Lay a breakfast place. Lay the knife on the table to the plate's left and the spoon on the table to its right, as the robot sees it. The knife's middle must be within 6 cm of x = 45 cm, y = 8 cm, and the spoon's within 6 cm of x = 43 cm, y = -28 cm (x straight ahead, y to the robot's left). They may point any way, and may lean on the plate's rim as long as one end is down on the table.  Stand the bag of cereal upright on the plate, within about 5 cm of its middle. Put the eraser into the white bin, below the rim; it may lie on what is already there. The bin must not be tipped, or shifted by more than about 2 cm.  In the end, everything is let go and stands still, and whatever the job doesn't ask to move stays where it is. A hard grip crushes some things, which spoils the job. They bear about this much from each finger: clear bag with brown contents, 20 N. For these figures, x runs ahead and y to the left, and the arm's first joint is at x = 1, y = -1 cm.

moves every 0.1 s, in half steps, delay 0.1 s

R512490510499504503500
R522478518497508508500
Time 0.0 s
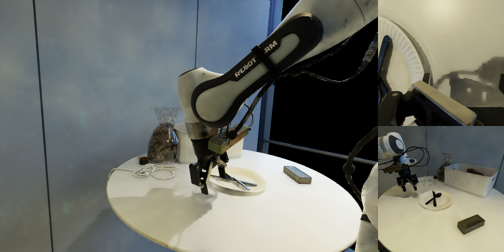C508 R522570387526596512433527431087e593456316

R544466534495512513460
R561456546494516519460
R561456541494514519460
R570464541495516521460
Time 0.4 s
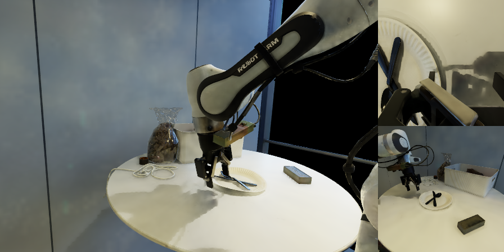C508 R527566394521597508426521436065e596456315

R575474539493516521469
R573480535495516521478
R571490536495514521488
R562496534496512520500
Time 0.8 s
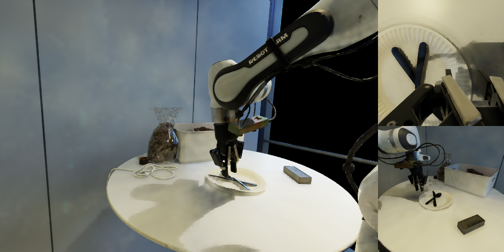C508 R538562401513599503419513443034e600456312

R551500531497510517500
R541502524497508517500
R531502518498506514500
R524502513499504512500
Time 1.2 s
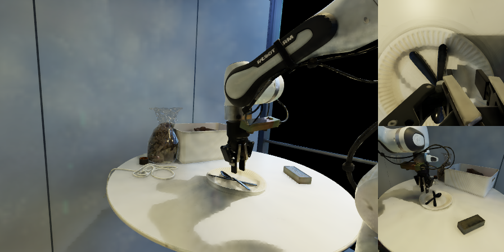C508 R545563406507600501415506448034e602457311

R521500510501502511500
R518500509500502509500
R518500509500502509500
R518500509500502509500
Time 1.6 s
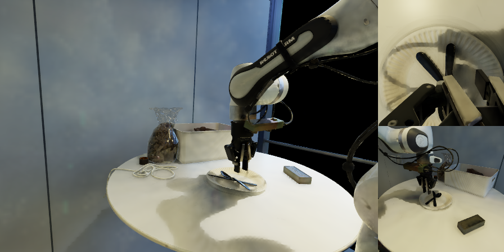C508 R547563408505600500413504450034e603457312

R518500509500502509500
R514500506500500509500
R511500504501500506500
R504500500501500506500
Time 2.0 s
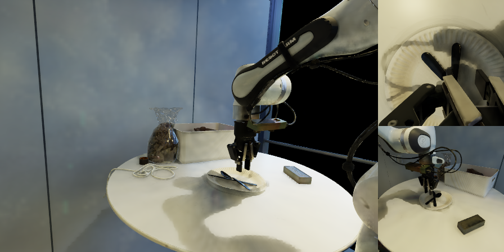C508 R549563409503600499413502452034e603457312

hold
hold
hold
R504500498
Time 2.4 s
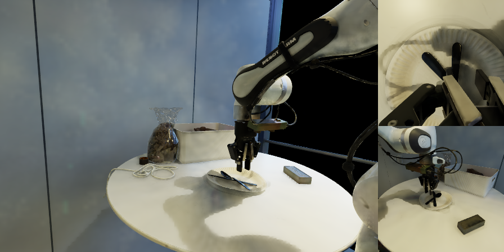C508 R549563409502600499412501452034e603457312

R504498498
R504498498
hold
hold
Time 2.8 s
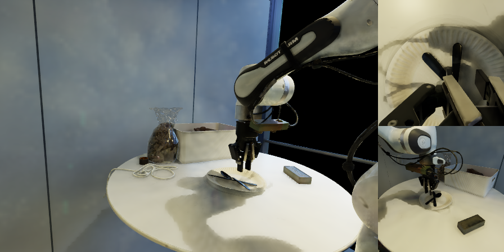C508 R550563409500600500413500451034e604457311

hold
hold
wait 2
R503518496
R504534491500504500500
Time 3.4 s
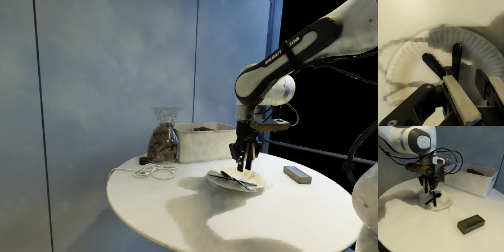C508 R550563409500600500413500451034e604457310

R509552487500508500500
R511558486499510498500
R508552489499510498500
R504546494499510498500
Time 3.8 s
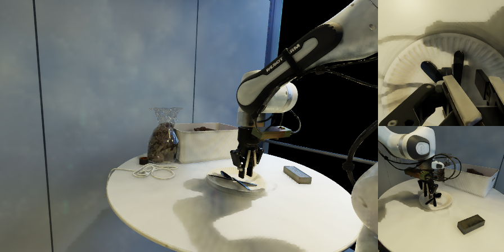C508 R551570406500600500412500453034e604457310

R501540497499508498500
R500534500499506498500
R499526503
R499524503
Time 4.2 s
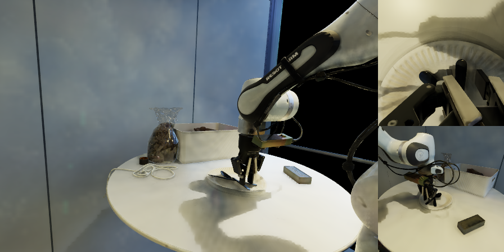C508 R551575406500600500411500453034e603457312

R498522505
R500524504
R499524503
R499520503
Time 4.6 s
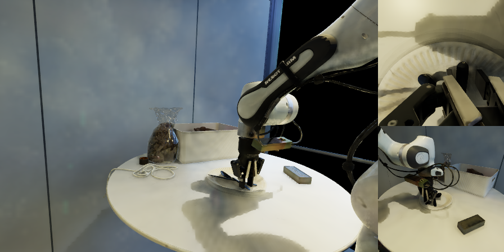C508 R551578406499600500411499454034e602457313

R499514503499506498466
R497510504499506498466
R499508503499506498469
R499508503499504498479
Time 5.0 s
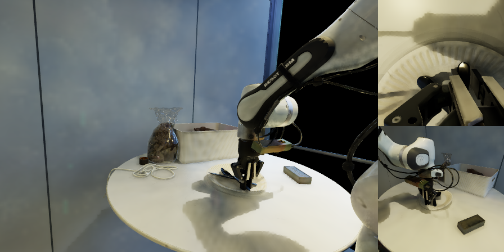C508 R551579406499600500411499454014e602456314

R499508503499504498486
R499508503499504498486
R501508502499504498486
R501508502
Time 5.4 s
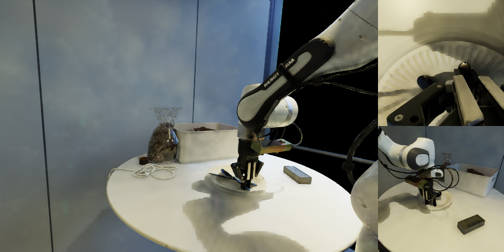C508 R551579406499600500410499456014e602456314

R501508502
R501506502
R500506500
R500506500
R500506500
R500506500
R500506500
R500506500
R500506500
R500506500
R500506500
R500486500
R500468500
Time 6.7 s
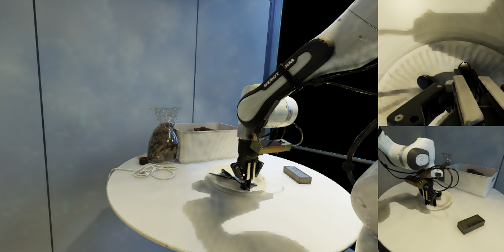C508 R551579406499600500410499456014e602456314

R512434512499496498490
R524400522498494496490
R545404540499488498490
R564420553501482497490
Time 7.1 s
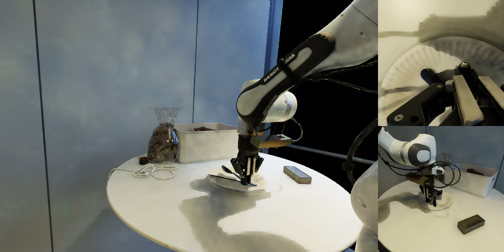C508 R552571409499600500410499456014e602457313

R575446557501478497490
R580466558498478496490
R579476561498476496490
R574482564497476495490
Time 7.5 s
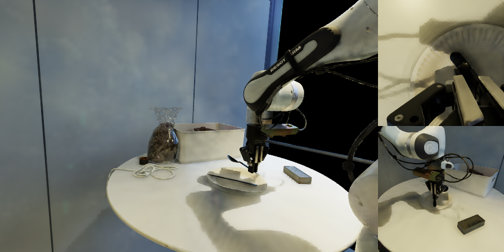C508 R562566417498600501413499450014e604457314

R576486567497476495490
R575488570496476493490
R572488569497476495490
R570504568497476495490
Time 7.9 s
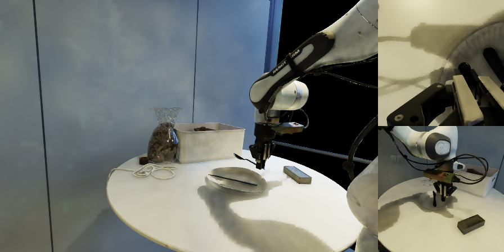C508 R573566427498600501418499443014e602456319

R564516562497478495490
R555526557499478494490
R540520545500482496490
R523522533500486496490
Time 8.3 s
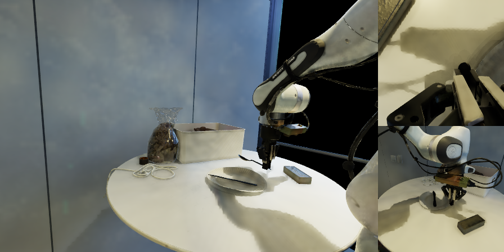C508 R581571433499600500422499437014e600456326

R514520524501490497490
R507520519502492499490
R505516515502492499490
R504512512502492499490
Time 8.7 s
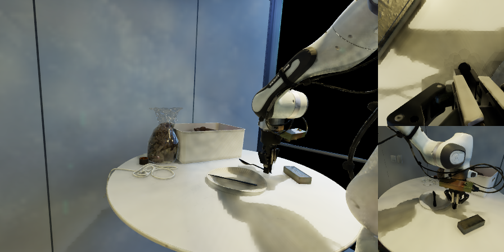C508 R583576436501600499423500436014e598456331

R502510508501494502490
R501508506501494502490
R500510504501494502490
R497510504501494502490
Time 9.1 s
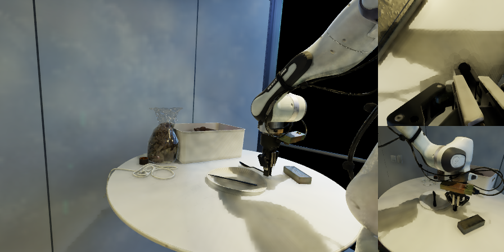C508 R584578436501600499423500436014e597456333

R497506504502494504490
R496500502502494504520
R496494502502494504520
R496494502502494504520
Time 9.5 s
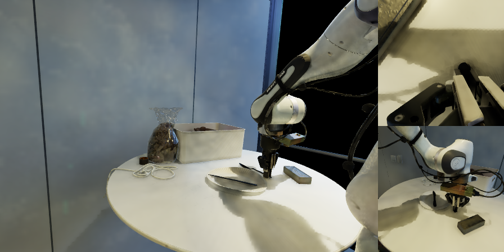C508 R584580436501600499423500436027e597456334

R496494502501494502511
R496494502502494504500
R496494502501494502500
R497494499
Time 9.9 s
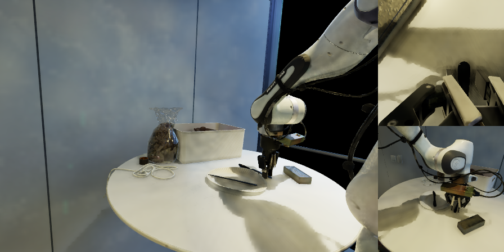C508 R583580437501600499424500435034e597456334

R497494499
R497494499
R497494499
R497494499
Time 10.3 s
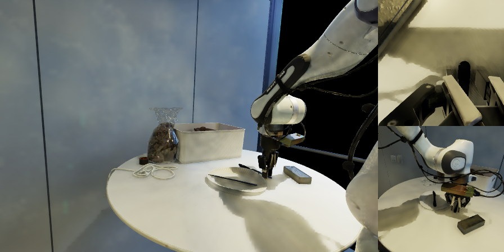C508 R583580437501600499425500434034e597456334

R497494499
R499496498
hold
hold
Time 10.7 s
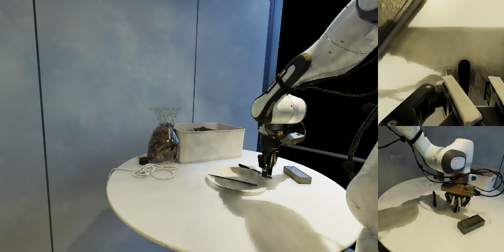C508 R583579437500600500425500434034e597456334

hold
hold
hold
hold
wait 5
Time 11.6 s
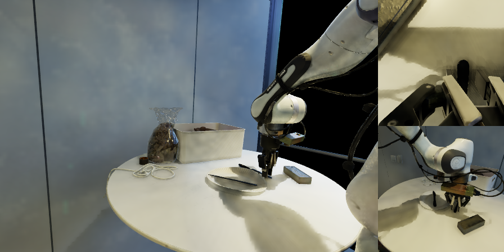C508 R583579437500600499425500434034e597456333

hold
R500478500
R500456500
R513418503
R526388507
R540398509509516500500
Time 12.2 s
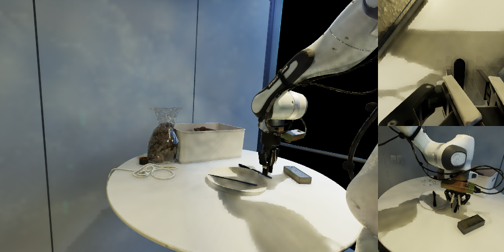C508 R583572436499600498425498434034e599456330

R551422508514530502500
R563456506517542503540
R568478502517546503540
R572494502519548502540
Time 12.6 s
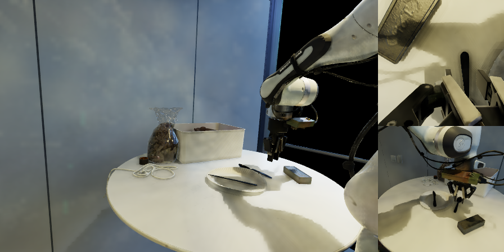C508 R591561437496600505414499449051e603456322

R575502507521550501540
R578504508521550503533
R575504507521548503524
R559502506518536500514
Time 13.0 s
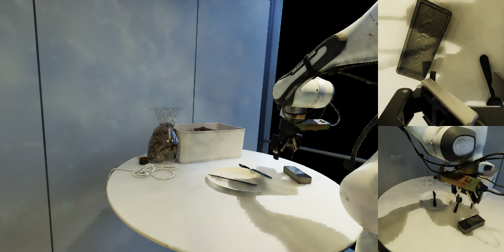C508 R600562438495599513405500468082e604456317

R549502505515532499505
R541500506513528500500
R539500507513526500500
R538500508513522498500
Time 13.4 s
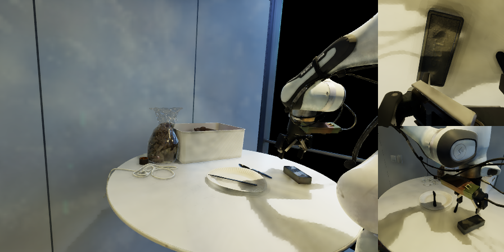C508 R606562438496598518402499481088e605457314

R533500508512518496500
R530500507510516497500
R530500507510516497500
R530500507510516497500
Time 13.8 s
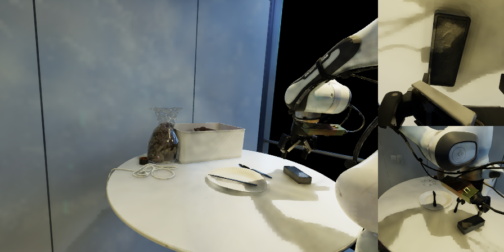C508 R609562438496598521401499489088e605457313

R532500506510516497500
R525500505509512496500
R521500505507508496500
R513498505506506495500
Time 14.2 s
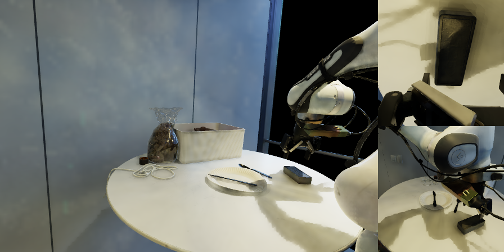C508 R611562438497597523400498494088e605457313

R512498505504504496500
R512498505504504496500
R512498505504504496500
R511498504504504496500
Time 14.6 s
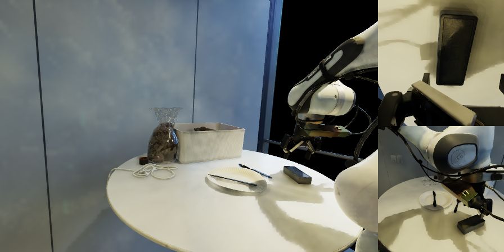C508 R612562438498597524400499495088e605457312

R506500504
hold
hold
hold
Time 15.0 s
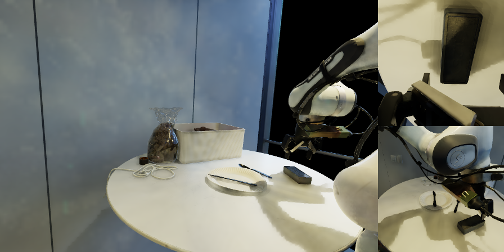C508 R613562439499597526400500496088e604457312

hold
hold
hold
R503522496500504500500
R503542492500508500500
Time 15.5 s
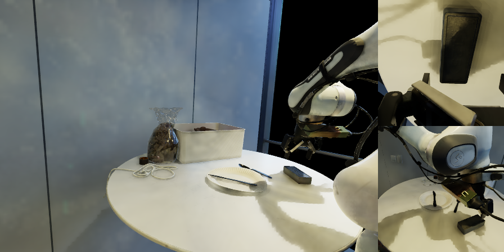C508 R613562439499597526400500496088e604457312

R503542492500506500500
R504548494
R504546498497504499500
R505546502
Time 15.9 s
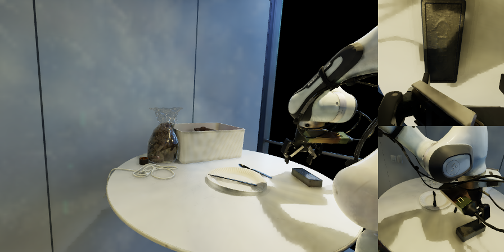C508 R613568437500596526400500499088e604457313

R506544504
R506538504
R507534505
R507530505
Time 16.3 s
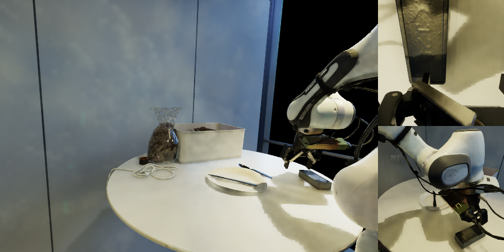C508 R613573437500597526400501499088e603456316

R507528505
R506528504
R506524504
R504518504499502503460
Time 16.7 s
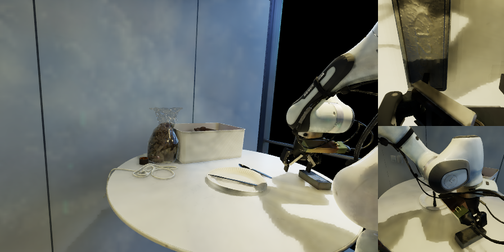C508 R613576437501597526400501500088e603456318

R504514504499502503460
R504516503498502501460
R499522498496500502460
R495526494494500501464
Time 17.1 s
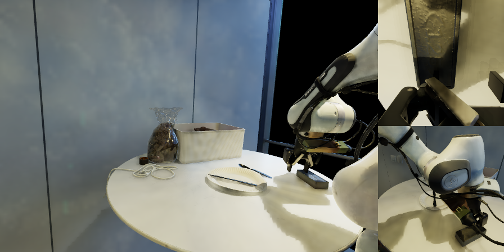C508 R615574439501596529400501501051e603456318

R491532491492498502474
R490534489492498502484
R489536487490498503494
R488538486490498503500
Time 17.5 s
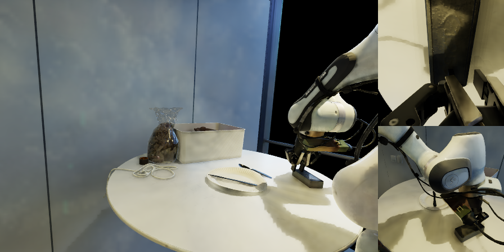C508 R615573439501595530400501501030e603456318

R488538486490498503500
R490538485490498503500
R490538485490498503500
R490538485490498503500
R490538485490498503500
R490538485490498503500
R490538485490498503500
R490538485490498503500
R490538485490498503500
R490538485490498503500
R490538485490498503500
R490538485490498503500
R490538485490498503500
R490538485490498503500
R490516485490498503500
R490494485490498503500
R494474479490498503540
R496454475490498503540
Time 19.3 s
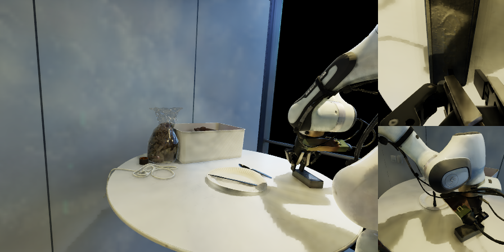C508 R614573438501596529400501501033e603456316

R507454470492498502540
R519458466496498500540
R527476460496500500536
R527490455496500500527
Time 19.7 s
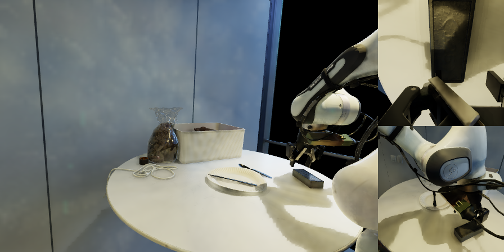C508 R616567435501596528400501501069e604457310

R521514456496498500518
R516530461496496502509
R511526472
R508530485
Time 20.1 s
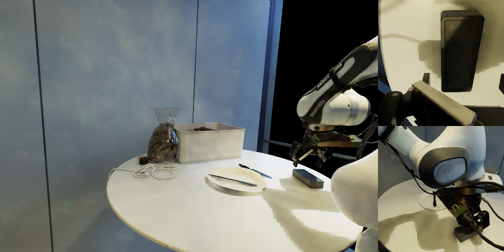C508 R619569430501597526400501502088e604458307

R506528495
R505530497
R504528500
R505528502
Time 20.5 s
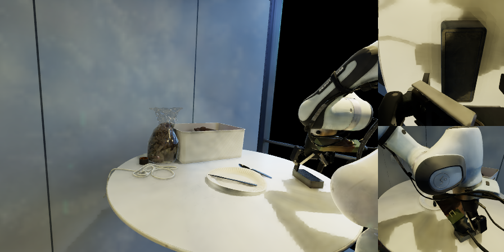C508 R618572428500596526400500502088e604458307

R506526504
R507526505
R507528505
R507526505
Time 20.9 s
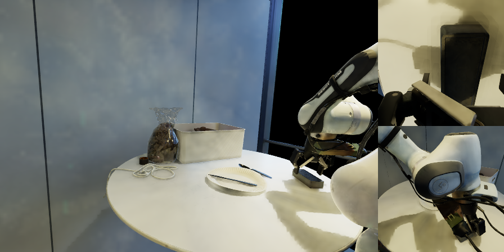C508 R619575428501596527400500502088e604457309

R507520505497496499460
R505514506498496501460
R505510506498496501460
R505506506498496501460
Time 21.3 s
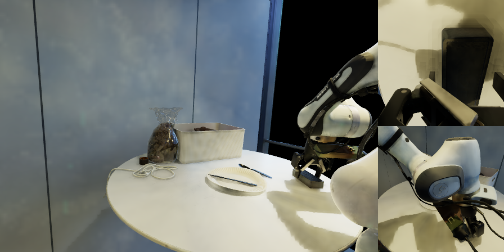C508 R619577428501597526400500502066e604457310

R505506506498496501465
R504504507498496501475
R501504506498498501482
R500504504498498501482
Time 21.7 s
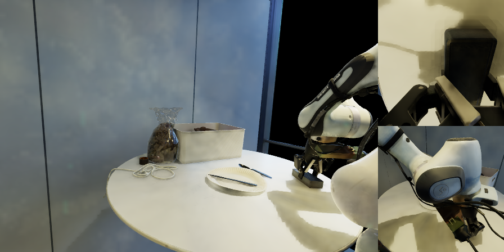C508 R619577428500597526400500500048e604457311

R500504504498500501482
R501504502
R500504500
R499504498
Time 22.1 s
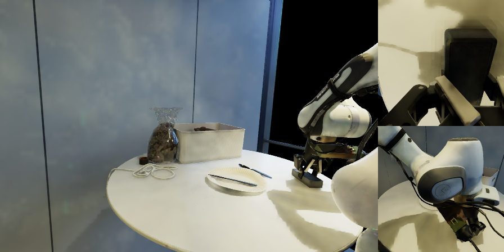C508 R620577429500597526400500500048e605457312

R498504496
R498504496
R498504496
R498504496
R498504496
R498504496
R498504496
R498504496
R498504496
R498480496500494500490
R498456496500488500490
R479416506500476500490
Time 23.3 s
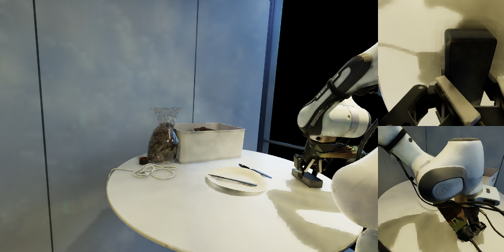C508 R620577430500597526400501498048e605457311

R458380519500468500490
R436378529501466502490
R423394534502468504490
R419416536501472502490
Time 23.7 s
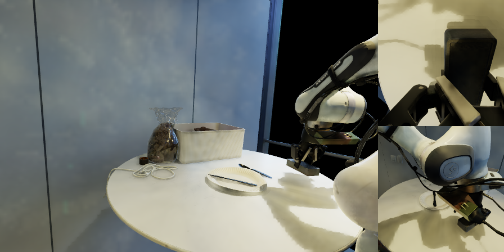C508 R613564435496597525402501482048e607458309

R438444524500480500490
R439450526500480500490
R439452530498480501490
R432448538497478499490
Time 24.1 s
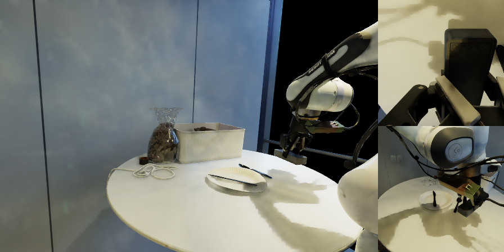C508 R603557440492596526404500471048e608458310

R444454532497482499490
R442454536499482498490
R440454536499480498490
R433448540497478499490
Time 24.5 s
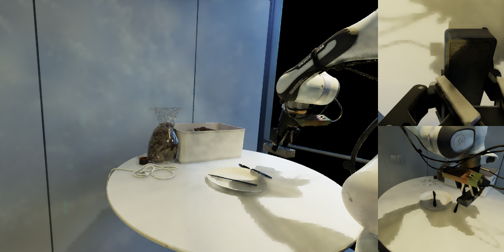C508 R594552445490596525408500462048e607457315

R446454531497482499490
R444452535497482499490
R442452536499480498490
R433448540499478498490
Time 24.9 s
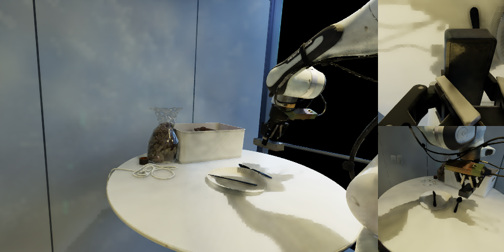C508 R585547451487596523412500453048e605456321

R444454532499482498490
R441454534496482497490
R440452536496480497490
R432448543497478499490
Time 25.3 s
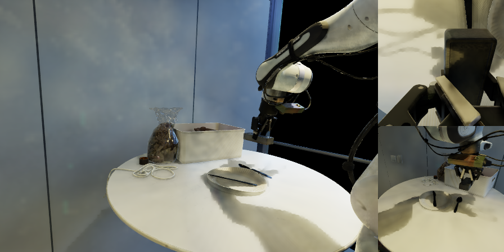C508 R575543457485596522417500444048e602456327

R445454534499482498490
R443458537499482498490
R439460539497480499490
R430458544497478499490
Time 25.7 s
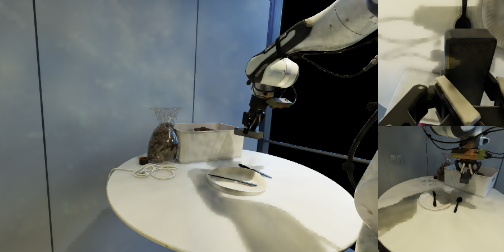C508 R566538463483596521424501436048e597456334

R442462536497482499490
R439466539499482498490
R435466541497480499490
R429464546497478499490
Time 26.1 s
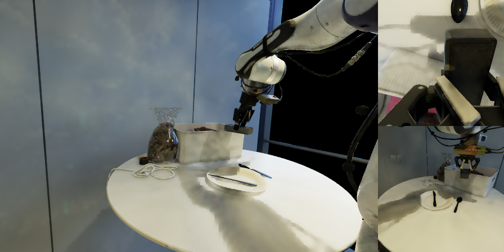C508 R556536469481596519431501428048e592457341

R443468537497482499490
R440472541499482498490
R436474543499480498490
R427474547497478499490
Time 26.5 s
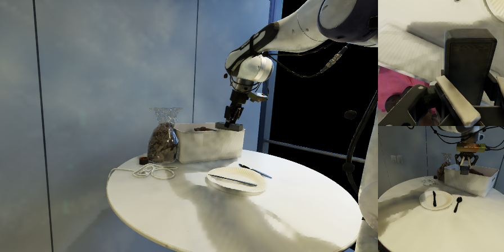C508 R545534476480597516440501420048e584460349

R441474538497482499490
R439478544497482499490
R436482547499482498490
R429482551500478500490
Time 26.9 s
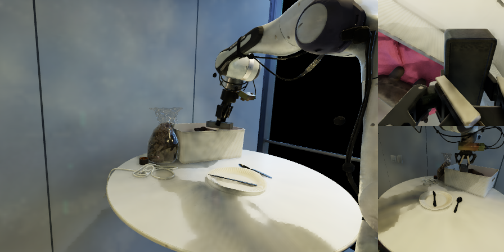C508 R536533481479597514447501415048e579463356

R443482542498484501490
R444482544498482501490
R449482545498484501490
R451480545498484501490
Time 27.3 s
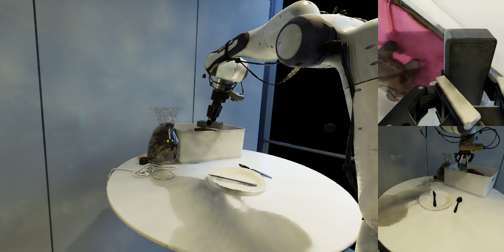C508 R525534487477597512456501410048e572469364

R456480542498486501490
R468480534498488501490
R477478529498492501490
R483476524498494501490
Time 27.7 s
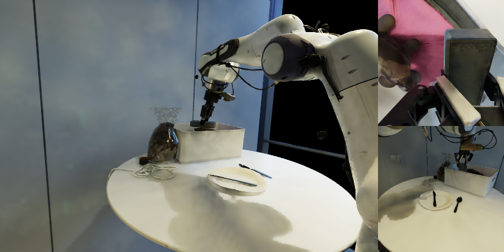C508 R518535492477597510463501407048e568475371

R487474520499494503490
R490474516
R493474512499496503490
R495474512
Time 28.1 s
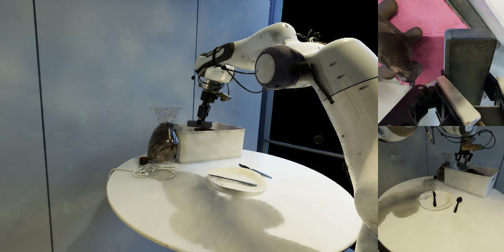C508 R514535495477597510466501406048e566479375

R495474512496496502490
R496476511
R502476508
R507476505
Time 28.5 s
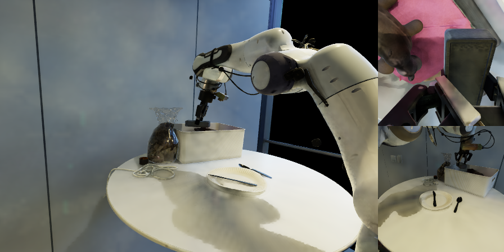C508 R512535496477597509468501405048e565482378

R510474502
R513472500
R513472498
R513476498
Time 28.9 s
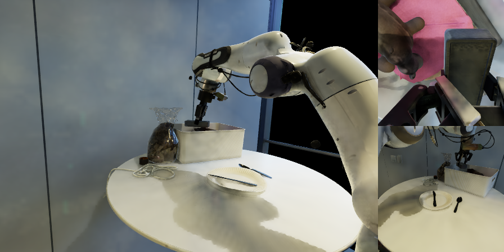C508 R513533497477597508469500405048e565484379

R510484497
R503492496
R499498494
R496500493
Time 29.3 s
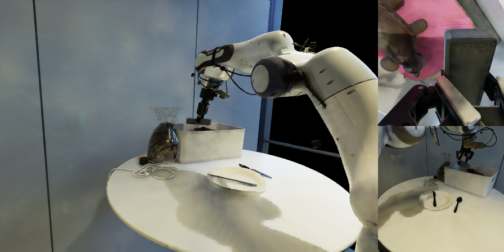C508 R513532497476597508468500405048e566484380

R497500495
R500500496
R503500496
R503500496
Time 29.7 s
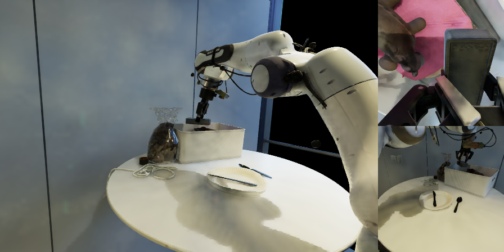C508 R513532497476597508468500405048e566484380

R503500496
R503502496
R503502496
R503502496
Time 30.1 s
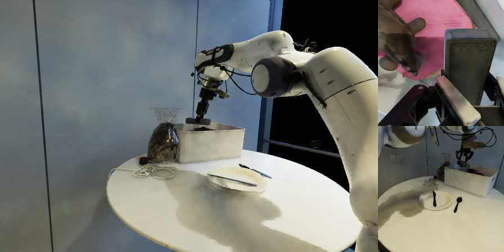C508 R513532497476597508468499405048e566484380

hold
hold
hold
hold
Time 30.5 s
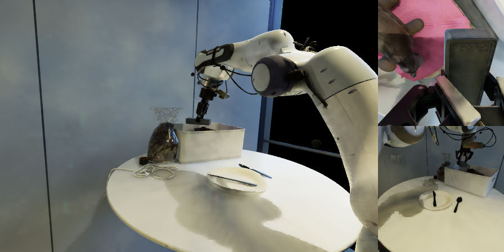C508 R513532496476597507468499405048e566483379

R502502504
R502502504
R502500504
R500500504
R500500504
R500500504
R500522509
R499544512
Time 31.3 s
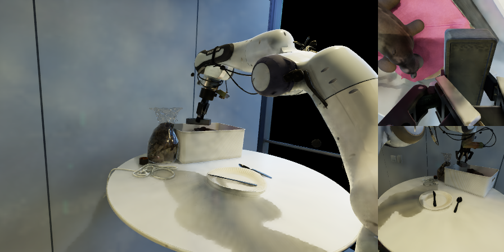C508 R513532496476597508468500405048e566483379

R499572512
R499588512
R498590510
R497570508
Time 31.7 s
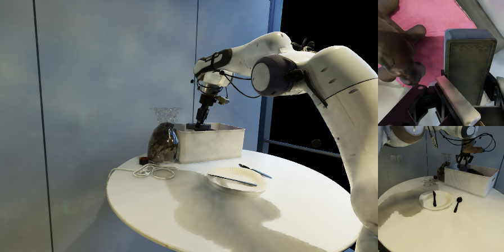C508 R514543498477597508466500406048e566483379

R496558506
R494548505
R494542505502494504490
R493540504502494504490
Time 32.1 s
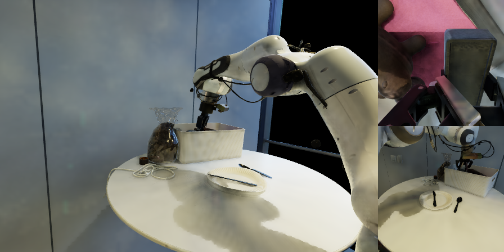C508 R514550498477597508466500406048e565483379

R493532504
R493528504
R492522502
R490522503
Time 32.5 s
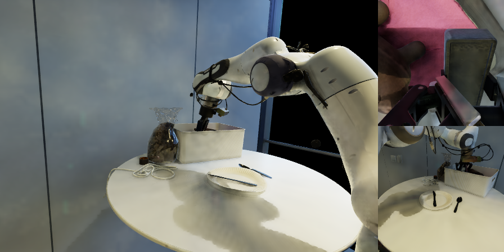C508 R514555498478597508466500406048e565483379

R490522503
R491518504
R491514504500496504518
R491508504500496504518
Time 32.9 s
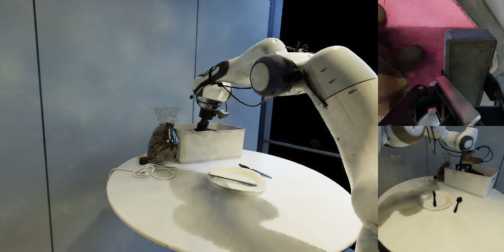C508 R514557498478597509466500406048e565483379

R491508504500496504518
R491506504500496504510
R491504504
R491504504
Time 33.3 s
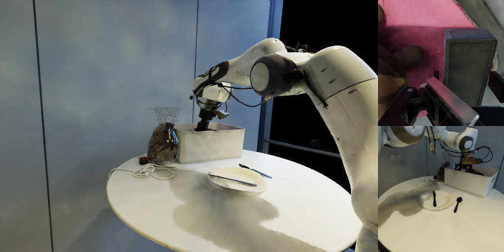C508 R514558498477597509467501406066e565483379

R494504505
R496504506
R499502507
R500500504
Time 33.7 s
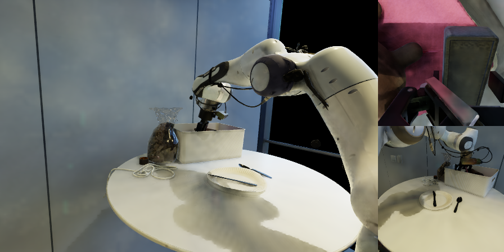C508 R514558498476597508468500405066e565483379

R498498505
R497496504
R497496504
hold
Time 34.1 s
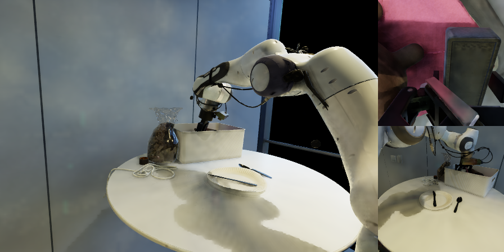C508 R513558498475597508468500405066e565484379

hold
hold
hold
hold
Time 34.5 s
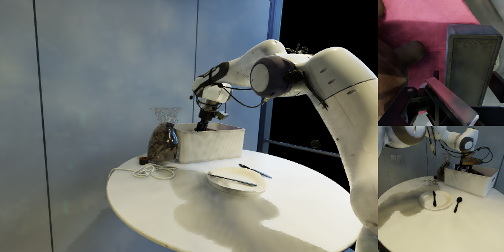C508 R513558499475597509468500405066e565484379

hold
R501478497
R501458497
R502418495498500496500
R504388494
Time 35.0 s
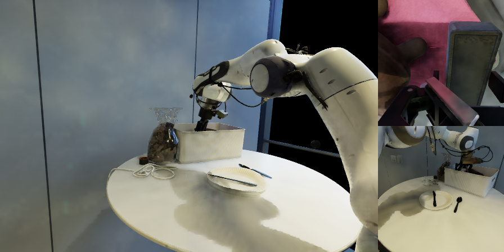C508 R513554499475596509469500405066e566484380

R513370478496504491500
R524364463496504487500
R537398439496506484500
R546430421497506486500
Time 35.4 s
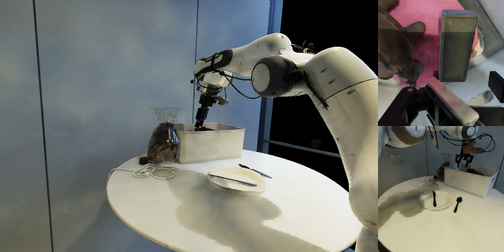C508 R514535496477597507469500405066e567482378

R549460409496506487500
R554486393494504487468
R558498382494504487468
R559506377495504489471
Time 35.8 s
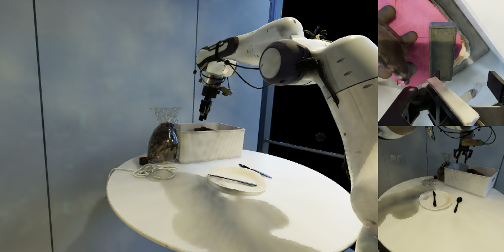C508 R519529487482598506469500405053e570474370

R559510377497504490481
R559516375498504492491
R559520377500504491500
R558528378500504491500
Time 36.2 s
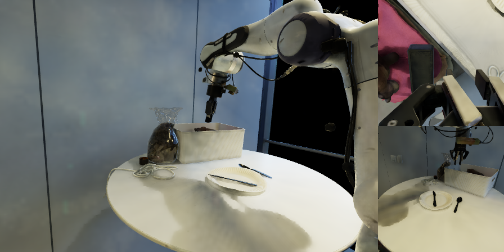C508 R525530474485599503469499405034e576466359

R556536379500504491500
R553540382501504493500
R550548386501504493500
R550554388501504493500
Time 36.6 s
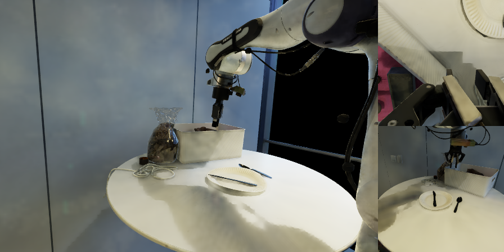C508 R532534460489599502468498405034e582460348

R546556390503504492500
R543560394503504492500
R541562395504502494500
R541562397504502494500
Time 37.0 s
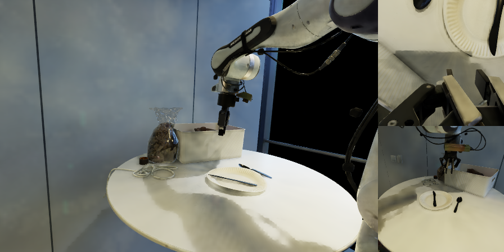C508 R537542448493600500467498406034e588457339

R543562398504502494500
R544562400504502494500
R542560401504502494500
R540558404504502494500
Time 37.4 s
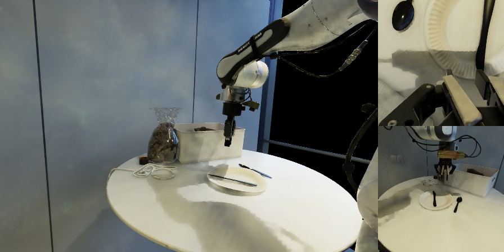C508 R542551437495600498467497406034e593456332

R537552412505502493500
R533546423506502495500
R530538434506502495500
R524530446505502497500
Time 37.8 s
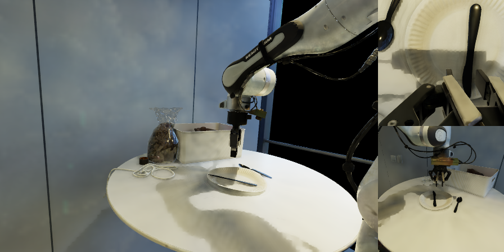C508 R546557427498600498467497406034e597455326

R522524454505502497500
R521520461505502497500
R519518466507502496500
R518518469507502496500
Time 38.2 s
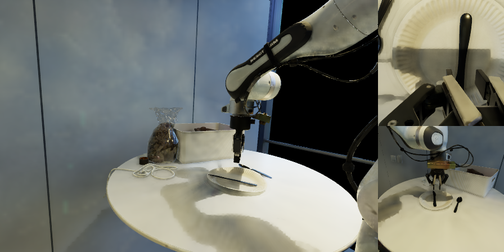C508 R548560423499600497467497406034e599456323

R519516471507502496500
R519516471505502497500
R518516473505502497500
R515512477505502497500
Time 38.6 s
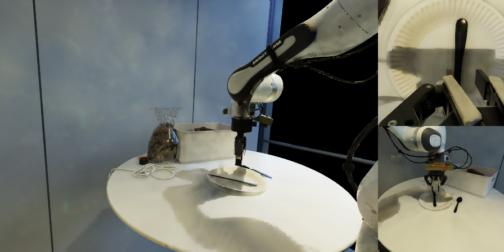C508 R549562420499600497467497406034e600456322

R513508482505502497500
R513506485506502499500
R512504488508502498500
R512506488506502499500
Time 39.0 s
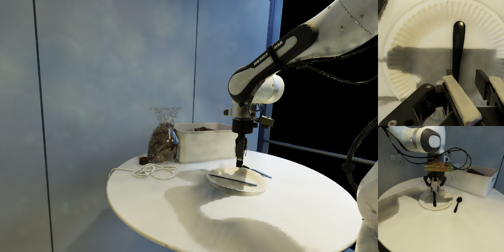C508 R549563420499600497466497406034e600456321

R512506488505502497500
R509504487
R506502490
R502500495
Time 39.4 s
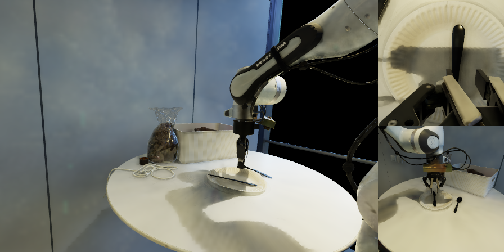C508 R550563418501600499466499406034e602456319

hold
hold
R500500504
R500500504
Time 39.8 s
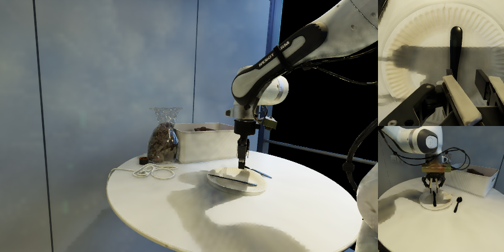C508 R550563418500600500465500406034e602456318

R500500504
R500500504
R499500503
R499500503
R499500503
R499500503
R499500503
R499500503
R499500503
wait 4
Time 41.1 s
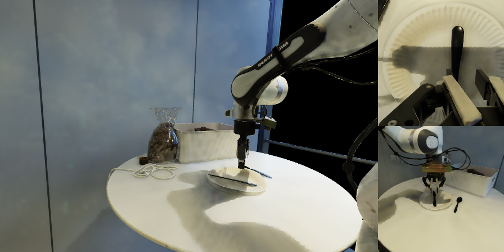C508 R550563418501600500465500406034e602456319

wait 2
R504516498
R508534498500502500500
R511552499
R513562500501504502500
R513558498
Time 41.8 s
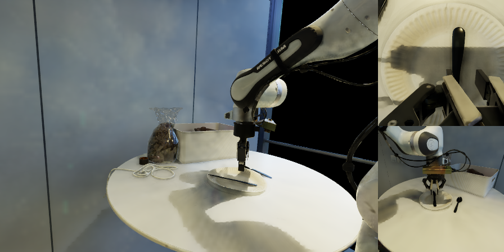C508 R551568418501600499465500406034e601456321

R511552499
R506542499
R504536498
R504528498
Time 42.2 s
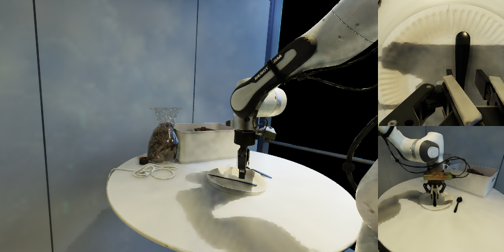C508 R552574418501600499464499407034e599456323

R504526498
R505526497
R505526497
R505528497
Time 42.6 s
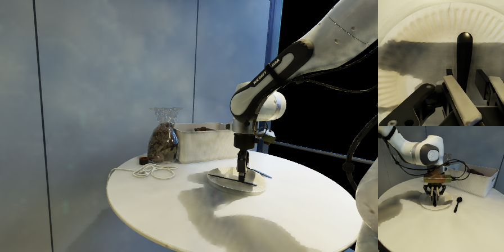C508 R552577418501600499464499407034e598455325

R504522498
R504516498504502503466
R504510498504502503466
R504508498504502503469
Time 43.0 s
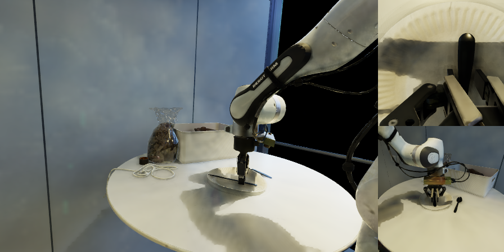C508 R552579418501600499464500407019e597455326

R504506496504502503479
R504506496502502504484
R504506496501502502484
R504506496501502502484
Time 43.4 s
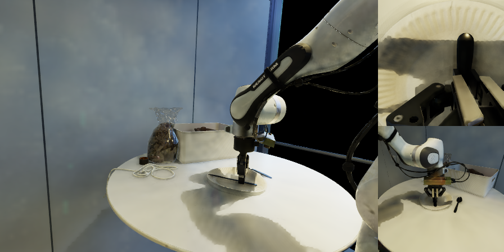C508 R552579419501600500464500407016e597455326

R504506494
R504506494
R504506494
R504506494
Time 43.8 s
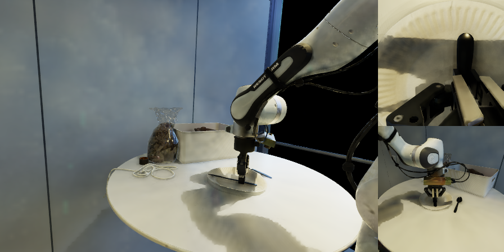C508 R552579419501600500464500407016e598455325

R504506494
R504506494
R504506494
R504506494
R504506494
R504506494
R504506494
R504506494
R504482494
R504460494
R485426478500506500490
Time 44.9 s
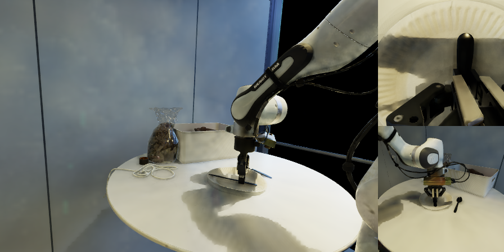C508 R552578419500600501463501407016e598456324

R463394462497512499490
R440404447499518498490
R421426436500522500490
R413456427498526501490
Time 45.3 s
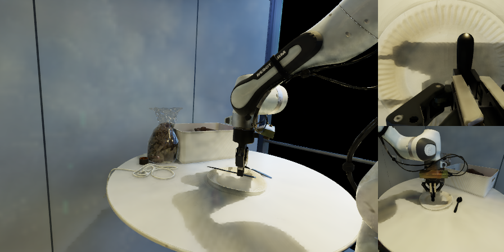C508 R547568415501600502457502410016e601456319

R431476438496520500490
R433486437494520501490
R432490435494522501490
R422490427494526501490
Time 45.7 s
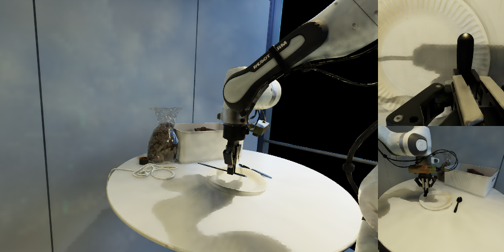C508 R537566408500600502448502415016e601456316

R435488436494520501490
R434488435496520500490
R431488434496522500490
R423490426494524501490
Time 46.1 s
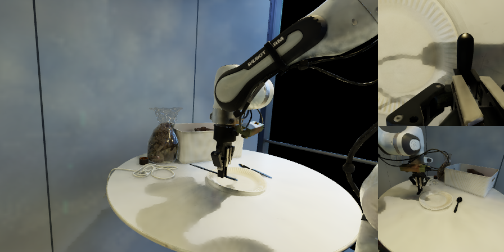C508 R527566400500600502439502421016e600456315

R435490436494520501490
R433500437494520501490
R430508439496524500490
R424516437496526500490
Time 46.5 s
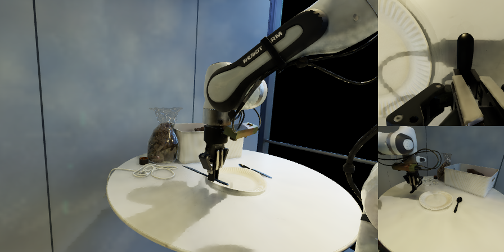C508 R519566392500600502431502428016e599456315

R434514448496520500490
R447526461494512501490
R462534477494508501490
R469538482495504503490
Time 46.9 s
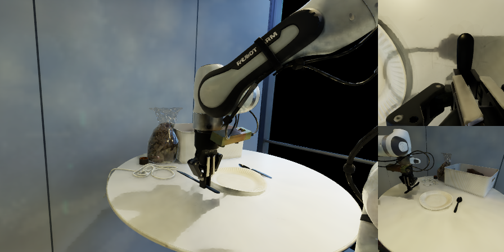C508 R513570387501600502426502433016e596456316

R473538482
R475532481
R478518482
R479514481
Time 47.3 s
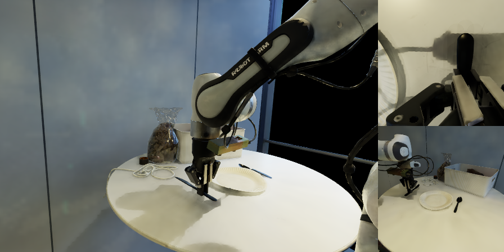C508 R512575387501600501425502433016e593455319

R480512483
R480514483
R483516484
R483516484
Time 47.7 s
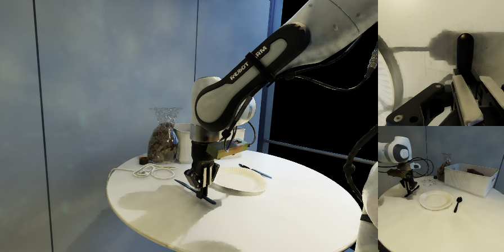C508 R511578387501600501425501433016e592455320

R483512484496502502518
R483506484496502502518
R483500484496502502518
R481498485498502501510
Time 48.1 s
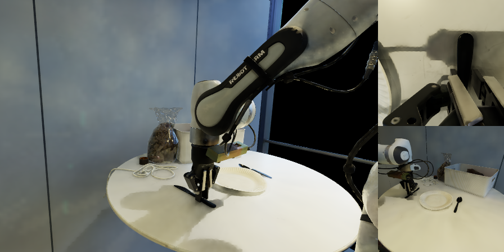C508 R511579386501600501425501434033e591455321

R481498485
R485498487
R489498492
R493498499
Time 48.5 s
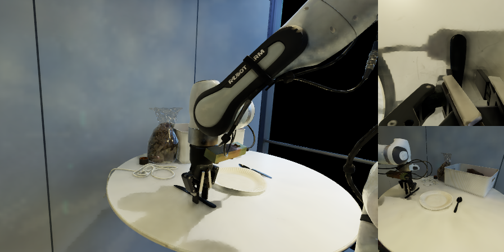C508 R510579384500600501425501434034e591455321

R496498502
R497498504
hold
hold
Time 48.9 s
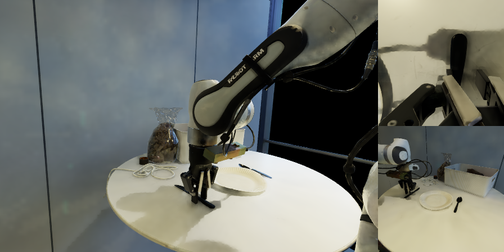C508 R509579384500600501425500434034e591455321

hold
hold
hold
hold
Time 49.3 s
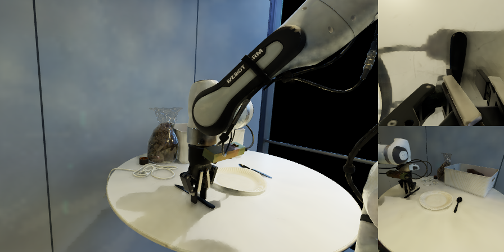C508 R509579385500600500425500434034e591455321

hold
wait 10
R500476500502496504500
R500452500504492509500
R499410512509484518500
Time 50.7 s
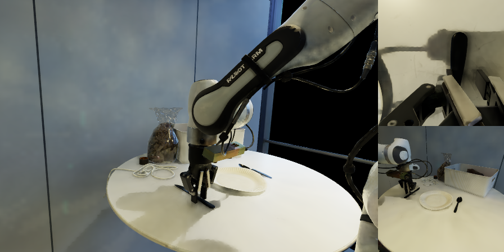C508 R509577386499600501425500434034e594456319

R500378518514478524500
R500364545517474530500
R500364563519472533500
R498380586517470534540
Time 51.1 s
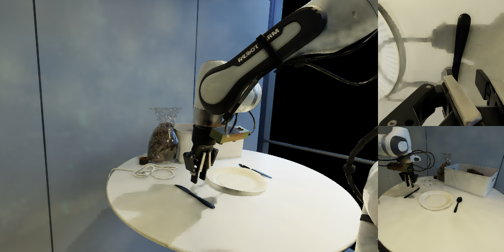C508 R508560393487599508431497427034e600456314

R494398601516470532540
R487408614516470532540
R479414620518470531540
R475416624520470532533
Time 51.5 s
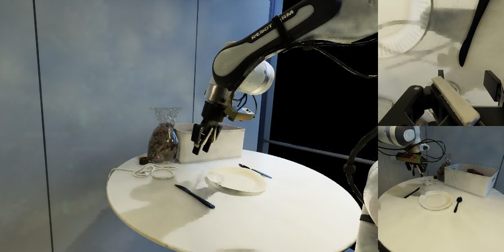C508 R510544409471595513442493419064e605457313

R470418629520470532524
R467418632520470530515
R467418637520472530505
R466418639521472530500
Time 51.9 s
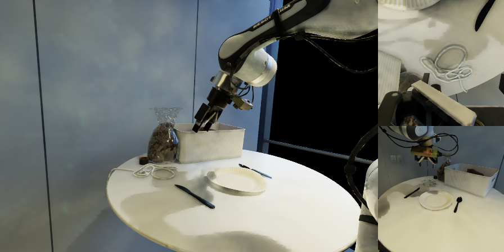C508 R508531426454587515454491412088e605456320

R467418641523472529500
R470418642523472529500
R470418642522472527500
R471418639521472525500
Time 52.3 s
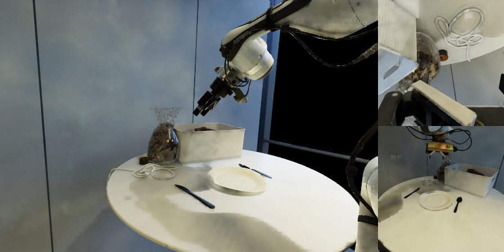C508 R507517445438577517466493406088e600456329

R471418639521472525500
R472430623520476522500
R472444610519480515500
R476470577515486508500
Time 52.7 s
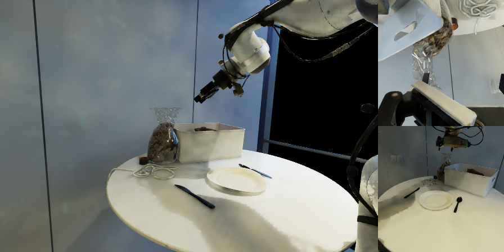C508 R505505462426566515477496403088e593457338

R477490549510492502500
R483502529506494499500
R488506517504496498500
R493506512
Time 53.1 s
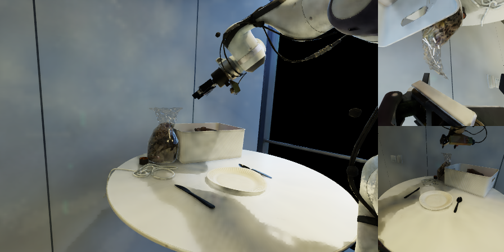C508 R503503467425565514480498402088e587458343

R496506511
R497506508
R496506506
R497504504
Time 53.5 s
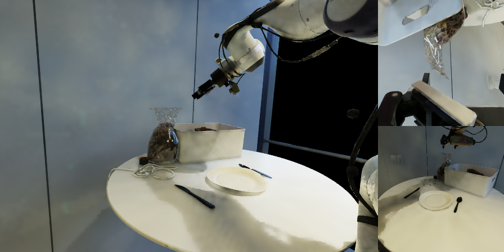C508 R503503468425565515481500402088e586458344

hold
hold
hold
hold
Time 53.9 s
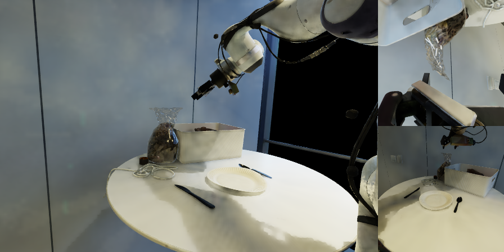C508 R502504469425565515481500402088e585459345

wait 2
R493514512497494499500
R484528526493490499500
R475546548489484496500
R469564569486480494500
R464572580485480492500
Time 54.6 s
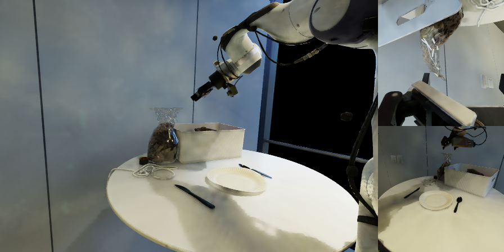C508 R500507470424564505488494401088e580462351

R451576582487480491500
R440574577488482490500
R431570568491484491500
R426560553495490494500
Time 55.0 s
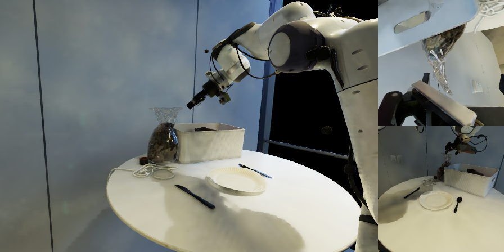C508 R493517479426566493498488401088e568471365

R427548538496494496500
R436534525
R457516517
R469506513
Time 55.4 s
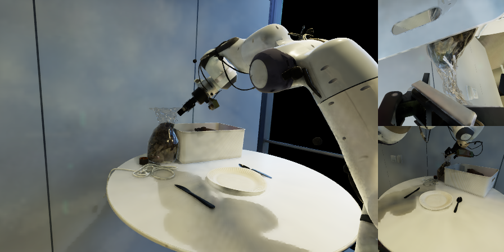C508 R482525482427568490503488401088e562479373

R474502511497506499500
R476502510496506500500
R478502509496508500500
R480504510497508499500
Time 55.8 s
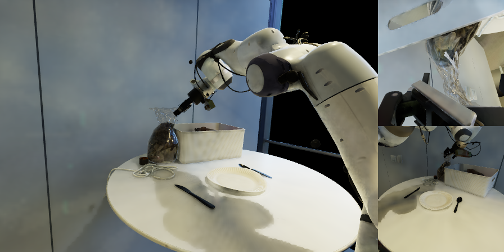C508 R479525481428568489503487401088e561481374

R480506510498508501500
R479506511498508501500
R477506512498510501500
R477506512497510499500
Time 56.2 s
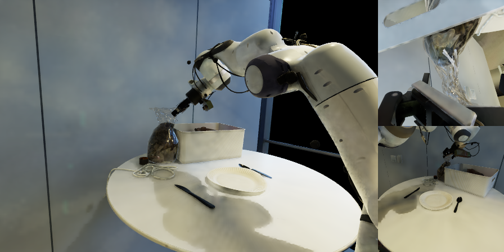C508 R477526481427568488504487401088e560482375

R481504512497510499463
R487502513497510499463
R492502515500510500466
R495502516500510500476
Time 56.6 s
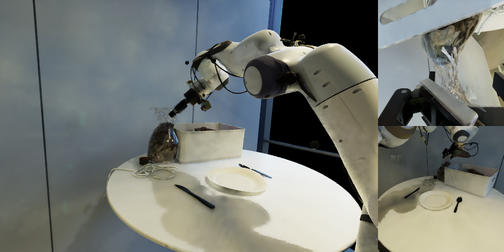C508 R475526481428568488504487401066e560482375

R496502515500508500486
R495504512498508501495
R496504509497506499500
R499504507
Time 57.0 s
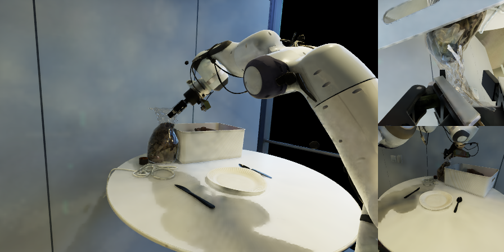C508 R474526482427568490501487401051e559482375

R503502505
R504500504
R504498503
R503498501
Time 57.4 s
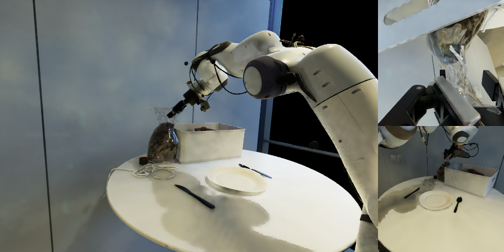C508 R474526482427567491500486401051e559483375

hold
hold
R502504499
R502504499
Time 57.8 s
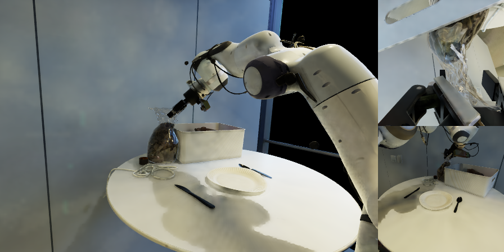C508 R474526483427568491500486401051e559483375

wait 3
R503520496
R504538496
R505558493
R507568492
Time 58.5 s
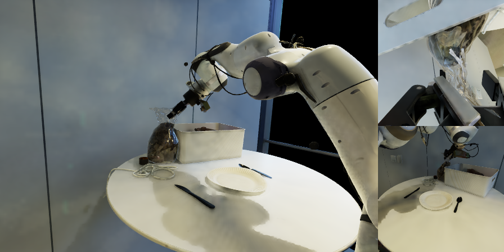C508 R474528483428568490500485401051e559483375

R507574492
R507570492
R508572489
R508576489
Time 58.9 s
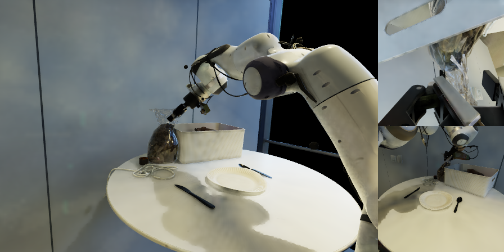C508 R474531483427568490499486401051e559483375

R507580488
R507584488
R507590488
R507594488
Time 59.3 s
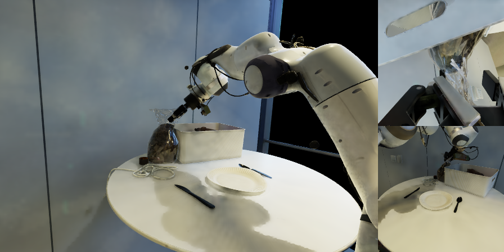C508 R475532483426567491499486401052e560482375

R505594487
R503592487502500504500
R504590489502500508500
R503590487500502513500
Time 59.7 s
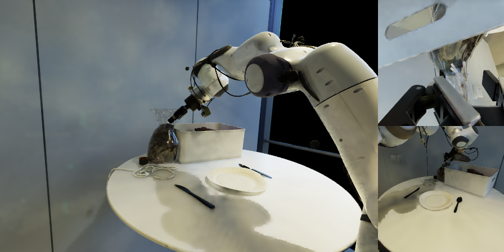C508 R475532483424564491499486401052e560482374

R503590487502502517500
R503590487500502518500
R505590487502502517500
R505590487502504517500
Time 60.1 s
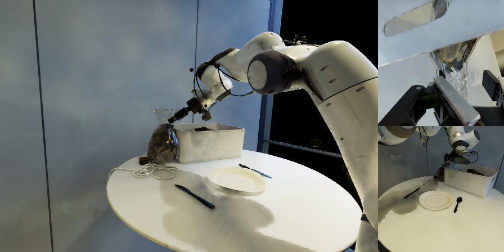C508 R475532483416554492500485401052e562480374

R504590485502504517500
R504590485503504510500
R504590485
R502590486
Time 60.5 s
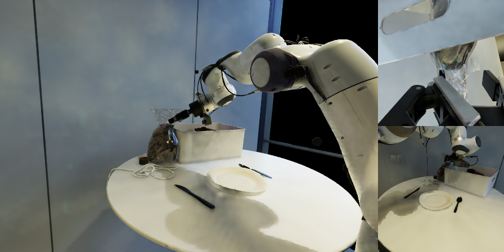C508 R475532483411546493500485401052e564480374

R502590486502500495500
R502590486501500493500
R502590486501500493500
R502590486501500493500
R502590486501500493500
R503576487501500493500
R502562490501500493500
R501540493501500493500
R500518496501500493500
R499508498500498491500
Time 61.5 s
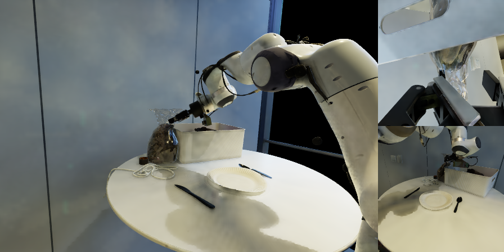C508 R474532483411546493501486401052e564479374

R500500500501500493500
R490496498501500488500
R480492496502500486500
R462484495504502476500
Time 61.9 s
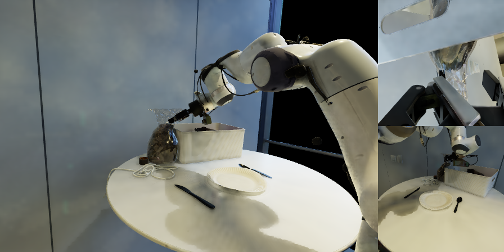C508 R474532483414550492501486401052e563480374

R445478492505502466500
R428472486508502458500
R420468484510502453500
R429446473510510457500
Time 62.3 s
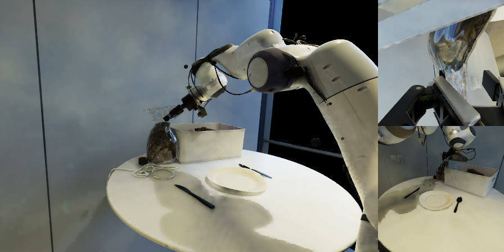C508 R467529479425566492500488401052e559480372

R442424464509516464500
R468430444506516477500
R491442428505516488500
R512458411503514496500
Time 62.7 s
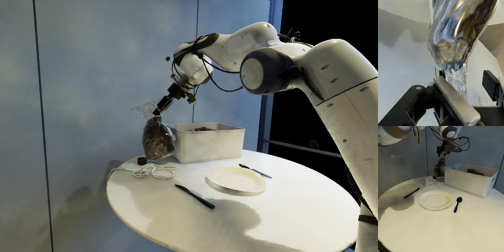C508 R458521473437577499492492401052e555479367

R523476426501512502500
R538486414497510504500
R549492404497510504500
R556496392497512504500
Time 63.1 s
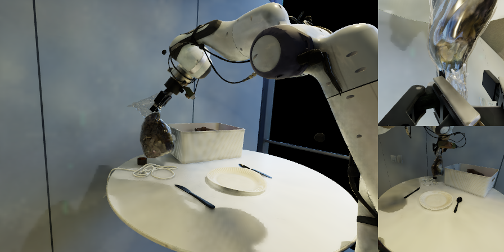C508 R459518465438578503487494401052e559471358

R547496405498508505500
R556494401496508506500
R568496404496508506500
R581498402498510505500
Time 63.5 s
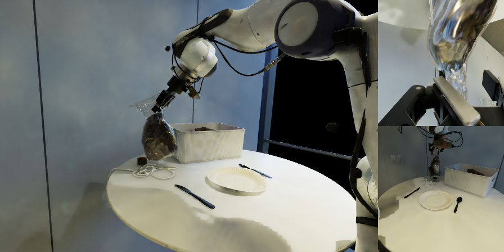C508 R464518455438579506483494402052e567464350

R567498415498508505500
R574496416496506506500
R582496422496506506500
R593498422498508505500
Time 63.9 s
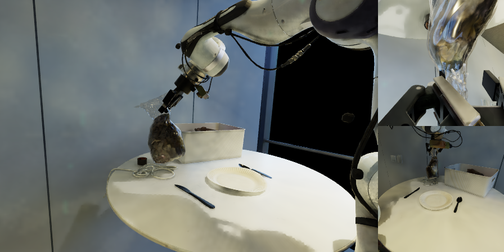C508 R473518447439579508479494402052e578459343

R574498434499506507500
R579498439499504507500
R586498444499504507500
R598500449498506505500
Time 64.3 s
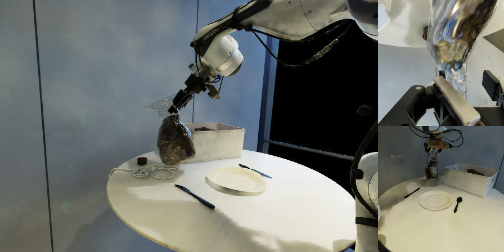C508 R484518442439579510477494403052e589457337

R579498456499506507500
R582498455499506507500
R584498454499506507500
R595500453500506504500
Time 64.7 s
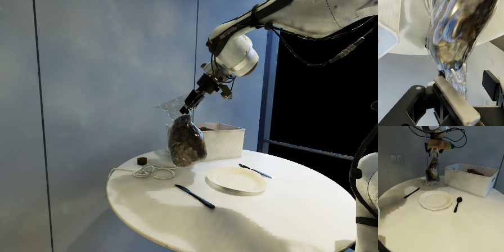C508 R496517440439579511474493404052e599456332

R575500458501504506500
R577498457499504507500
R580500454499504507500
R591502455498504505500
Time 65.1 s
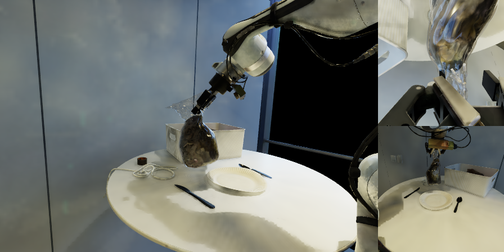C508 R507517438439578513471494404052e607457327

R573502457498504505500
R577502453498502505500
R580502449498502505500
R590504447496502504500
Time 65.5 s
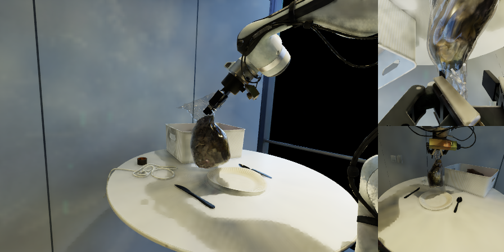C508 R519517436440578516469495405052e614459320

R596512446496504506500
R596518446496504511500
R580540449499502516500
R562558454499498521500
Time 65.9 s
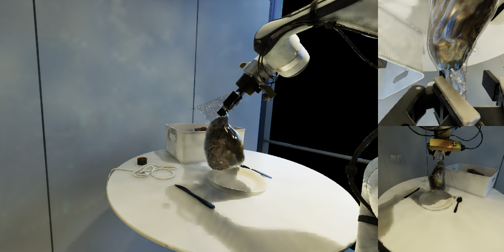C508 R533518433440578518464494407052e621461314

R548564458502494526500
R539564465503494530500
R539548465506494539500
R537530466508494543500
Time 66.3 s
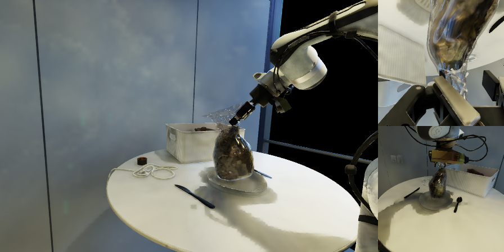C508 R543528431434573518464491407052e628465309

R528516466507494541500
R521516465507494537500
R510516466505494533500
R502514468504494531500
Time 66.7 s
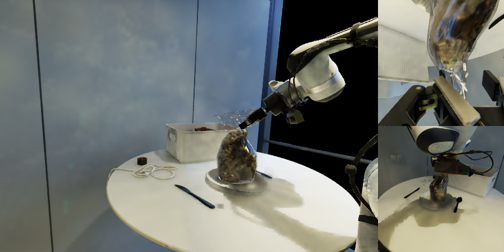C508 R550529430425562520466489407052e636471305

R497512470504492527500
R493512472504492525500
R485510474504494521500
R486508476504494521500
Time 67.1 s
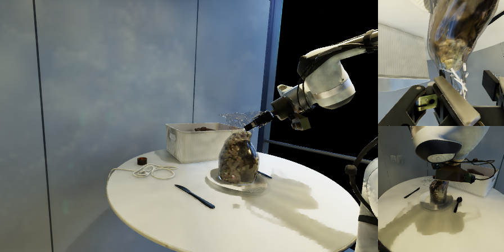C508 R554530429420557521467488407052e640474303

R486508476504494521500
R490508476503494523500
R487508478502494521500
R482506478502494517500
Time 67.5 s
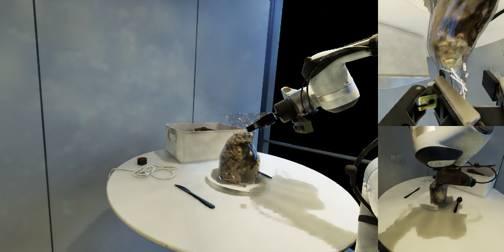C508 R556531429418553521467487407052e642476302

R476504478503494514500
R473504478502492513500
R474504479502494513500
R474504479502494513500
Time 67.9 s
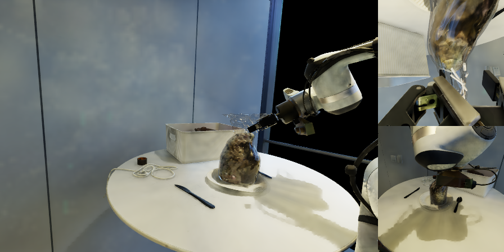C508 R556531428417552521468487406052e644477302

R476504483501494511500
R482502487502496508500
R489500492
R496502497
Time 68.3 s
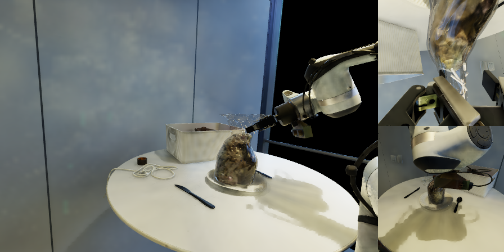C508 R553531426414548519471486405052e646479302

hold
R504502503
R504502503
R504502503
R504502503
R504502503
R504502503
R504502503
R504502503
R504502503
R504502503
R504502503
R504502503
R504502503
R504502503
R504502503
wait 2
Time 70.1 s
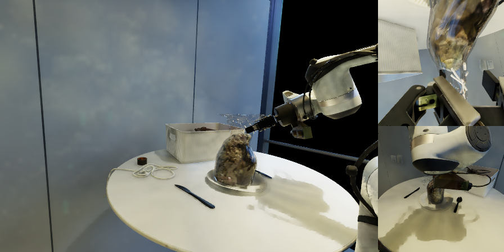C508 R553531426414547519471486405052e646480302

hold
hold
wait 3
R499502498498500501536
R499502498498500501536
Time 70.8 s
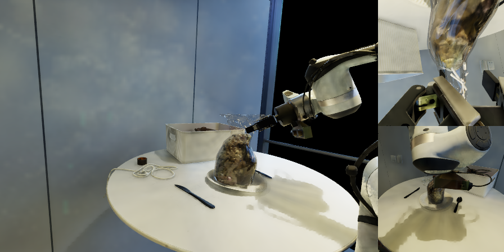C508 R553531426414548520471486405053e646479302

R499500498498500501534
R496496497498500501525
R496492496501498502516
R496490496501498502507
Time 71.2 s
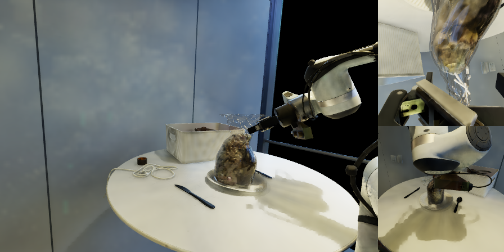C508 R553532427415549520470486406088e645479303

R496490496
R496490496
R496492497
R498494496
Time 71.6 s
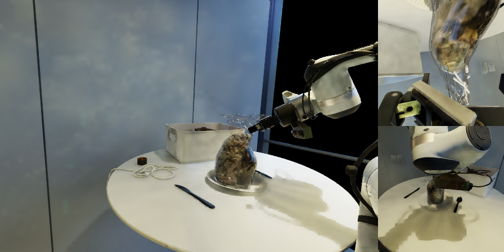C508 R553532426415549519471486405088e645479302

R499496498
hold
hold
R515494495
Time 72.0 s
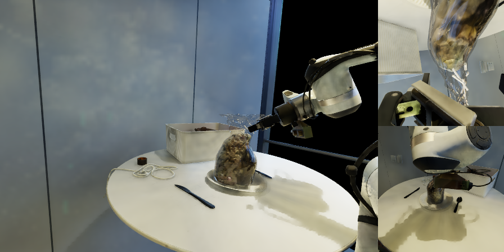C508 R553531426414548519471486405088e646479302

R530490489
R550478484499502498500
R567470482501504493500
R581448478504508480500
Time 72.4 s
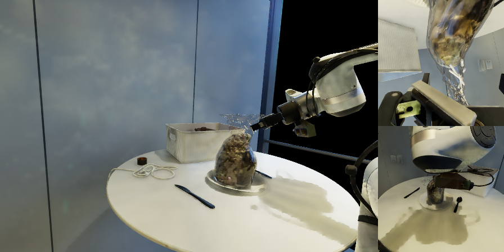C508 R557528425414547519471486405088e645480298

R588428474505510471500
R589414472508512462500
R590412473508514458500
R574430479506512463500
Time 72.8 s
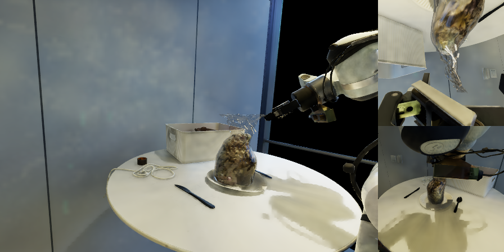C508 R570516421422558524466494406088e640482287

R560448486504510471500
R537476493500508482500
R522496500498504487500
R511508504498502492500
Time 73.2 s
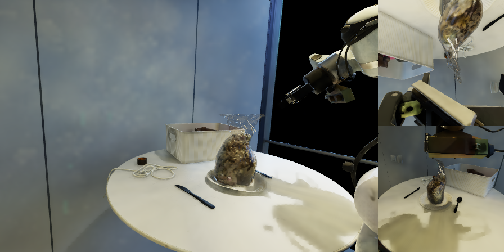C508 R576508418429565529462500407088e635482281

R506512504498502492500
R506510504497502495500
R506510504497502495500
R504508504
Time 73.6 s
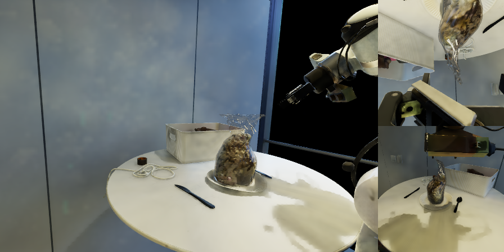C508 R577508418430566529462500407088e635482281

R503506505
R502504504
hold
hold
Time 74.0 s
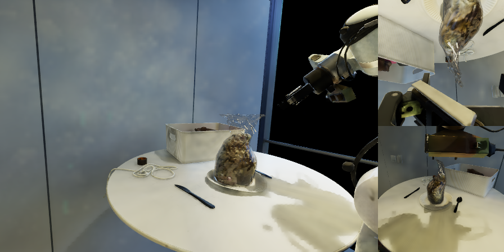C508 R577509419431567528462500408088e635481282

hold
hold
hold
hold
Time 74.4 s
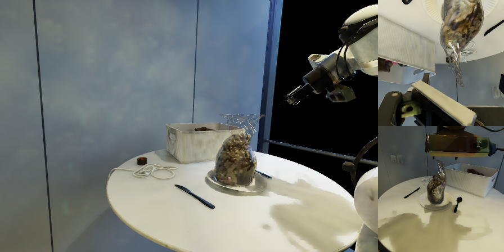C508 R577509419432567529461500408088e635481282

hold
hold
hold
hold
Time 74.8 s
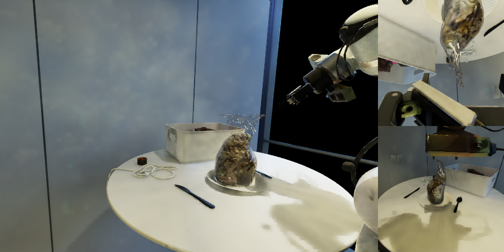C508 R578509419432567529461500408088e635481282

hold
hold
hold
hold
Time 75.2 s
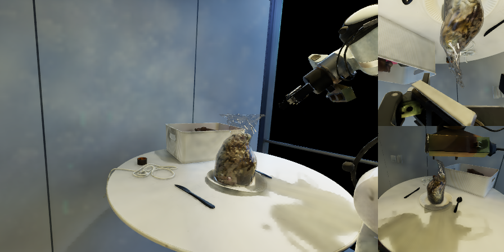C508 R578509419432567529461500408088e635481282

hold
hold
hold
hold
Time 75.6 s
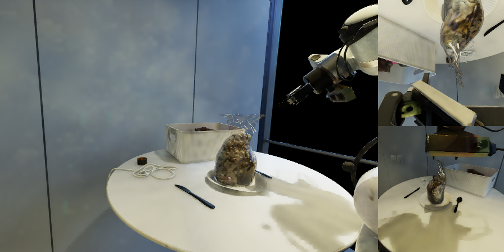C508 R578509419432567529461500408088e635481282

done
